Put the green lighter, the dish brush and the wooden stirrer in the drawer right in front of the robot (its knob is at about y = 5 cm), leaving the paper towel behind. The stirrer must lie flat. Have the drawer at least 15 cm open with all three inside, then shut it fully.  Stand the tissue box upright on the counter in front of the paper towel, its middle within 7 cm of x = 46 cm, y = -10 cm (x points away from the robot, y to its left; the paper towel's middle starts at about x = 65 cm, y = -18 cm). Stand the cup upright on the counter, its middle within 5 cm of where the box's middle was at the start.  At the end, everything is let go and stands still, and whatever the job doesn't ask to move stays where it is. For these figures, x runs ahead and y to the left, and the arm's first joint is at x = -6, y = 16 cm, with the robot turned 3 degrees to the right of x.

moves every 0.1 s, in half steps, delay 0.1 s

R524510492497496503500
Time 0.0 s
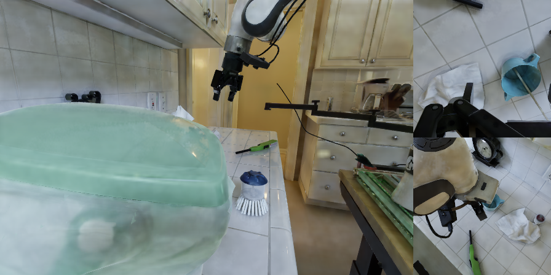C515 R515522442480597511433494426088e623415376

R546520482495492506500
R586536468491482510492
R623544457488476513492
R653548447487472518488
R668548440487470520495
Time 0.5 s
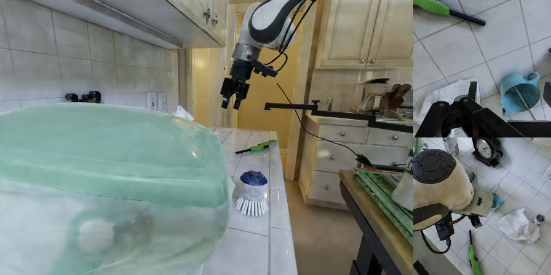C515 R527530438476597502441487420079e629414374

R675548432485468522489
R675548427487468523494
R670554423486468525487
R665562420487468526493
R638576423491472524490
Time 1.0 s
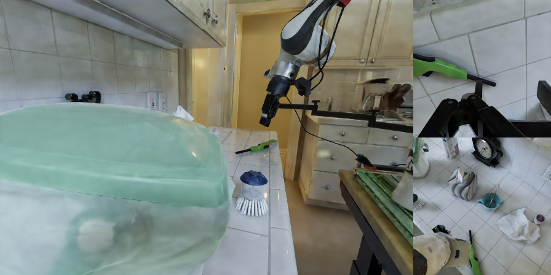C515 R560544428468594486459473413061e644412371

R613590427497476524500
R574590440502484518500
R549590455506488514500
R527580470509492508500
R518578486510494504500
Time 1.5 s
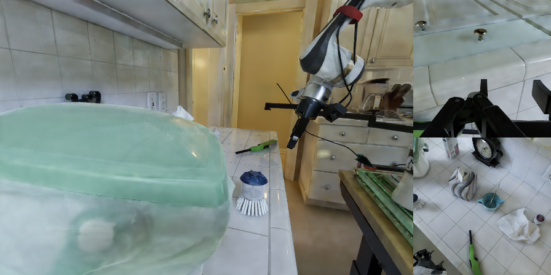C515 R575560417458589480470466411057e648413374

R514576497511496499500
R513576504513498498500
R509580511515498498500
R508584512515498498500
R505594510514496499500
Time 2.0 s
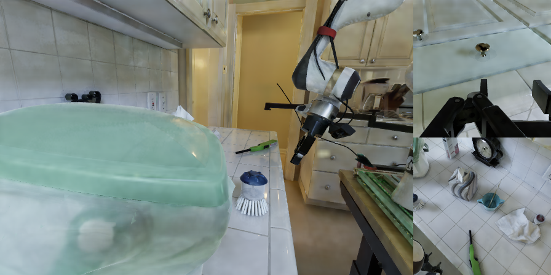C515 R578573413456588485470470409057e630415378

R505602510514496499500
R503590511513496498500
R502576513511496497500
R498550514508496497500
R495528514507498498500
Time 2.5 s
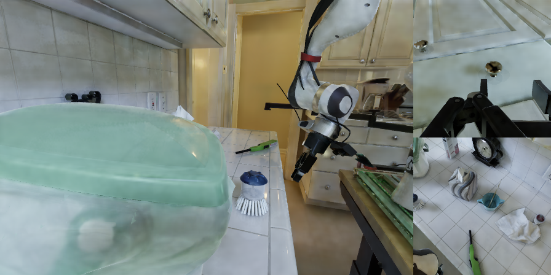C515 R579587412456589489471474408057e608421378

R491512513
R491502510
R489498506
R490498505
R492498503
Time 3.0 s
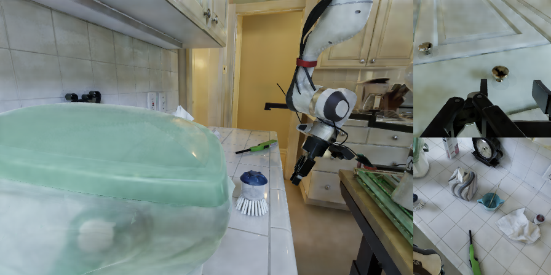C515 R579588413457590490471476408057e603424378

R496500502
hold
hold
hold
hold
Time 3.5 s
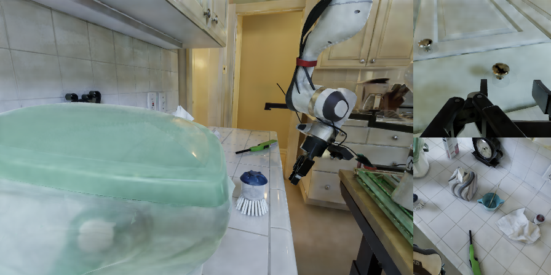C515 R578588414456589491471476407057e602424378

R493518499
R483536498
R476554497
R476570497
R476578500
R477580501
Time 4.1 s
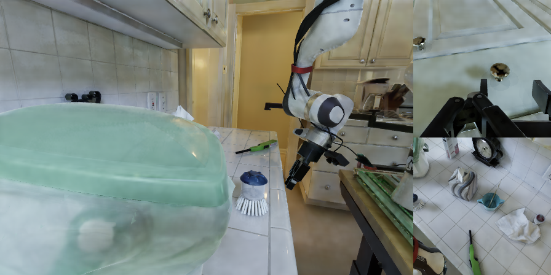C515 R573595412454589491471476407057e594430377

R482570502498498496489
R485560502498498496489
R490544505500500497488
R493532505
R496518504
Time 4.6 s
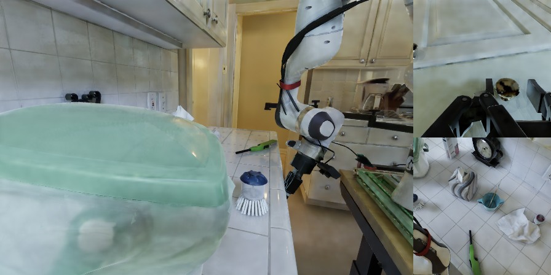C515 R570605412456589490472476407042e584439376

R500508503
hold
hold
hold
hold
R500500500499500501460
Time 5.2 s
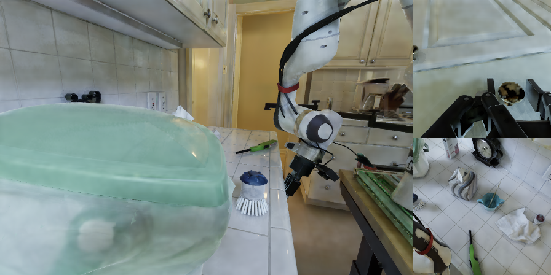C515 R570606412457590491472477407042e582441376

R500500500499500501460
R500500500499500501461
R502498504500500500469
R502498504500500500469
R502498504500500500469
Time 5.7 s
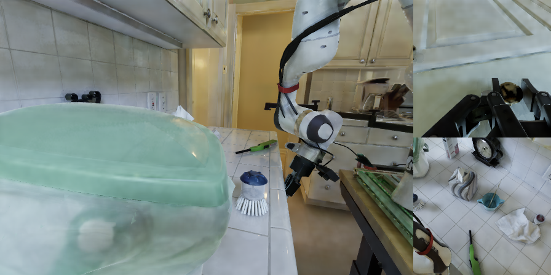C515 R570606412456589490472476407032e582441377

R502498504
R502498504
R502498504
R502498504
R527498497503500494490
R552500490502500489490
R580500481505498483490
R608500474507498477490
R631500465508496470490
R647500461510496466490
R652500460510494463490
R650500460508494461490
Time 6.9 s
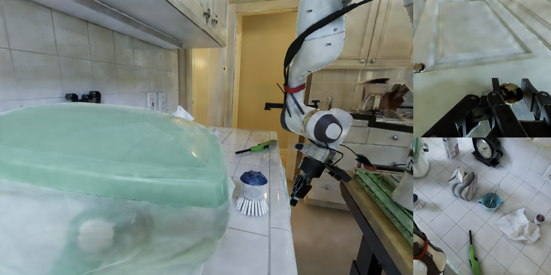C515 R582606408464593493471481406032e583439376

R641500464505494462490
R634500465504494463490
R629500468504494463490
R626500469501494463490
R626500469501494463490e488512484
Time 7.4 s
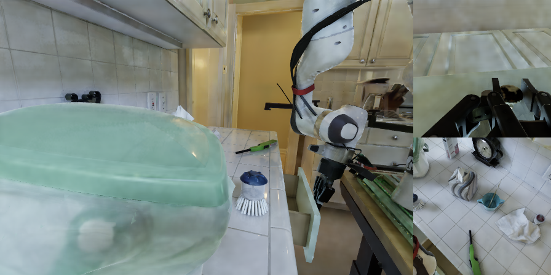C515 R600606403479598494470488405031e583439373

R626500469500494462490e485516487
R613500473500496465490
R599500477499496469490
R577500484500498476490
R556500489501498482490
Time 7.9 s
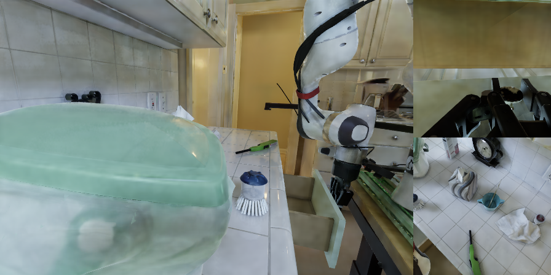C515 R613606399492599493470491405031e583439372

R542500495501498484490
R534502496501498487490
R532502497501498487490
R532502497501498487490
R532502497501498487490
R532502497501498487490
R515500498500500494514
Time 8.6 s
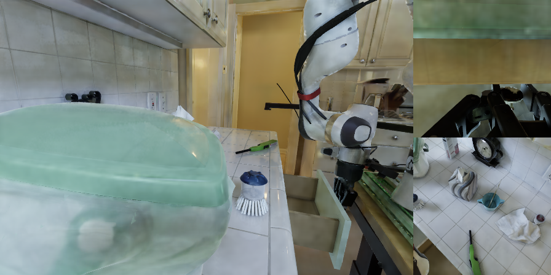C515 R615606398493600493470492405031e582440372

R500500500500500500505
R500500500500500500520
R500500500500500500514
R501500501500500500513
hold
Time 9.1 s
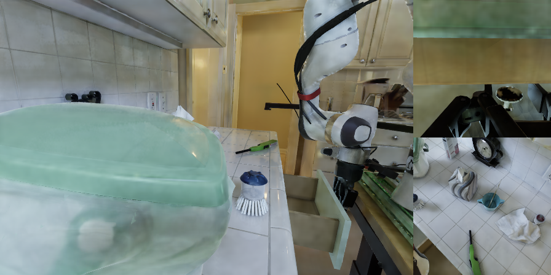C515 R614606398493599493470491405052e582440372

hold
hold
hold
hold
hold
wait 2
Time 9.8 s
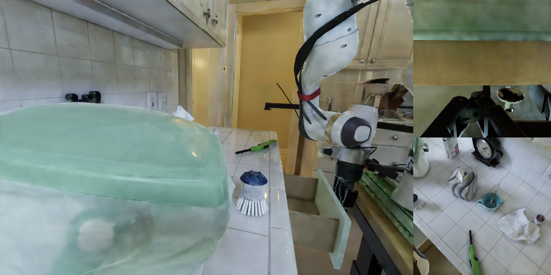C515 R615606398493600493471491405052e582440372

R504486498494502495500
R508474497487504488500
R511462499481506485500
R507452504481508485500
R502446507483508489500
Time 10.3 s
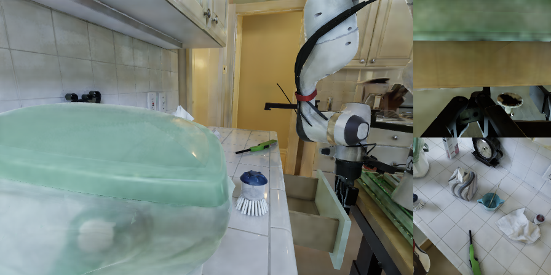C515 R618604398502599485469486406052e584438373

R500442508483508492500
R502438518487508496500
R506436529492510500500
R510438560501508511500
R514442583505508521500
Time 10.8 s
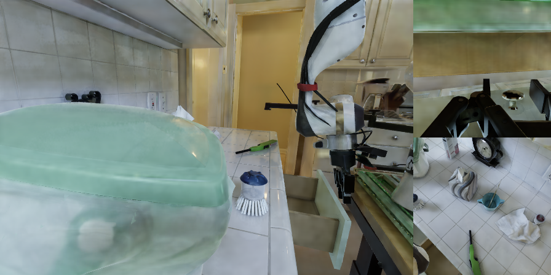C515 R620596403508597476466480408052e595430379

R520440621514508532500
R527438649519506539500
R505424664522504544500
R480412668525502547500e674438523
R433404633525502541500e685436490
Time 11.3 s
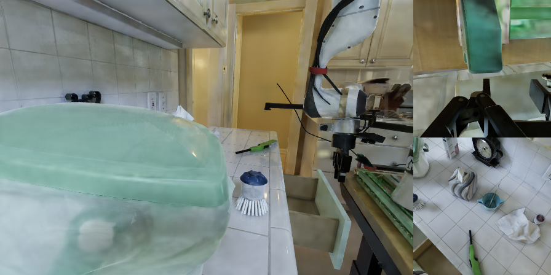C515 R627587427492598484466482408052e613422386

R398400597522502536500
R377398567520502529500
R367398552520504526500
R356392545522506526500
R349386541522506526500
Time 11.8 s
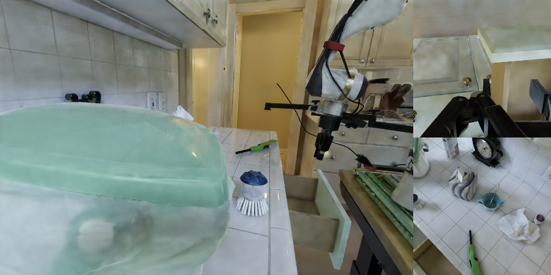C515 R609572442478597493469486406052e636415383

R344376547524506524495
R344370553524508524495
R346366560525508523494
R347366564525508523500
R341380558522504520500
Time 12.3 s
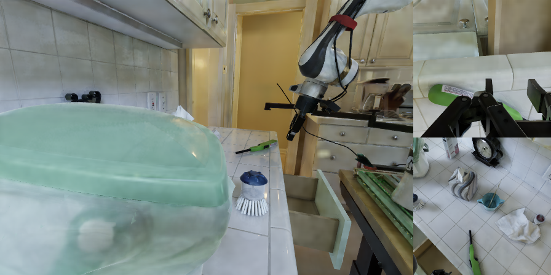C515 R579552448466594505468493405046e646413377

R337394552521502519500
R323420537518496516500
R312442526515494513500
R305472515512490508500
R302494512512486505500
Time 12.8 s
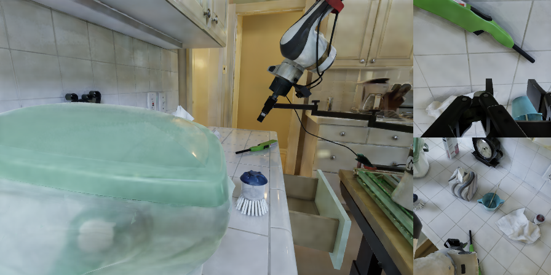C515 R547537450455589509471496404046e638414376

R301508511510484504500
R298514508509482502500
R295516508509480502500
R291514507509480505500
R295514505507480507500
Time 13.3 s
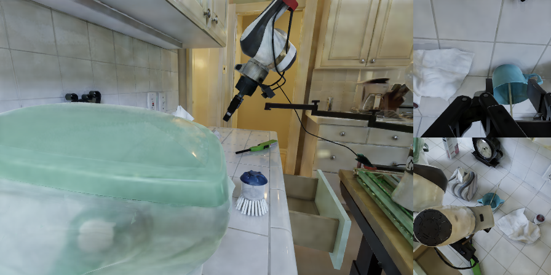C515 R512538446452587507482498402046e613419376

R298514505506480508500
R321512507505484507500
R340510509505486507500
R380508513503490506500
R411504514500494506500
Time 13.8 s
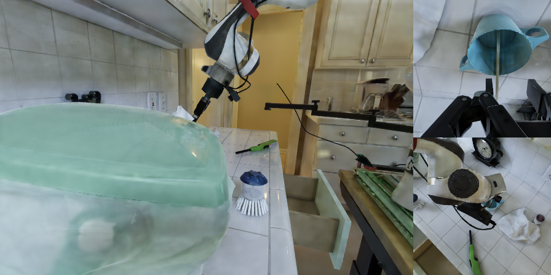C515 R483541443449586504493501400046e594429375

R443500515
R464496516
R478492515
R484492512
R488492510
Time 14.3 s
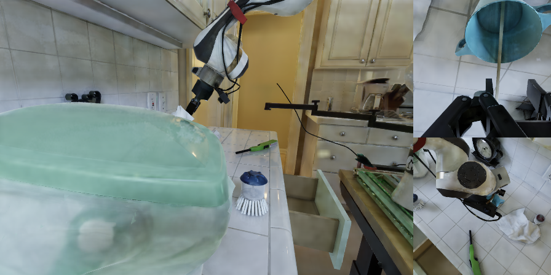C515 R477541444448586504494501400046e589434375

R490494508
R493498505
R496500502
hold
hold
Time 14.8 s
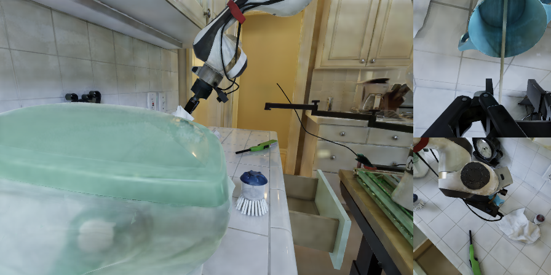C515 R476540445447585503494500400046e589434377

hold
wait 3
R493512502501500499495
R485524502501500499495
R475538504501502499493
R468546506
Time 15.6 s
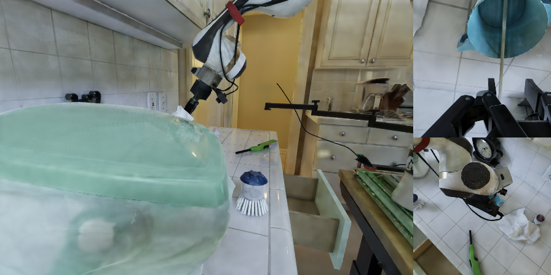C515 R474543445447585503494500400040e587436377

R465550509501502501493
R464550513
R468540514504502501495
R472532515
R479518514
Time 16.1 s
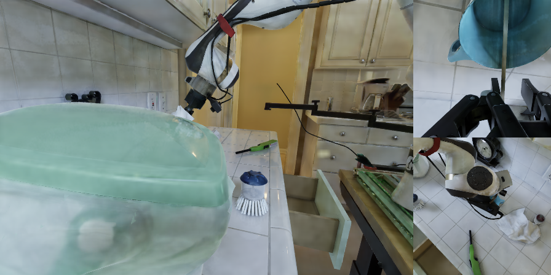C515 R470551445448585502493498400031e582442378

R486508512
R491500510
R495498509
R496496507503500503469
R496498507503500503469
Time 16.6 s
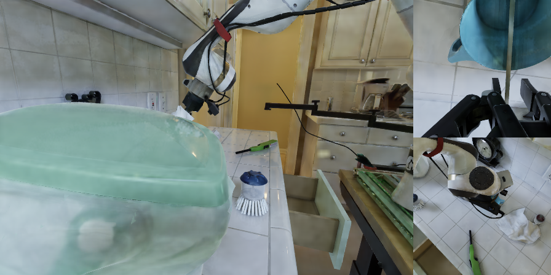C515 R468552445448585503493499400028e580444378

R497500506501500501472
R499500504503500500483
R500500503503500500492
hold
hold
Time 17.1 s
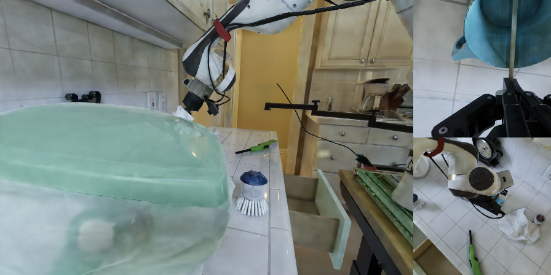C515 R468552446447585504492500400004e580444379

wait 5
R503482497
R506462497
R508434497
R514410497
R518400492
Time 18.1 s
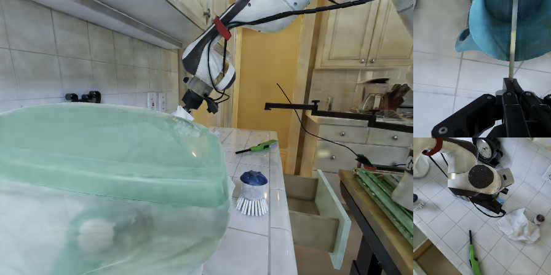C515 R467547448446584506493503400004e581442378

R523402486494500497497
R529424483493500496497
R533448481491500495497
R533472481491502495497
R533488481493502493497
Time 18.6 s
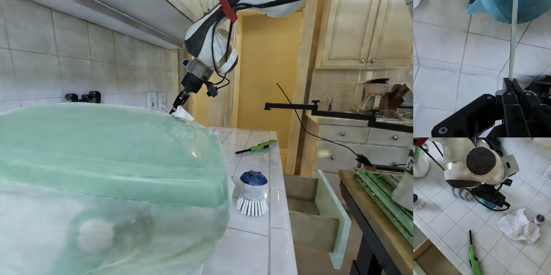C515 R466533448445583506493503400004e585438376

R530494482493502493497
R529496483493500493497
R526494483493500493497
R528492485494500495497
R523490486494502497497
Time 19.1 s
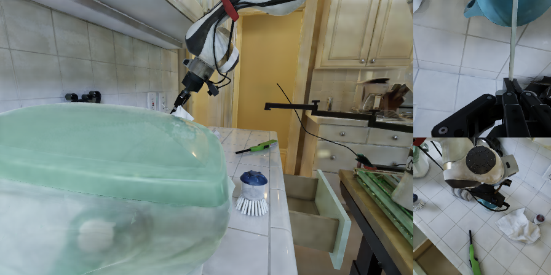C515 R468534448447584505493502400004e586436376

R516492488
R510496492
R503500497
R499502501
R497502503
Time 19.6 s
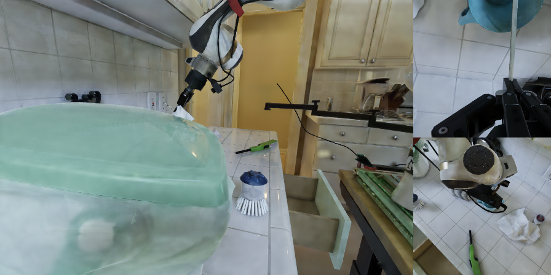C515 R470532446447585504493500400004e588434375

R494502503
R494502503
R494502503
R496502504
R496502504
R496502504
R496502504
R496502504
R496502504
R496502504
R496502504
R496502504
R496502504
R496500504
R496500504
R496498504
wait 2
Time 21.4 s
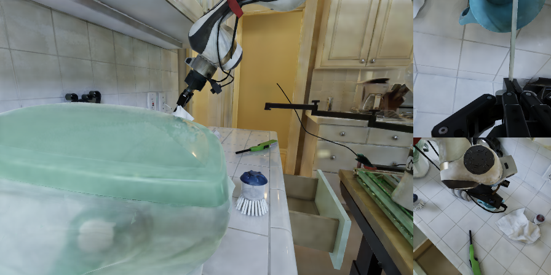C515 R470533446447585504493500400004e588435375

hold
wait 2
R527500494497506500497
R553500489494512500497
R601500475490520499497
R641494458484528499497
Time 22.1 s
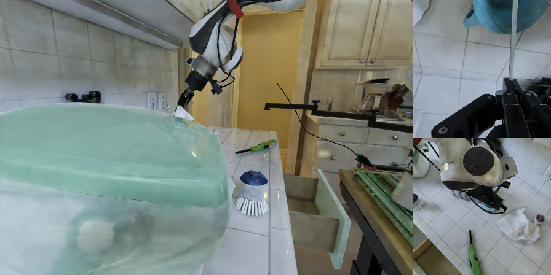C515 R473534448448585507488500401004e591432375

R680486439480534501497
R705482424476538503497
R718482415475538504497
R725484407473538506497
R711488405473534503497
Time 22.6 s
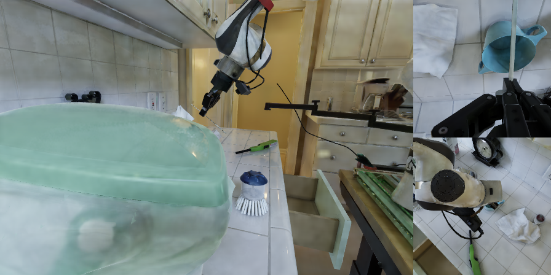C515 R503533446451586514462493408004e609421373

R694492406473530503497
R678498405473528500497
R670504411473528497497
R673514417471532490497
R676524420469538483497
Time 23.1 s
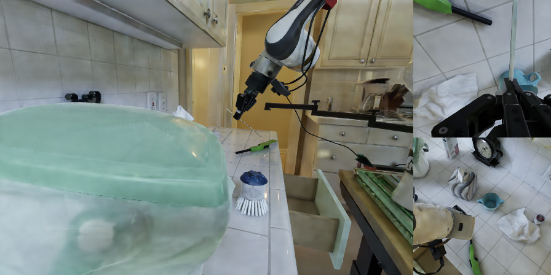C515 R534536436458590512441483421004e635413374

R673536420463538475497
R668544423463538469497
R658550427463538466497
R651552432464538462497
R647564434464538462497
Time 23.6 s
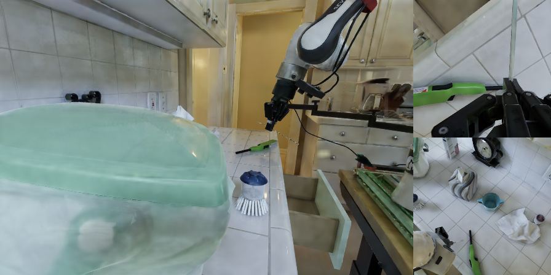C515 R563546427478598499420481443004e648412369

R643574435464538462497
R623592442472536469497
R604608448478532474497
R573620456486526482497
R548626465492522490497
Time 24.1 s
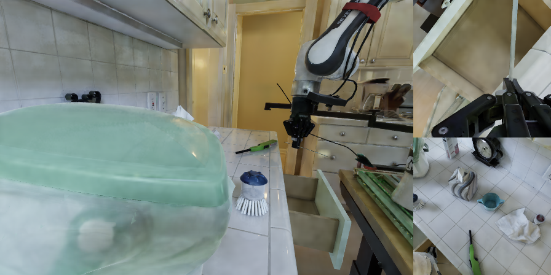C515 R583561418493599486407489466004e643412370

R531616474497518494497
R522604479501510496497
R519588485501506496497
R516578488503504497497
R509572490
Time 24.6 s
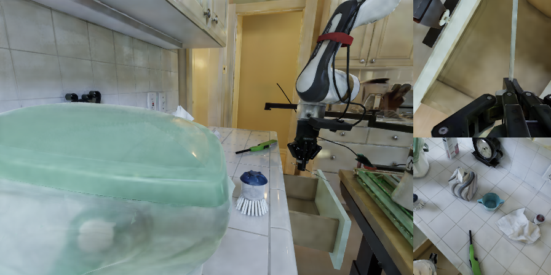C515 R587579415493599486403490477004e624416379

R505572491503502500497
R501576493
R501580496504498498497
R501584499504494498497
R500588500506492500497
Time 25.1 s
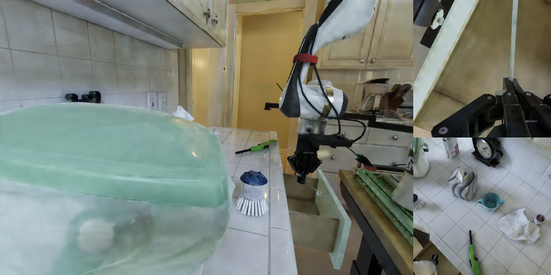C515 R587591414492599489403490479004e607424385

R497590503506490500497
R496592504507488501497
R496586504506490500497e429582551
R499578504506492497497e434576537
R500568503504498496497
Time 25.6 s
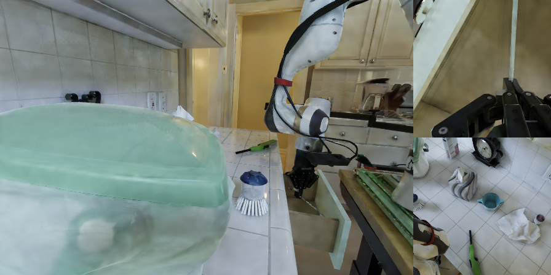C515 R586606414491599492404489475004e594436393

R501558501503500494497
R503548503503502494497
R504540501503502494497
R503524500504500496497
R503512500
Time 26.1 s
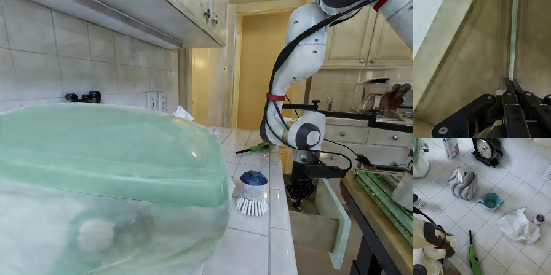C515 R586615414494599492403492477004e587445397

hold
R503496500
R503494500503498500514
R504494498501498499511
R504494498501498499509
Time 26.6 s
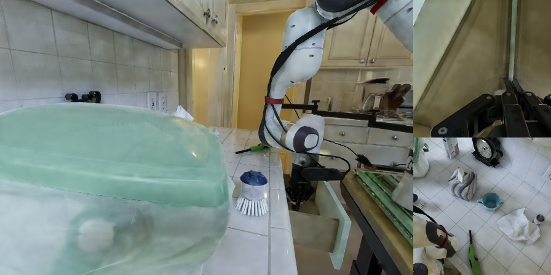C515 R586616414494600493403493477014e585447397

R503494497
R500494497
R500494497
R500496497
R500496497
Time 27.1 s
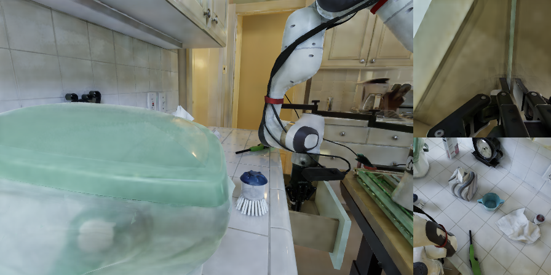C515 R586616414495600493403494476014e585447396

R500496497
R500496497
R500496497
R500496497
R500496497
R500496497
R499496499
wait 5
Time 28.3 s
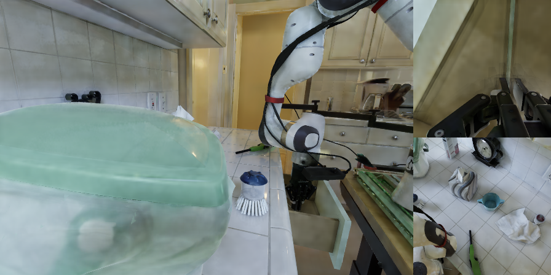C515 R586615413495600493403493476014e586445396

hold
R500482503500496503500
R500464503500494506500
R502444504499494507500
R503428506496492507500
R506418505496498504500
R507414504494504503500
R508416500493508502500
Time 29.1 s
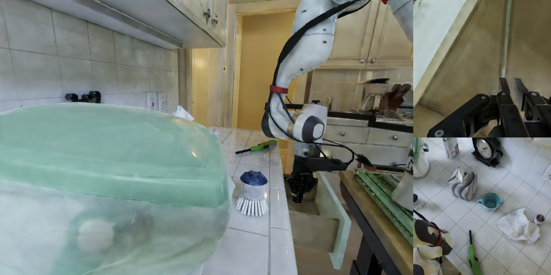C515 R586605415493599492404491473014e594437395

R508418494493508499500
R507420490493510499500
R505420486493512499500
R502422483490516499500
R499422480490516499500
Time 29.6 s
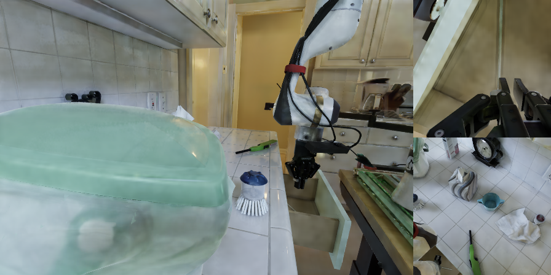C515 R587592416494599490403492479014e608425389

R495424479489518498500
R493426478490520496500
R492426479490524496500
R491424481490524496500
R489418482490528496500
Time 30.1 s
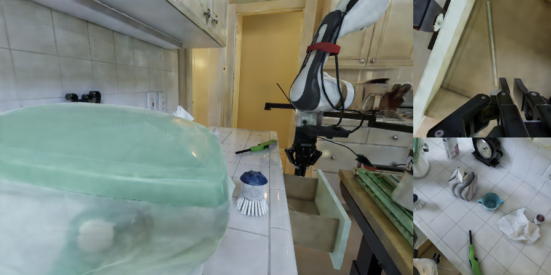C515 R586579416495599487401494491014e623416379

R488410486490532493500
R481402497490542493500
R479398511491550492500
R473404530494558492508
R468414544494564492508
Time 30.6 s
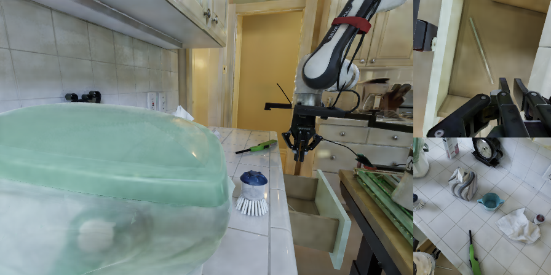C515 R581564415494598484402497517016e639412372

R466430553497566492512
R465446560498566490507
R465460563498566490511
R462468565498566490506
R457476571497566489512
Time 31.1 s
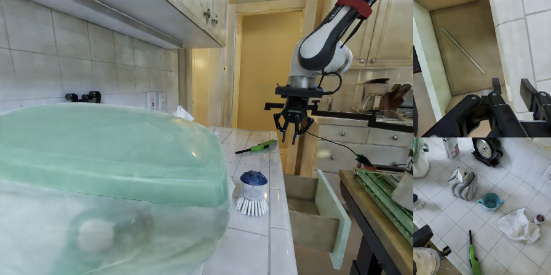C515 R573552425488599488417496556035e644412368

R450482576497568489508
R433498588495566490512
R418512596495564490505
R411532595495548490500
R405548589495534490500
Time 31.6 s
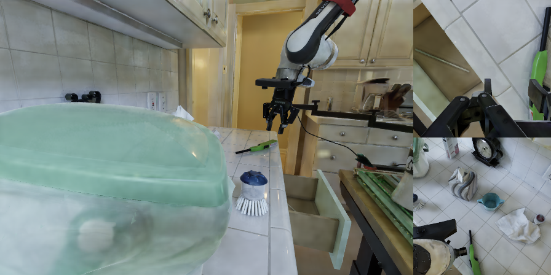C515 R562547438485599494445497583048e637413372

R421556572494520492500
R438556557495512493500
R458544540495508493500
R474532528496506496500
R484522518497504497500
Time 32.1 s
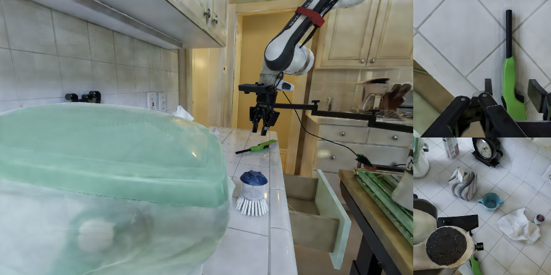C515 R553552446487599494451499587048e626415380

R488518513
R491516510
R491516510
R492516509
R495514506
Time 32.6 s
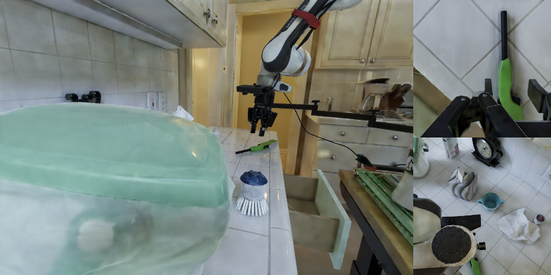C515 R552553447487599494452499588048e624416382

R497510503
hold
hold
R503494497
R503494497
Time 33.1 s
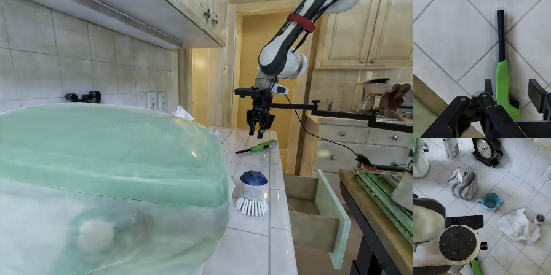C515 R551555448488599493453500588048e622417383

R503494497
R504494496
R504494496
R504494496
R504494496
R503494497
R503496497
R503498497
hold
R504502498
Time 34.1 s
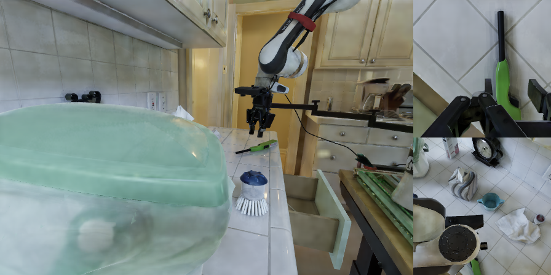C515 R551554448488599493453500588048e622417383

R504502498
R504502498
hold
hold
hold
hold
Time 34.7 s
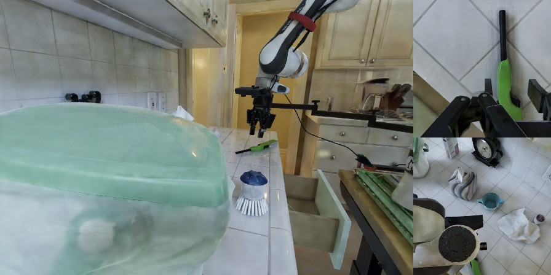C515 R551554447488599493453500588048e622417383

hold
R497516500
R494534500
R492550500
R487562502
R483572504
R483574506
R483568506
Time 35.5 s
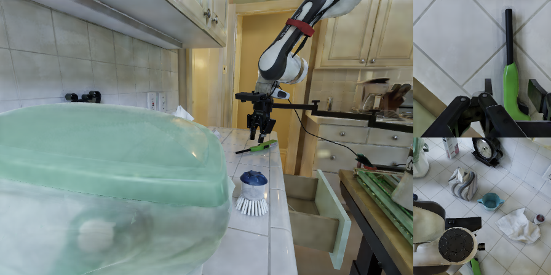C515 R551561445488599493453501588048e619419385

R483562509
R484544512
R484530512
R484520515
R484514515
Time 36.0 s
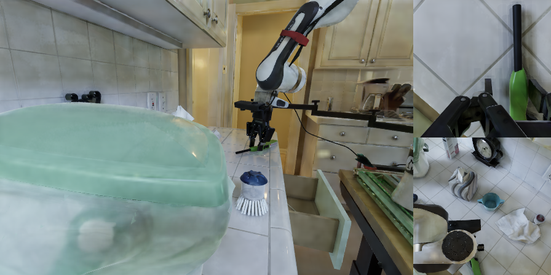C515 R551567445488599493453501588048e615421388

R484514515501496501460
R484514515501496501460
R485514513500498500460
R489514509500498500466
R493510505500500500475
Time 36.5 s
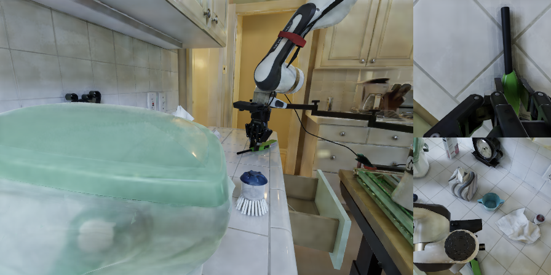C515 R549568446488599493452500588021e614422389

R497506500500500500479
R499506499501500499479
R501506499501500499480
R501506499
R501506499
R503506497
R503506497
R510478495
R515452492
R524420492
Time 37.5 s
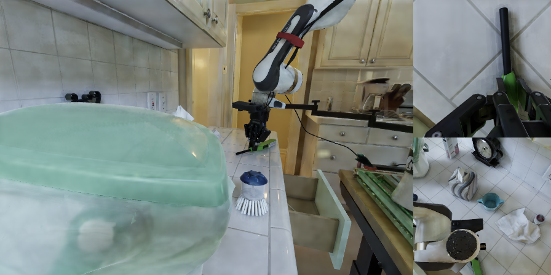C515 R549568447487599493452500588021e614421388

R532390489
R535390483
R536400478
R534432474
R531458474
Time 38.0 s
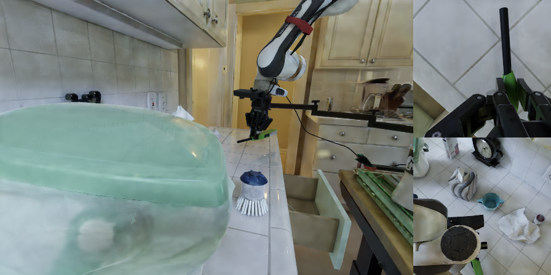C515 R550554448486599494452499588021e621418384

R529476477
R526484480
R525484482
R523482483
R519482485
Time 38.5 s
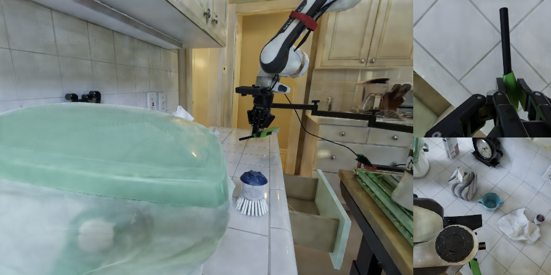C515 R552553447488599494452500588021e624416382

R514484488
R507488493
R503496497
hold
R497504503
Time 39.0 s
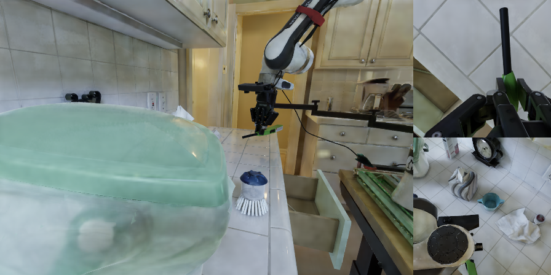C515 R554551445488599493453500588021e626415380

R497506503
R496504504
R496504504
R496504504
R496504504
R496504504
R496504504
R496504504
R496504504
R496502504
R496500504
R497500503
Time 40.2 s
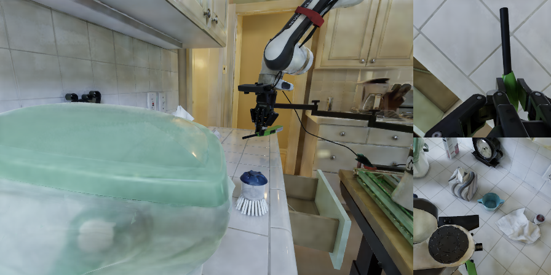C515 R554551445488599493453500588021e626415380

hold
hold
hold
R513496485497490503490
R527492470495482506490
R551484444490466508490
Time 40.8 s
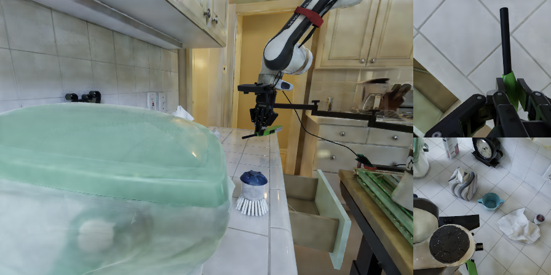C515 R554552445488599493450500586021e627415379

R574476419486456512490
R593462398482448516490
R605454385481442521490
R610448376480438522490
R610448373481436524490
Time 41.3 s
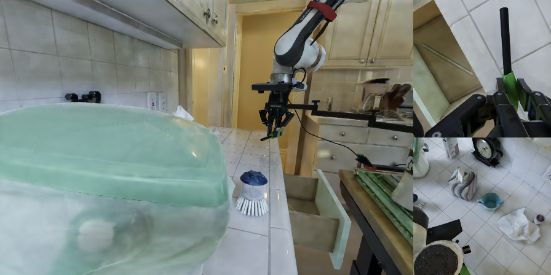C515 R567549432488597480425505566021e637413374

R607456370481438524490
R604466371481438524490
R595496375481442521490
R585522380484446518490
R563558395486458512490
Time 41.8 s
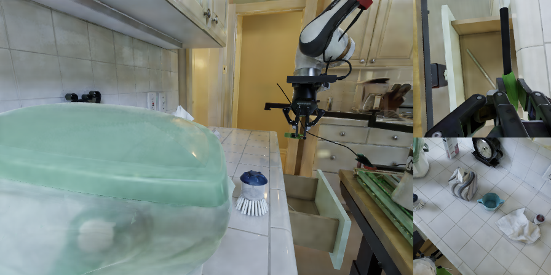C515 R584547411489592463406502533021e651412365

R545584409489468506490
R522602425492478503490
R507616436492484500490
R502626445491488498490
R502634450491488495490
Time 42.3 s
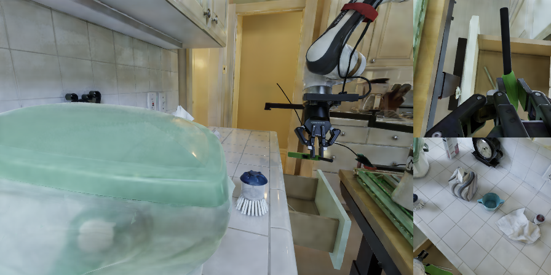C515 R588563396493589456402502518021e643413370

R503634464497484497490
R500632479504480498490
R493620502513472504490
R488608516522466509490
R484594529526462513490
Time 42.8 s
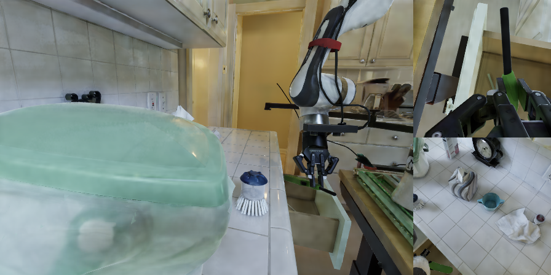C515 R588584392498591458400500506021e618418380

R485584535531460517490
R487572535529462516490
R490566534526466516490
R493560531523470513490
R496558531522474512490e435556536
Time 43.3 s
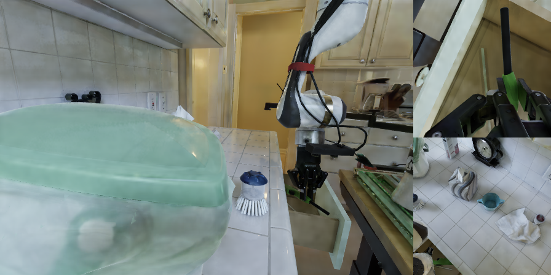C515 R584597398496597475402491482021e601427385

R498556526516480506490e441556533
R501556520514484502490
R502554513511490497490
R503554506510494495490
R504554501508496491490
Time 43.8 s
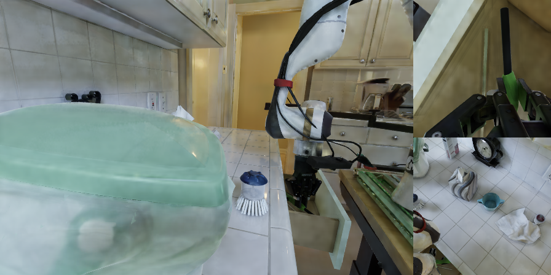C515 R583606401495598482404490473021e592436389

R506552500508496491490
R507548498507498490490
R507542498505498491490
R507528498505498494490
R508516500504500496490
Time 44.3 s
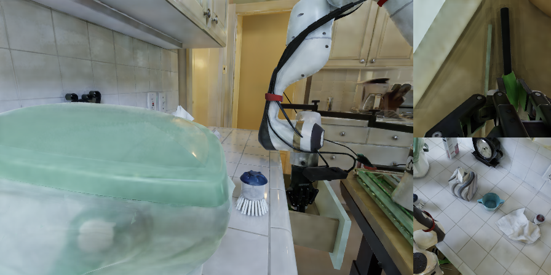C515 R582614401499599483404494471021e585443391

R510506501
R509500502
R509496502504500498515
R510494501504500498515
R507496498503500497515
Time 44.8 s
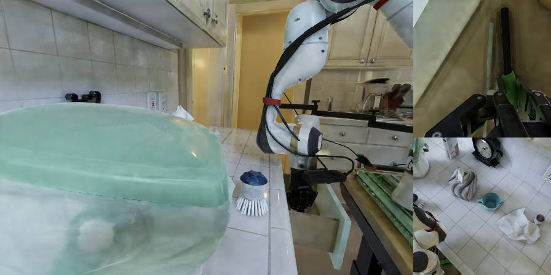C515 R583615401500599485404495472028e583446391

R506496497501498499507
R503496494
R503498497
R504498498
R503498500
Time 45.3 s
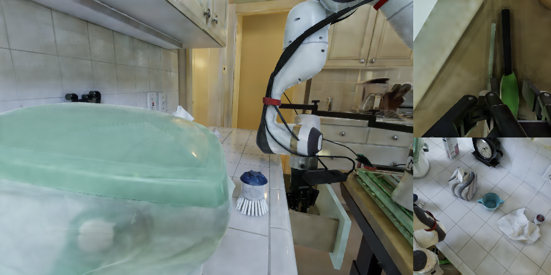C515 R583615401501599486404496471036e583445391

R503498500
hold
hold
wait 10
R501484499497492500500
R503470494496482499500
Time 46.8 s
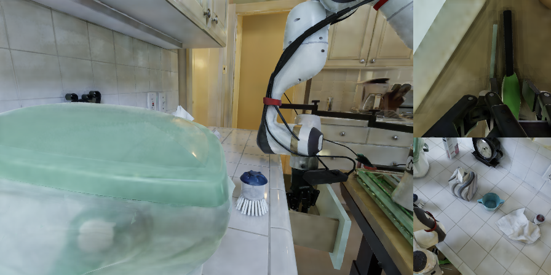C515 R584615401501599485405496469036e584444391

R511458488496470499500
R516450482494462500500
R517440478494456500500
R517432475494452500500
R506412476494460500500
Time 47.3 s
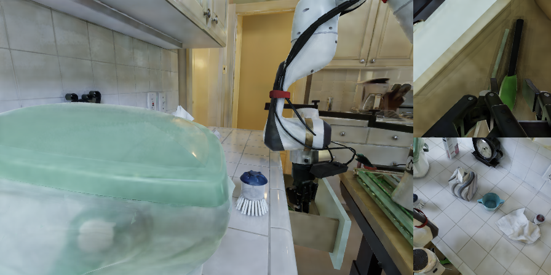C515 R585608400505598483416495445036e590437388

R493394475496470502500
R483384477496482502500
R478380474497488503500
R478386474497494503500
R480394474497496503500
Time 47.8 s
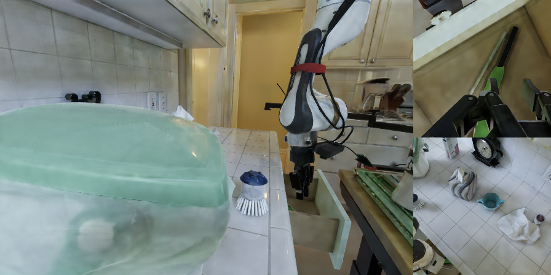C515 R582591400508598484427495431036e605424378

R482400475497498503500
R482406478496498502500
R479398478496498504500
R472390480496496504500
R458374469499490504500
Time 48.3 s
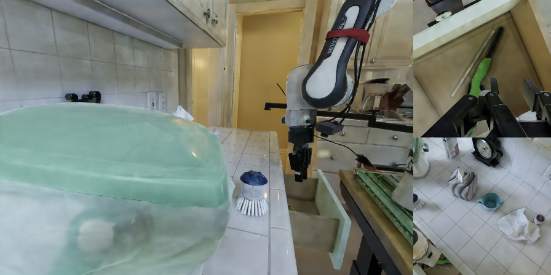C515 R578574398508599485432494427036e628414374

R447362460500486506500
R425364434505476507515
R407370415509470508515
R396386394513464506524
R388400382516460506514
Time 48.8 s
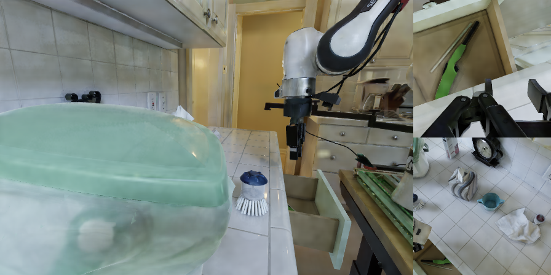C515 R564552386503599489446492416051e649412369

R384412375516460504523
R382422374516460504516
R377444377513466501519
R371466380511472499513
R379498395507484495507
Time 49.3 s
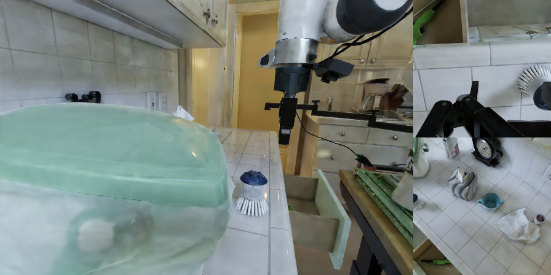C515 R543536362496600498471497404081e648412366

R388522409505492491500
R412534433504498490500
R430536452501502490500
R452528470502502491500
R468520482501504493500
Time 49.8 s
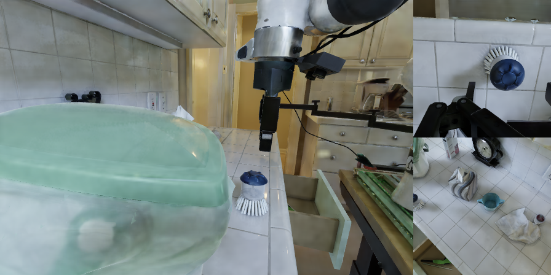C515 R530538351498600500476499403083e635412363

R478512485501504496500
R485508487
R487508488
R488508486
R488508489
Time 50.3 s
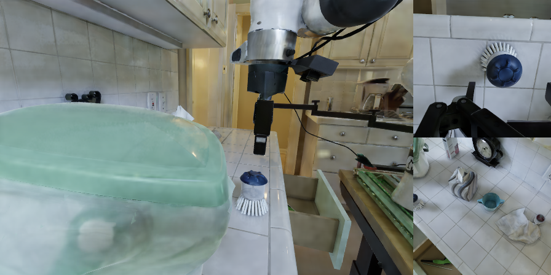C515 R528538350498600500475499403083e631413363

R493508493
R496506502
R499502504
R502498504
R503496503
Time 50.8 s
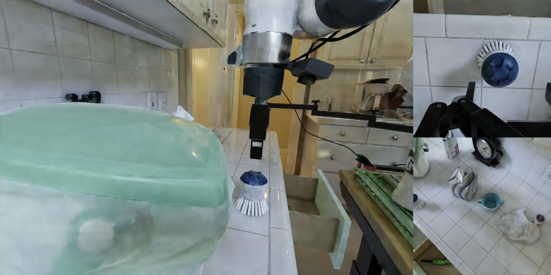C515 R527540349500600500474500404083e628413362

R504496501
R504498501
R504498501
R503498500
R503498500
R503498500
R504498501
R504498501
R504498501
R504498501
R504498501
R504500501
R504500501
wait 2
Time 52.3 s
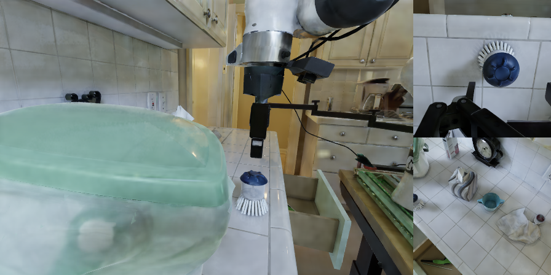C515 R527539349500600500474500404083e629413362

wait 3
R499516499
R499534499
R497548500
R493560499
R487568499
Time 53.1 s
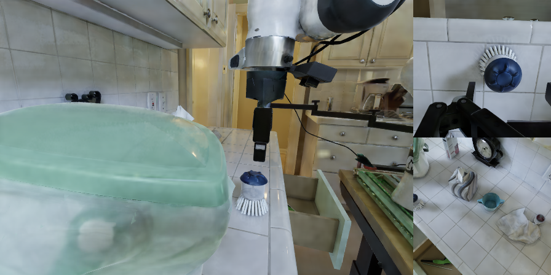C515 R529543349501600500474500403083e627413362

R484572499
R484574499
R484572499
R484564499
R484554499
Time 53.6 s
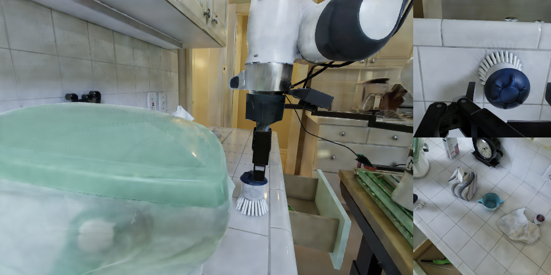C515 R529553349501600500474500403083e621415362

R483538501
R485526502
R485516502
R485512502
R485512502500500503460
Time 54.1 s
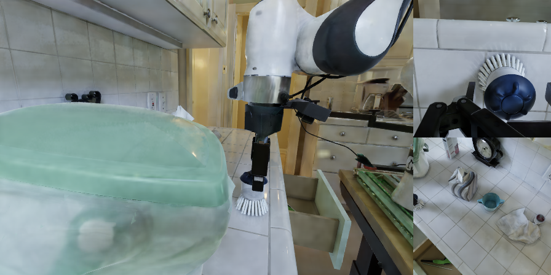C515 R529557349501600500474501403083e618416361

R485512502500500503460
R487512502500500500460
R490510502500502500460
R492506500500500500460
R494508500500500500460
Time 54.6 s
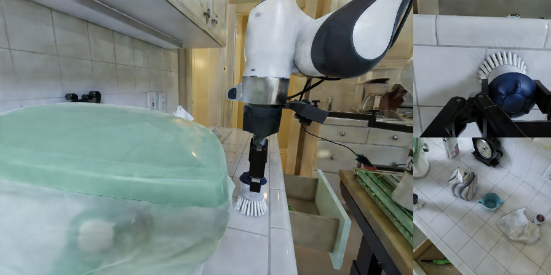C515 R528557349500600500474500403055e617416361

R496506499500500500460
R496506499500500500460
R497506497
R499506499
R499506499
R499506499
R501484499
R504464501
R506438503
R511416502
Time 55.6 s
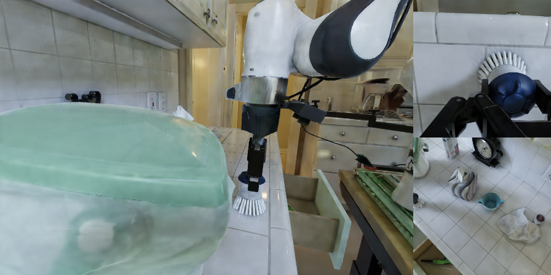C515 R527556350499600500474500403055e618416361

R517412502
R520420502
R521442500
R521460498
R521474498
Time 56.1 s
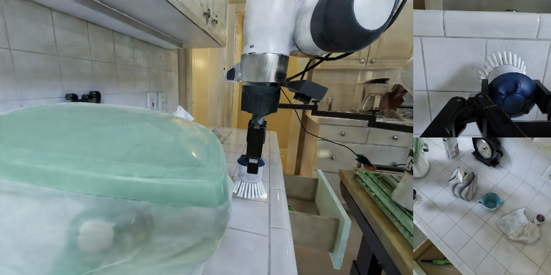C515 R526547350499600501473500404055e624414362

R521480498
R520480496
R520480496
R517482496
R513484498
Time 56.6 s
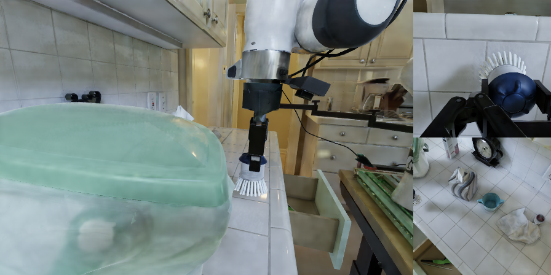C515 R527546350500600501474501403055e625414362

R510492501
R507498501
R504502498
R501504499
R497504497
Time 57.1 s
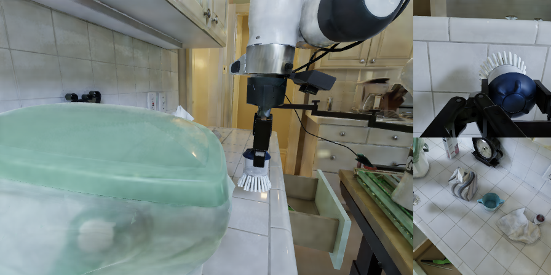C515 R529544350500600501475501403055e628413362

R497502497
R496502496
R496502496
R496502499
R496502499
R496502499
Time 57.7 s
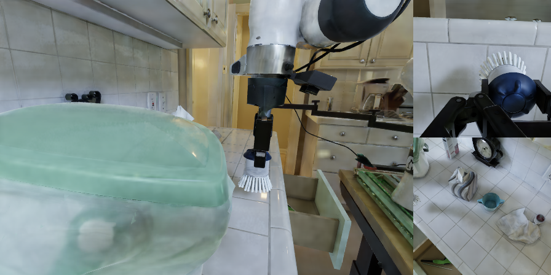C515 R529544350500600500474500403055e628413362

R496502499
R494502500
R494502500
R494502500
R494502500
R496502499
R497502500
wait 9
R519496518
R537490536
R571480567499502499490
R603470591
R636458613497502500490
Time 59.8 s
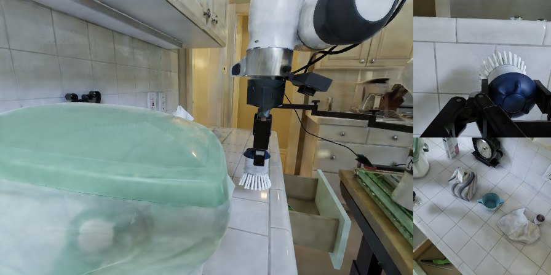C515 R532545357501600500474500403055e633413363

R657448621
R669446624496500502490
R671448624
R667466622496498504490
R661486620496498504490
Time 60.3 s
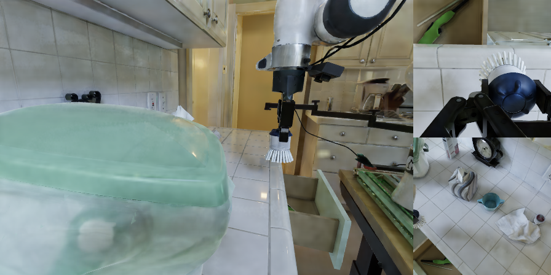C515 R556537383502600497472498404055e655413365

R646514613495500506490
R631536606493500505490e590530490
R614560598493498505490e541514505
R596578593492498503490
R583590590493498505490
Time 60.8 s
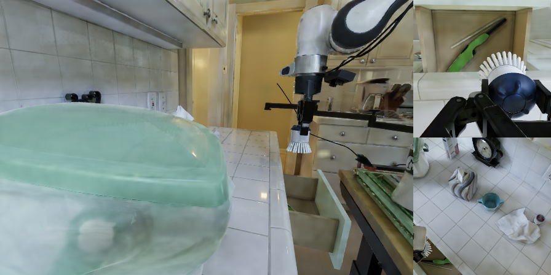C515 R579543405499600491471491405055e669416365

R576600591493500502490
R564606575
R557610560
R543612533500498494490
R529612513500498494490
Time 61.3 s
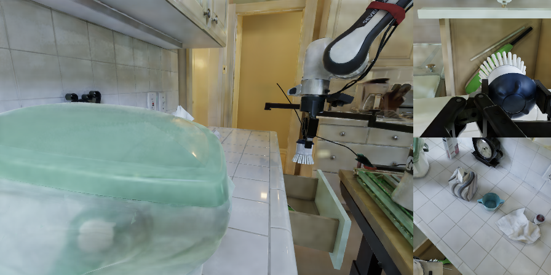C515 R591560419496599488470487405055e657414372

R518600498501496496490
R514590494503496494490
R514572494504496493490
R513560495505498494490
R511548499504498496490
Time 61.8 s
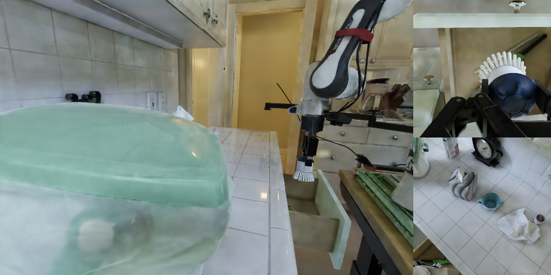C515 R593575418497599487470486406055e635414379

R509542502504496496490
R509542505504496496490
R507546504504496496490
R510556501504496496490
R514566502505496494490
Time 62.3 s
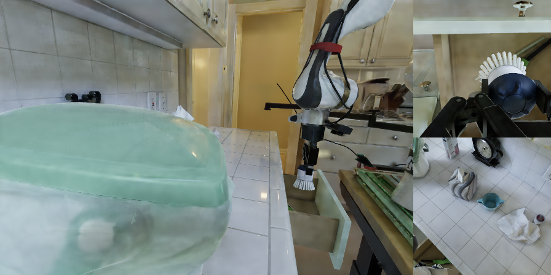C515 R593582417496599487470487405055e617418379

R517576505505498494490
R519584506505498494490
R516580509505498494490
R513572512508498494490
R509562514511498494490
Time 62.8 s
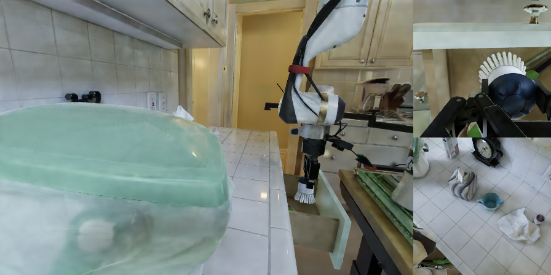C515 R596595416498599490471490405055e599427382

R508554512514500497490
R506546511514500497490
R508540512514500497490
R506526514510498495490
R506512514507498495490
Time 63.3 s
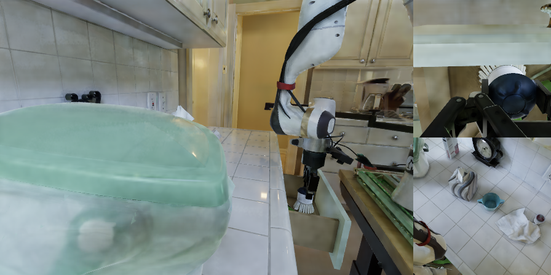C515 R596604417498600496470496405055e589436384

R503502511506498497490
R503496508
R505496507506500497516
R505496507504500496516
R503498506503500497516
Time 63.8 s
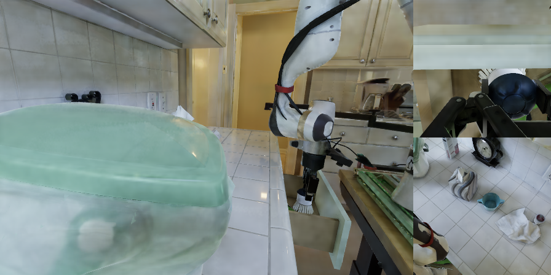C515 R596605418499600498470498404061e587438385

R501498501501500499509
hold
hold
hold
hold
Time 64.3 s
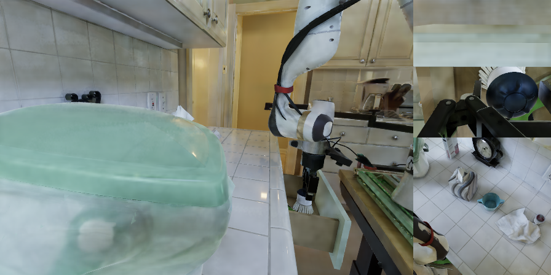C515 R596605418500600499471498404070e587438384

hold
hold
hold
hold
hold
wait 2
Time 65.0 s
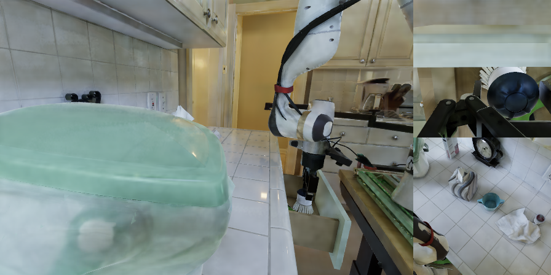C515 R597605418500600499470499404070e588437384

hold
R496478499499498499500
R490456499498498496500
R489440501498496496500
R483426498497496497500
R489422501493498502493
R499420501492498503493
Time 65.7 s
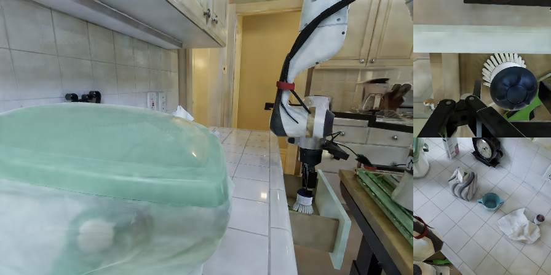C515 R596599420506600497472499404068e593432383

R512422505487500505485
R521424503482502505491
R527424503478502507481
R531424504475504507488
R544430494475502507474
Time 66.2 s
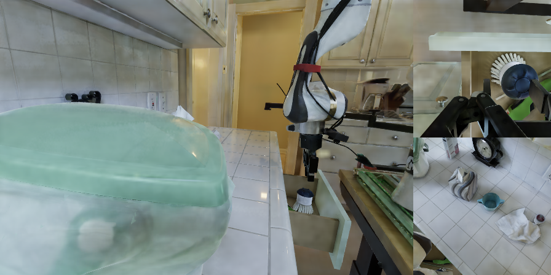C515 R602587425508599489472492404041e607423381

R556436483475502507483
R568452464478502507469
R573466453479502508479
R557482449483502509479
R542494457486500509488
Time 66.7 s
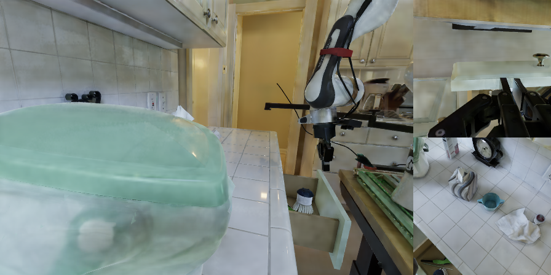C515 R617580423510597477471481406010e624416382

R523506472491500510491
R513516485495498509500
R508528497498498509500
R512540508500496506500
R516552515503496503500
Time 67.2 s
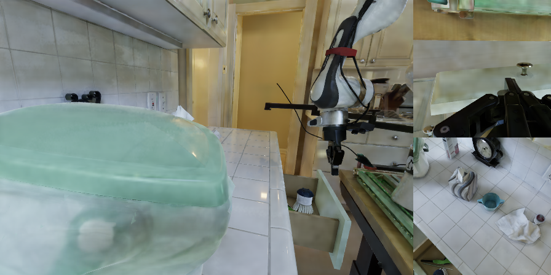C515 R618583416501596473469474408000e625417384

R518560522504494501500
R504560525503496506500
R490560529502498510500
R462548536501500520500
R441536541497502527500
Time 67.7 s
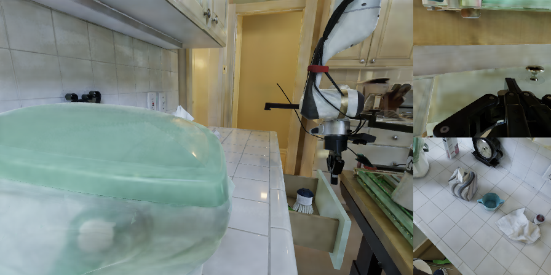C515 R618592417497597474469475408000e611423390

R423528540494504533500
R409522544493506537500
R395520550498508541500
R385518552499508543500
R381520554501510547500
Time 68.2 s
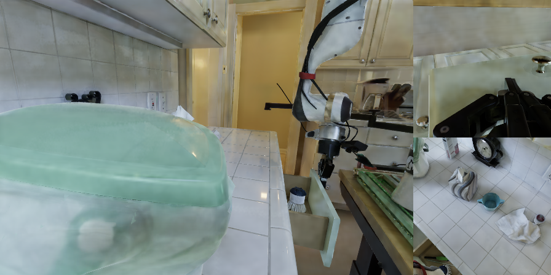C515 R607596421479594472470466411000e607429397

R382522552502512548500
R385526552507514549500e483544555
R391528552509514549500
R402526549508510542500
R411524544507508536500
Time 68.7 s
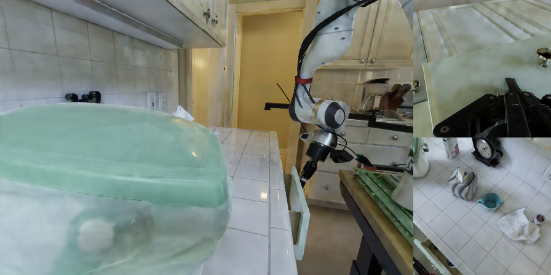C515 R589599426453585477470460413000e604434403

R423518540506506527500
R432512536507504520500
R436506534505500515500
R439502531505500513500
R436500531503500511500
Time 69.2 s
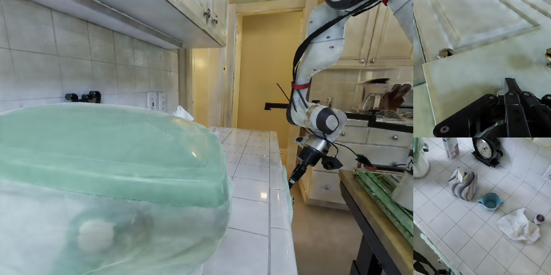C515 R581602429445581480472459413000e602438407

R436500531503500508500
R436500531502500507500
R436500531502502507500
R439500531
R441500530
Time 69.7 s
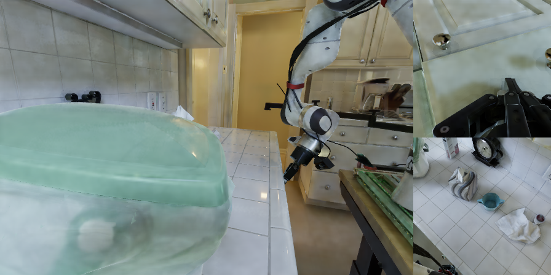C515 R574602431443580480473459413000e600439407

R453500525
R463500523
R466498523
R466498523
R466498523
R466498523
R466498523
R466498523
R503484506
R541472488
R556446480503498500500
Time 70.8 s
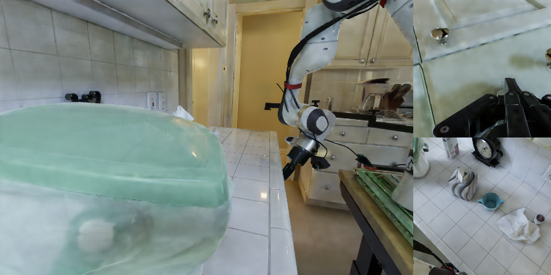C515 R573602432444580480472459413000e601438405

R565420473504494496500
R549380467505484488500
R532350462508480480500
R515342460509478478500
R504346457509480481500
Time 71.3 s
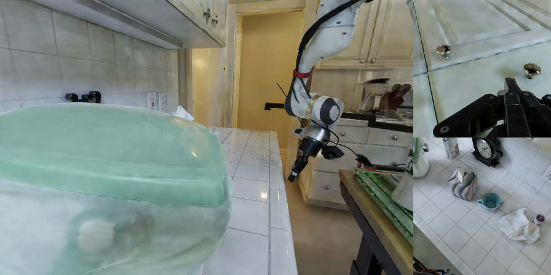C515 R584589427456587476475463411000e612427397

R502362456509482484500
R507380460508484485500
R502392459509484487500
R495400458509484487500
R471406446515480487514
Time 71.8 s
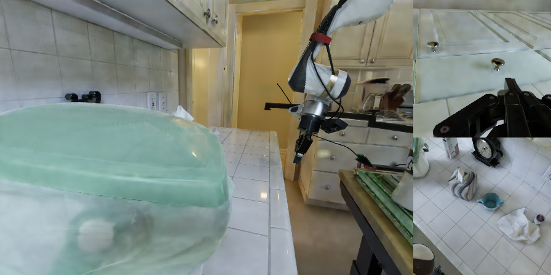C515 R584569420472592473482467407000e632414379

R452408434518476484511
R420418416522470485522
R396428403523464483513
R379438392525460482526
R372444389523458481517
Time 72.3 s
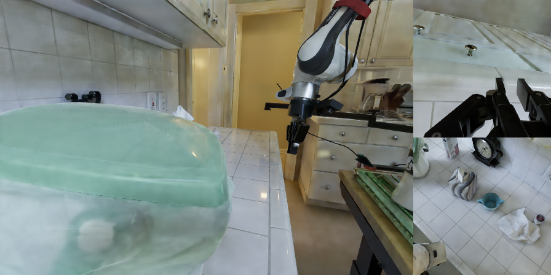C515 R568557404487597480498480402026e642412367

R363446392524456479529
R359448396523456478522
R354454399523456478527
R348460402522456476518
R340470406522454476529
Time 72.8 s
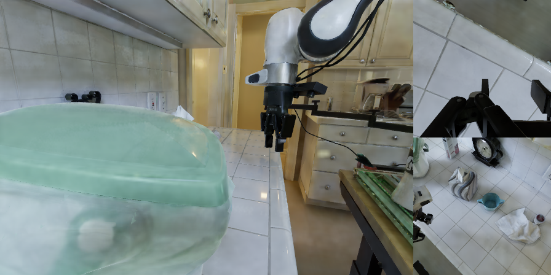C515 R543546380502600495525494403060e635413363

R332478412519452476524
R320496428516448479519
R310510441512444484510
R307530465508440488500
R309544481504436490500
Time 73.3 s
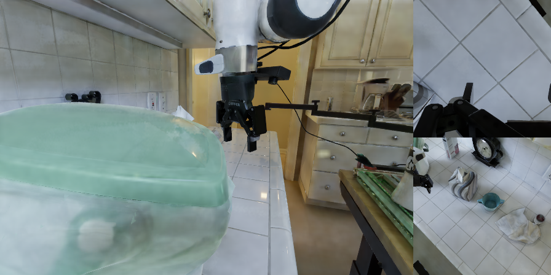C515 R514543363510599509556502417088e612419367

R313554495501432493500
R315556502500432494500
R318550518504442493500
R323544534507452490500
R346530565513480485500
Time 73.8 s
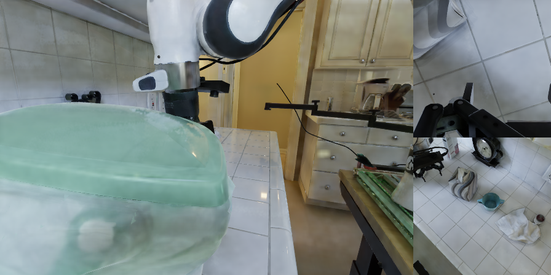C515 R485552361508599513583501445088e587436370

R368520591519504482500
R394510601522520482500
R410504602523526483500
R426502587521526486500
R437502575518524489500
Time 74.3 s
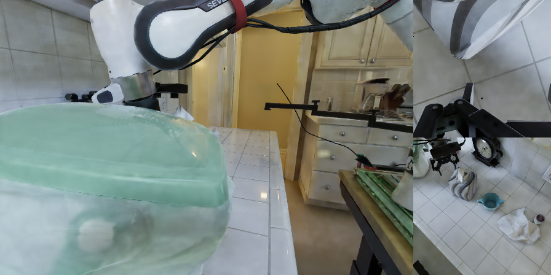C515 R469554375520595523579498438088e571457368

R449504559514520494500
R457504550513516495500
R469504540510510498500
R477504531506506500500e481592494
R486502528
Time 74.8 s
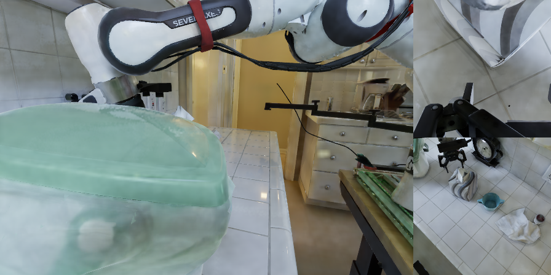C515 R463554380526593526573499431088e564476365

R493498526e495536506
R497496524e498522509
R500496524
R498496523
R498496517
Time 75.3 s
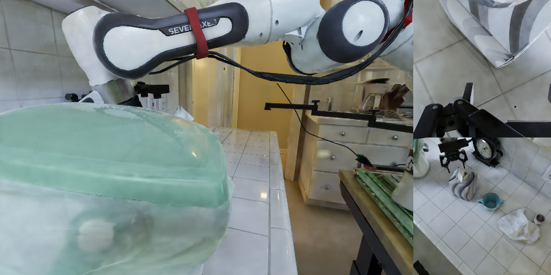C515 R462555382526592528573500431088e562482364

R498498511e500498508
R499498504
hold
R501498496
R501500496
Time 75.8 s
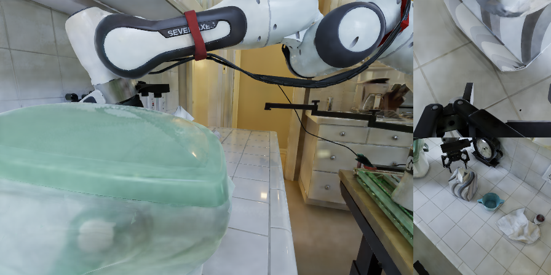C515 R462554384526593527573500431088e562484365

R501500496
R503500497e502488504
Re502488504
hold
hold
R502498504
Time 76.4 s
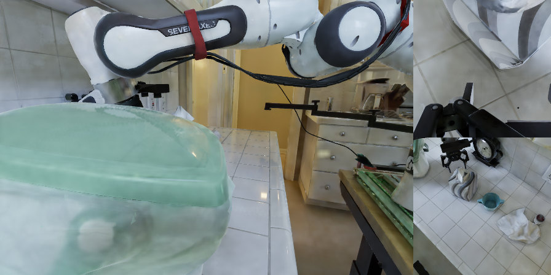C515 R462554383526593526573499431088e562484365

R503498506
Re503488503
hold
hold
hold
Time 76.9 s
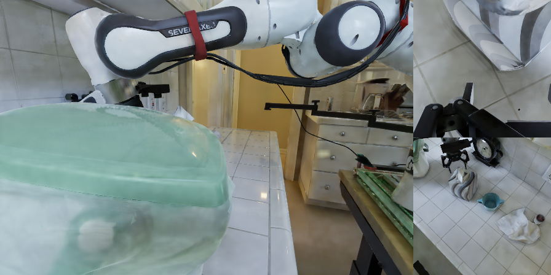C515 R462555383526593527573499431088e562483365

R500496500
R500496500
R499496501
R497496500
hold
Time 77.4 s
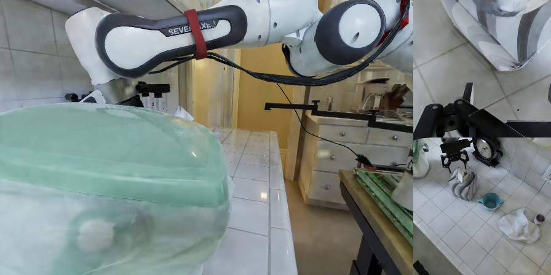C515 R462554383527593527572499431088e562483365

Re501494501
Re501496501
R498502496e501494501
R497502492e500494503
R495502493
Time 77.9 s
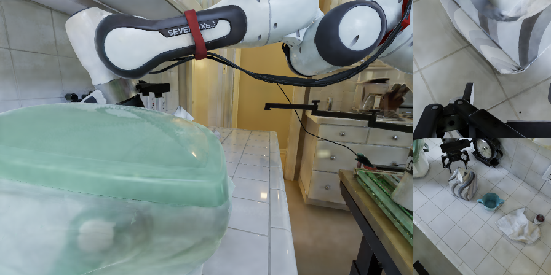C515 R462554384527592528572500431088e562483365

hold
Re500494506
R500502506e500494506
R499502504e500494506
hold
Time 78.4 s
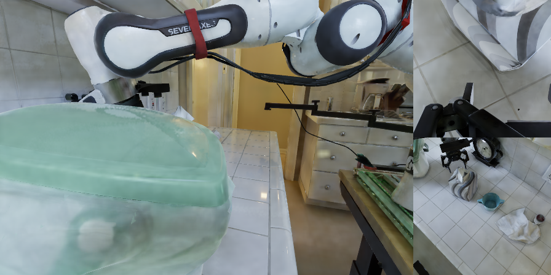C515 R462554383526593527572500431088e562483365

Re500494503
Re500494503
Re500494503
Re500494503
R498500496e501494501
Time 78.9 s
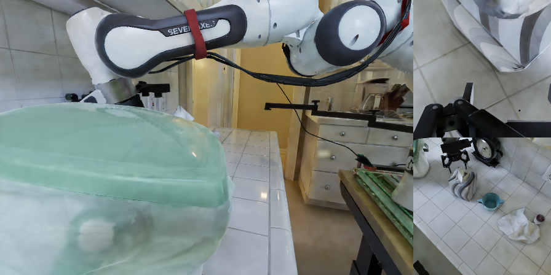C515 R462554384526593527572499431088e562483365

Re501494501
hold
hold
hold
hold
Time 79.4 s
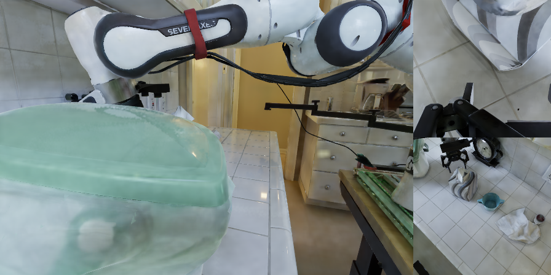C515 R462554383526593527573500431088e563481365

hold
R512500514e511440515
R522500526e519406523
R544500540
R565492551
R572488546
R574486538501504496500
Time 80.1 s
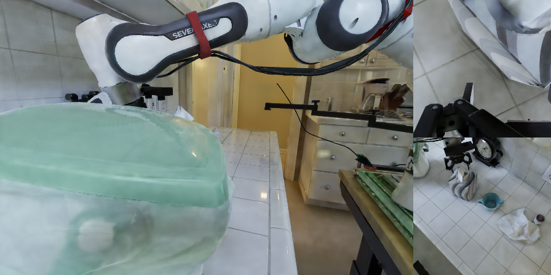C515 R463556391524593527573501432088e565473368

R573488523501512496500
R571490514500520497500
R571492508500530497500
R574496511500536497500
R588498513501532499500
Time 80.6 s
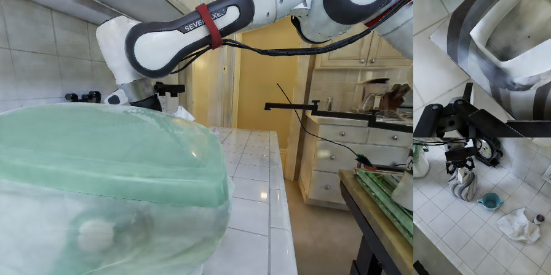C515 R472554396528593524565500424088e569461372

R601502516501528499500
R618500518500518497500
R631500519500512497500
R638500523500506497500
R641500526
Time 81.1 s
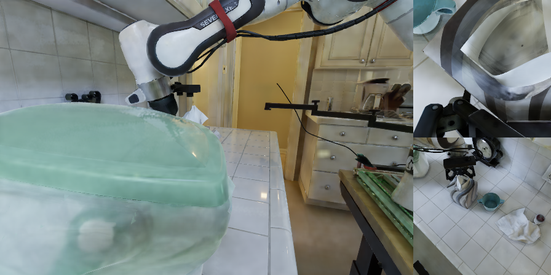C515 R484554402530593521557501418088e576449375

R640500530
R636498535
R629498542
R623498549
R614498555
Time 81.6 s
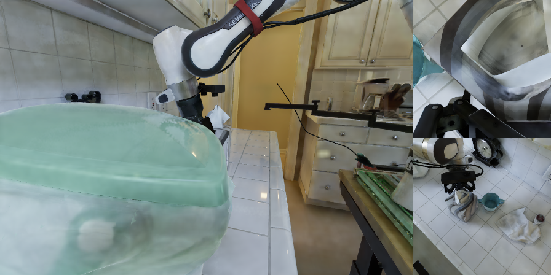C515 R503554411531593519554500416088e586437378

R608498560
R599498566503492497500
R594498569503486497500
R588498572504476498500
R583498573504466498500
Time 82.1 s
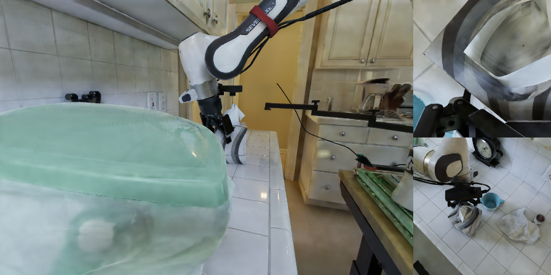C515 R517554426531593520556499417088e595430381

R580498573503452500500
R577498573501444499500
R570498569501436499500
R563498565501434499500
R552496550501438499500
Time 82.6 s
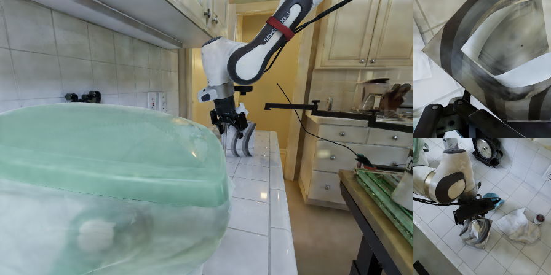C515 R527554443523593529578500438088e602426384

R543496536501444499500
R533496520501458499500
R524496509503468500500
R517496499504478498500
R512496492504484498500
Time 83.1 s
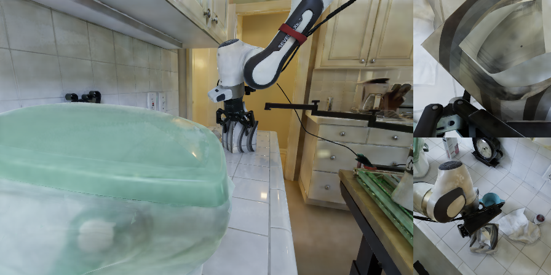C515 R532554450515593533590500457088e606424385

R509496490501488499500
R509496490501490499500
R509496490501492499500
R509496490501494499500
R509496490
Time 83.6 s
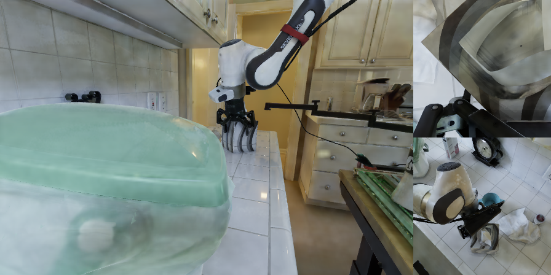C515 R532554450515593534592500460088e607423384

R507496490
R505496491
R501496496
hold
hold
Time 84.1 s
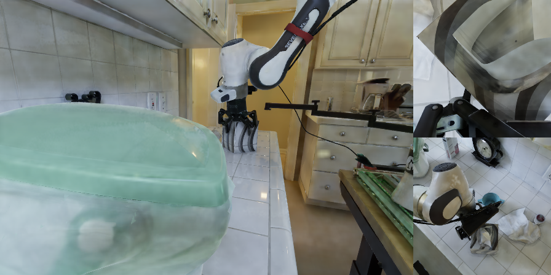C515 R533554448515593534592499462088e608422384

hold
hold
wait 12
R490490478
R481478456
R467464432499496501500
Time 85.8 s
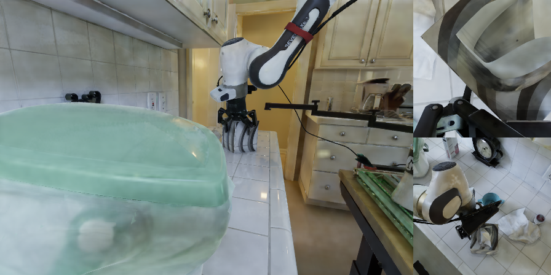C515 R532553447514593534592500461088e609422383

R458450416499494501500
R440446426492482506490
R426448441483472509490
R412454466478458512480
R400460485474450514489
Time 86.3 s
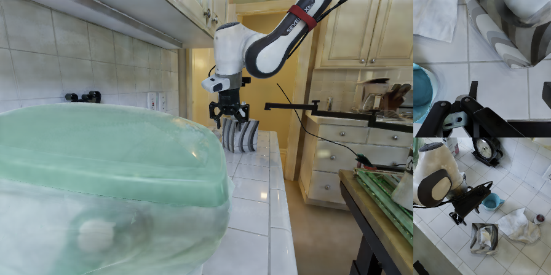C515 R519544435506595532596503473076e610421380

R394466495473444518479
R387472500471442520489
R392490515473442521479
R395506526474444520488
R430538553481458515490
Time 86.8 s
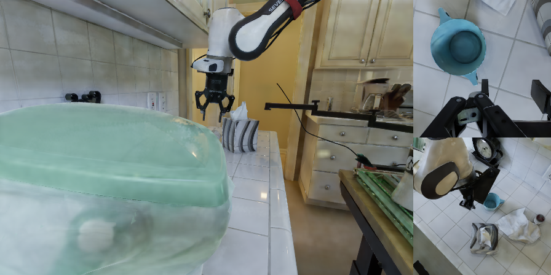C515 R502537434487598515599512505046e609422383

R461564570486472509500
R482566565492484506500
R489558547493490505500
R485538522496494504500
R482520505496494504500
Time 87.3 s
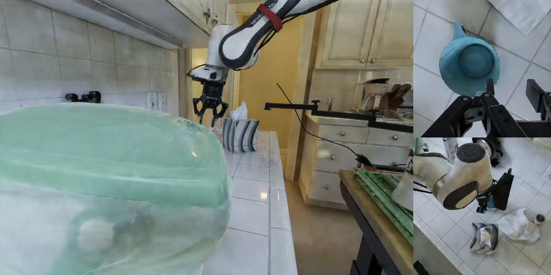C515 R500545446484598509598515515044e604427391

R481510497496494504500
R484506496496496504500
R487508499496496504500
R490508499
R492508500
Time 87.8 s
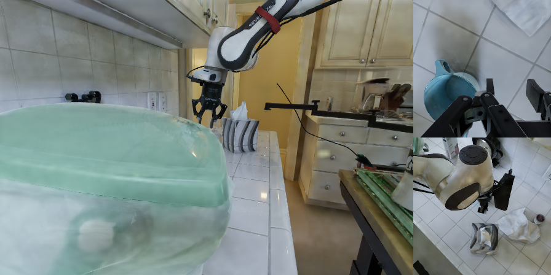C515 R499545445482598507597516516044e604428392

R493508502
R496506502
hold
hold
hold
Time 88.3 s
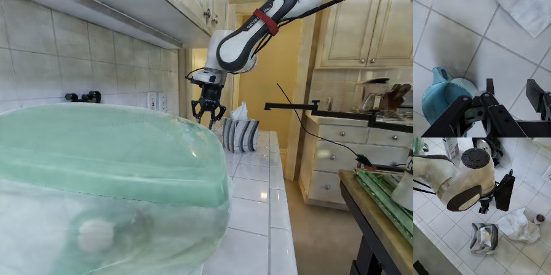C515 R498547445481598506597518517044e603429392

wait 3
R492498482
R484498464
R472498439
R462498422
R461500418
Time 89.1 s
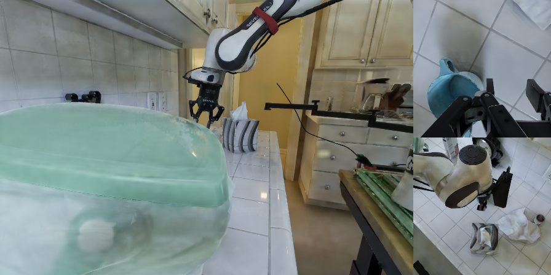C515 R494546439480598505597519518044e602429391

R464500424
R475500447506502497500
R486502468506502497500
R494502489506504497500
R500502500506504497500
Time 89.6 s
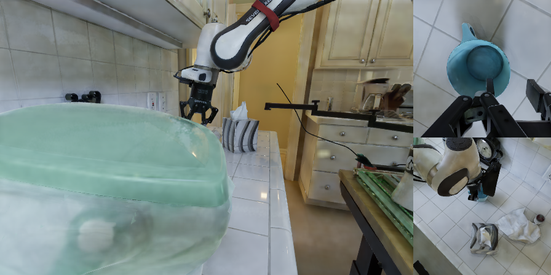C515 R489546427480598504597519518044e600429388

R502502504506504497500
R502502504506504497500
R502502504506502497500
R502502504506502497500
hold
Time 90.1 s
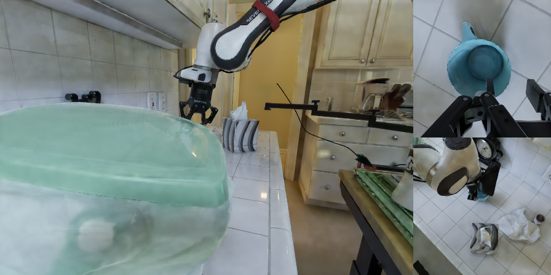C515 R489546427481598506597518518044e600429388

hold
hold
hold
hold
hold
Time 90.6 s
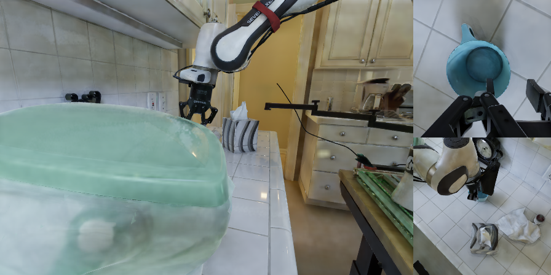C515 R489547428481598507597517517044e599429388

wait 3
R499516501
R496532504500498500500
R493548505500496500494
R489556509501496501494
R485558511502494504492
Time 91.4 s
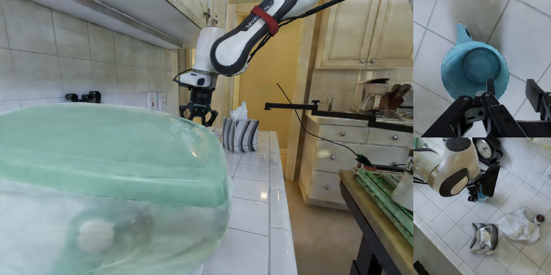C515 R489552428483598507597516518038e598431389

R482558511502494504500
R483548509502494504500
R485540508502494504500
R486522506502496504500
R487510505502496504500
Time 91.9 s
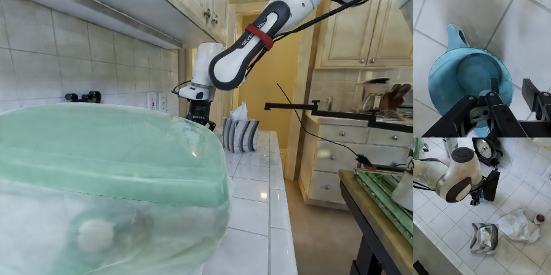C515 R488561429483598507597515520035e594435391

R490500505502496504500
R492498503502496504500
R494498503502496504466
R494498503502496504466
R496500502502496504469
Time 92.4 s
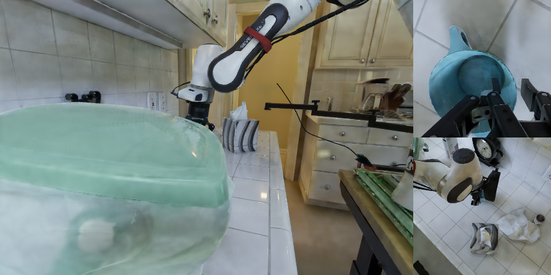C515 R487561429482598507597516520022e593436392

R499500501500498503478
R501502499499500501488
R506504497
R507504498
R507504498
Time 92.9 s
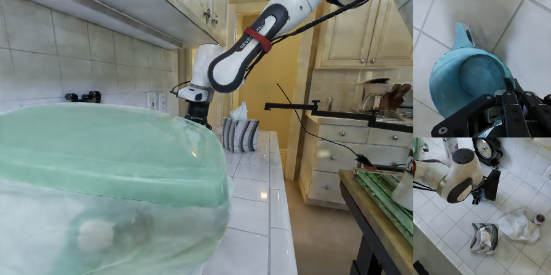C515 R486561430481598507596518521004e593436392

R507504498
R507504498
R507504498
R506504497
R507488498
R507474498
R507458498
R506444497
R504440496
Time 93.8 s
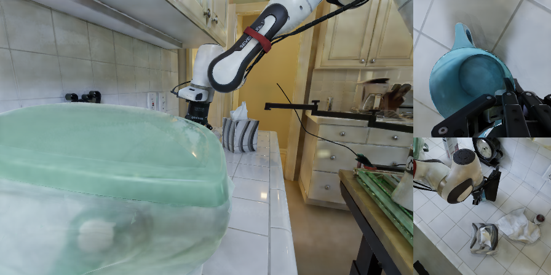C515 R486560430481598507596518520004e593435392

R504438493
R502448491
R502458491
R502466491
R504470493
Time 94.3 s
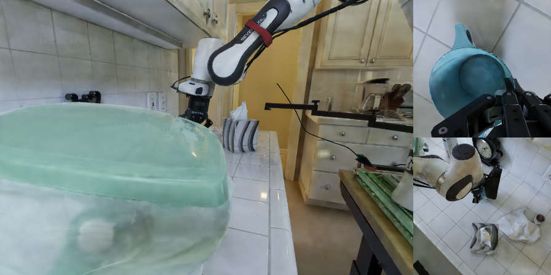C515 R486556430481598507596518520004e595434391

R504470493
R503472494
R501480496
R503490497
hold
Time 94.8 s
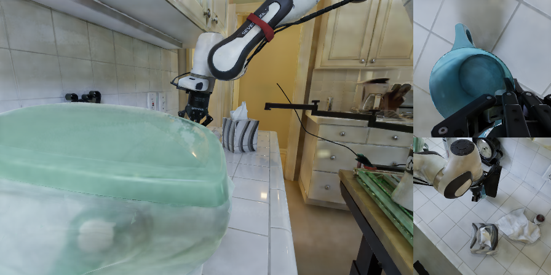C515 R487552429481598507596518521004e596432390

R501504501
R499506501
R496504502
R496502502
R494502500
R494502500
R496502502
R496502502
R496502502
R496502502
R496502502
R496502502
R496502502
R496502502
R496502502
R496502502
R496500475
R497498446
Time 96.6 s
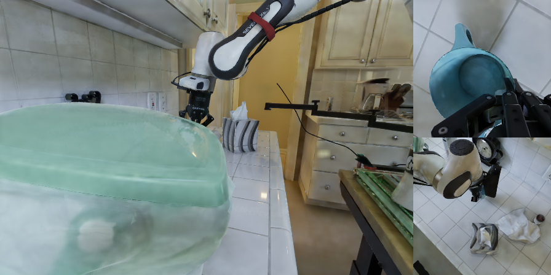C515 R487552429481598506596517521004e596432389

R501498409
R509498381
R518500376
R526502383
R529506418507502498496
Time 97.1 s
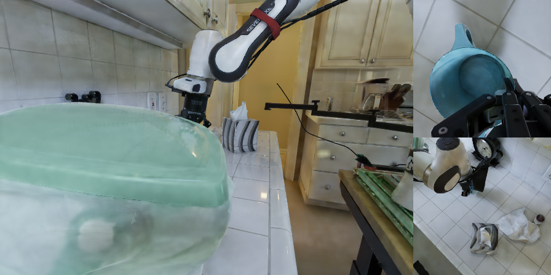C515 R484555409480598504596519522004e595431386

R530512449507502498496
R527518479507504498496
R524524495506504500496
R519524503506504500496
R514528505506504500496
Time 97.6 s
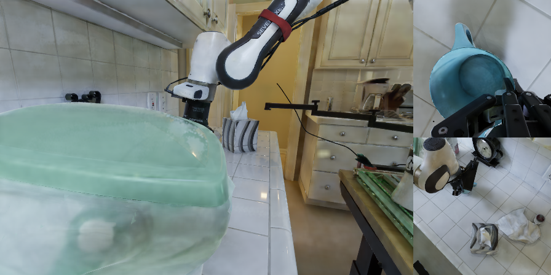C515 R487559402481598504596518522004e595430383

R510520504506504500496
R507512504506502500496
R507506501506502500496
R509506502506502500496
R509506502506502500540
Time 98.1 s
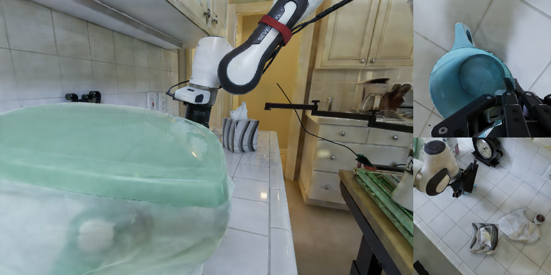C515 R487561403480598504596518522004e594431383

R509506502504502498540
R510504501504502498538
R507502501503502500528
R504500501503502500519
R503498500501502499510
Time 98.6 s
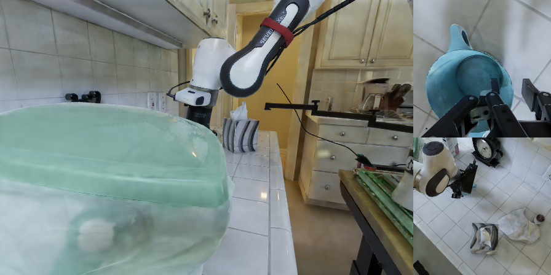C515 R488562403480598507596518521043e594431383

R503496500
R501496499
R501496501
R501496501
R501496501
R501496501
R501496501
R501496501
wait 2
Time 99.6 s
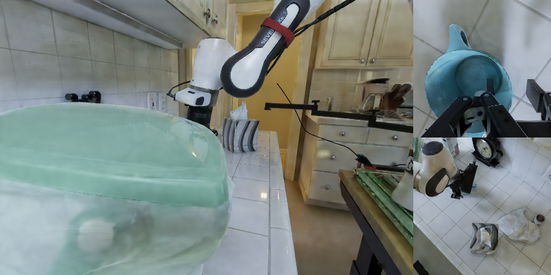C515 R488562403481598507596517521044e594431382

hold
hold
hold
R503482497
R506462497
R511440494
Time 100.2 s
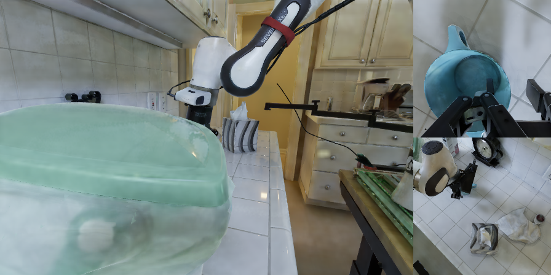C515 R488560403481598508596517521044e596430382

R517426491
R528416485
R540412480
R551418479
R557422479496496502500
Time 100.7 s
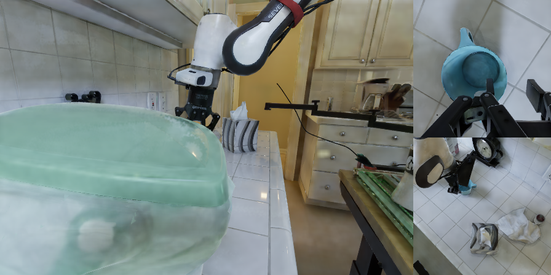C515 R490545402482598509597516520044e603424378

R550442483496496502500
R543460485496496502500
R529482489494496500500
R519496491494496500500
R512504492494496500500
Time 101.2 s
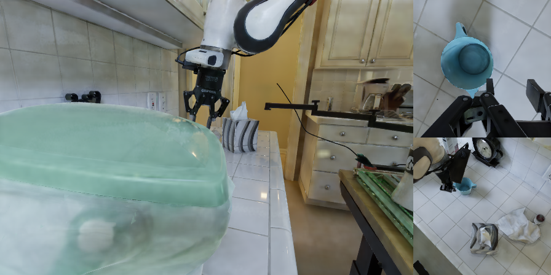C515 R496536401481598509597517520044e611419375

R510506492
R507506493
R507504493
R504502496
hold
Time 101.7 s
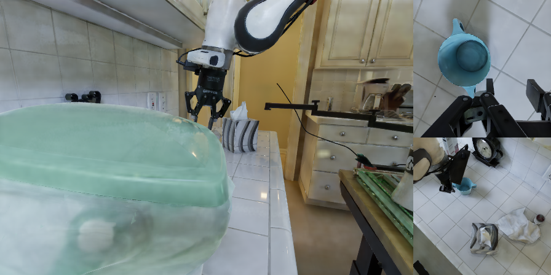C515 R497537400482598507596516521044e612419375

hold
hold
hold
hold
hold
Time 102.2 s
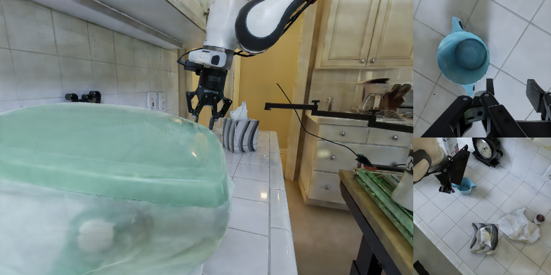C515 R497537400481598506596517521044e612419375

hold
hold
hold
hold
hold
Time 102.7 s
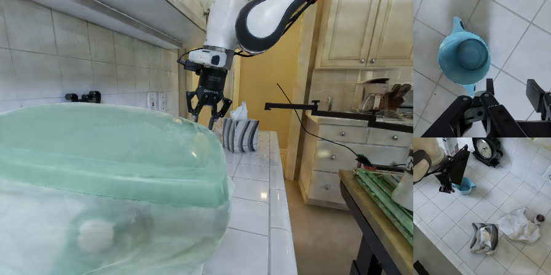C515 R497537400481598507596517521044e612419374

hold
hold
hold
hold
hold
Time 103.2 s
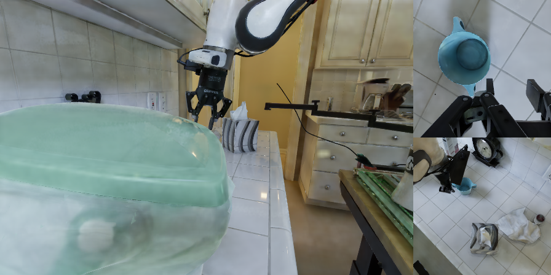C515 R497537400481598507596517521044e612419374

hold
hold
hold
hold
hold
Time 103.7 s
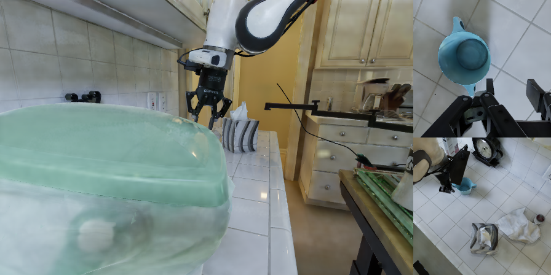C515 R497537400481598507596517521044e612419374

done
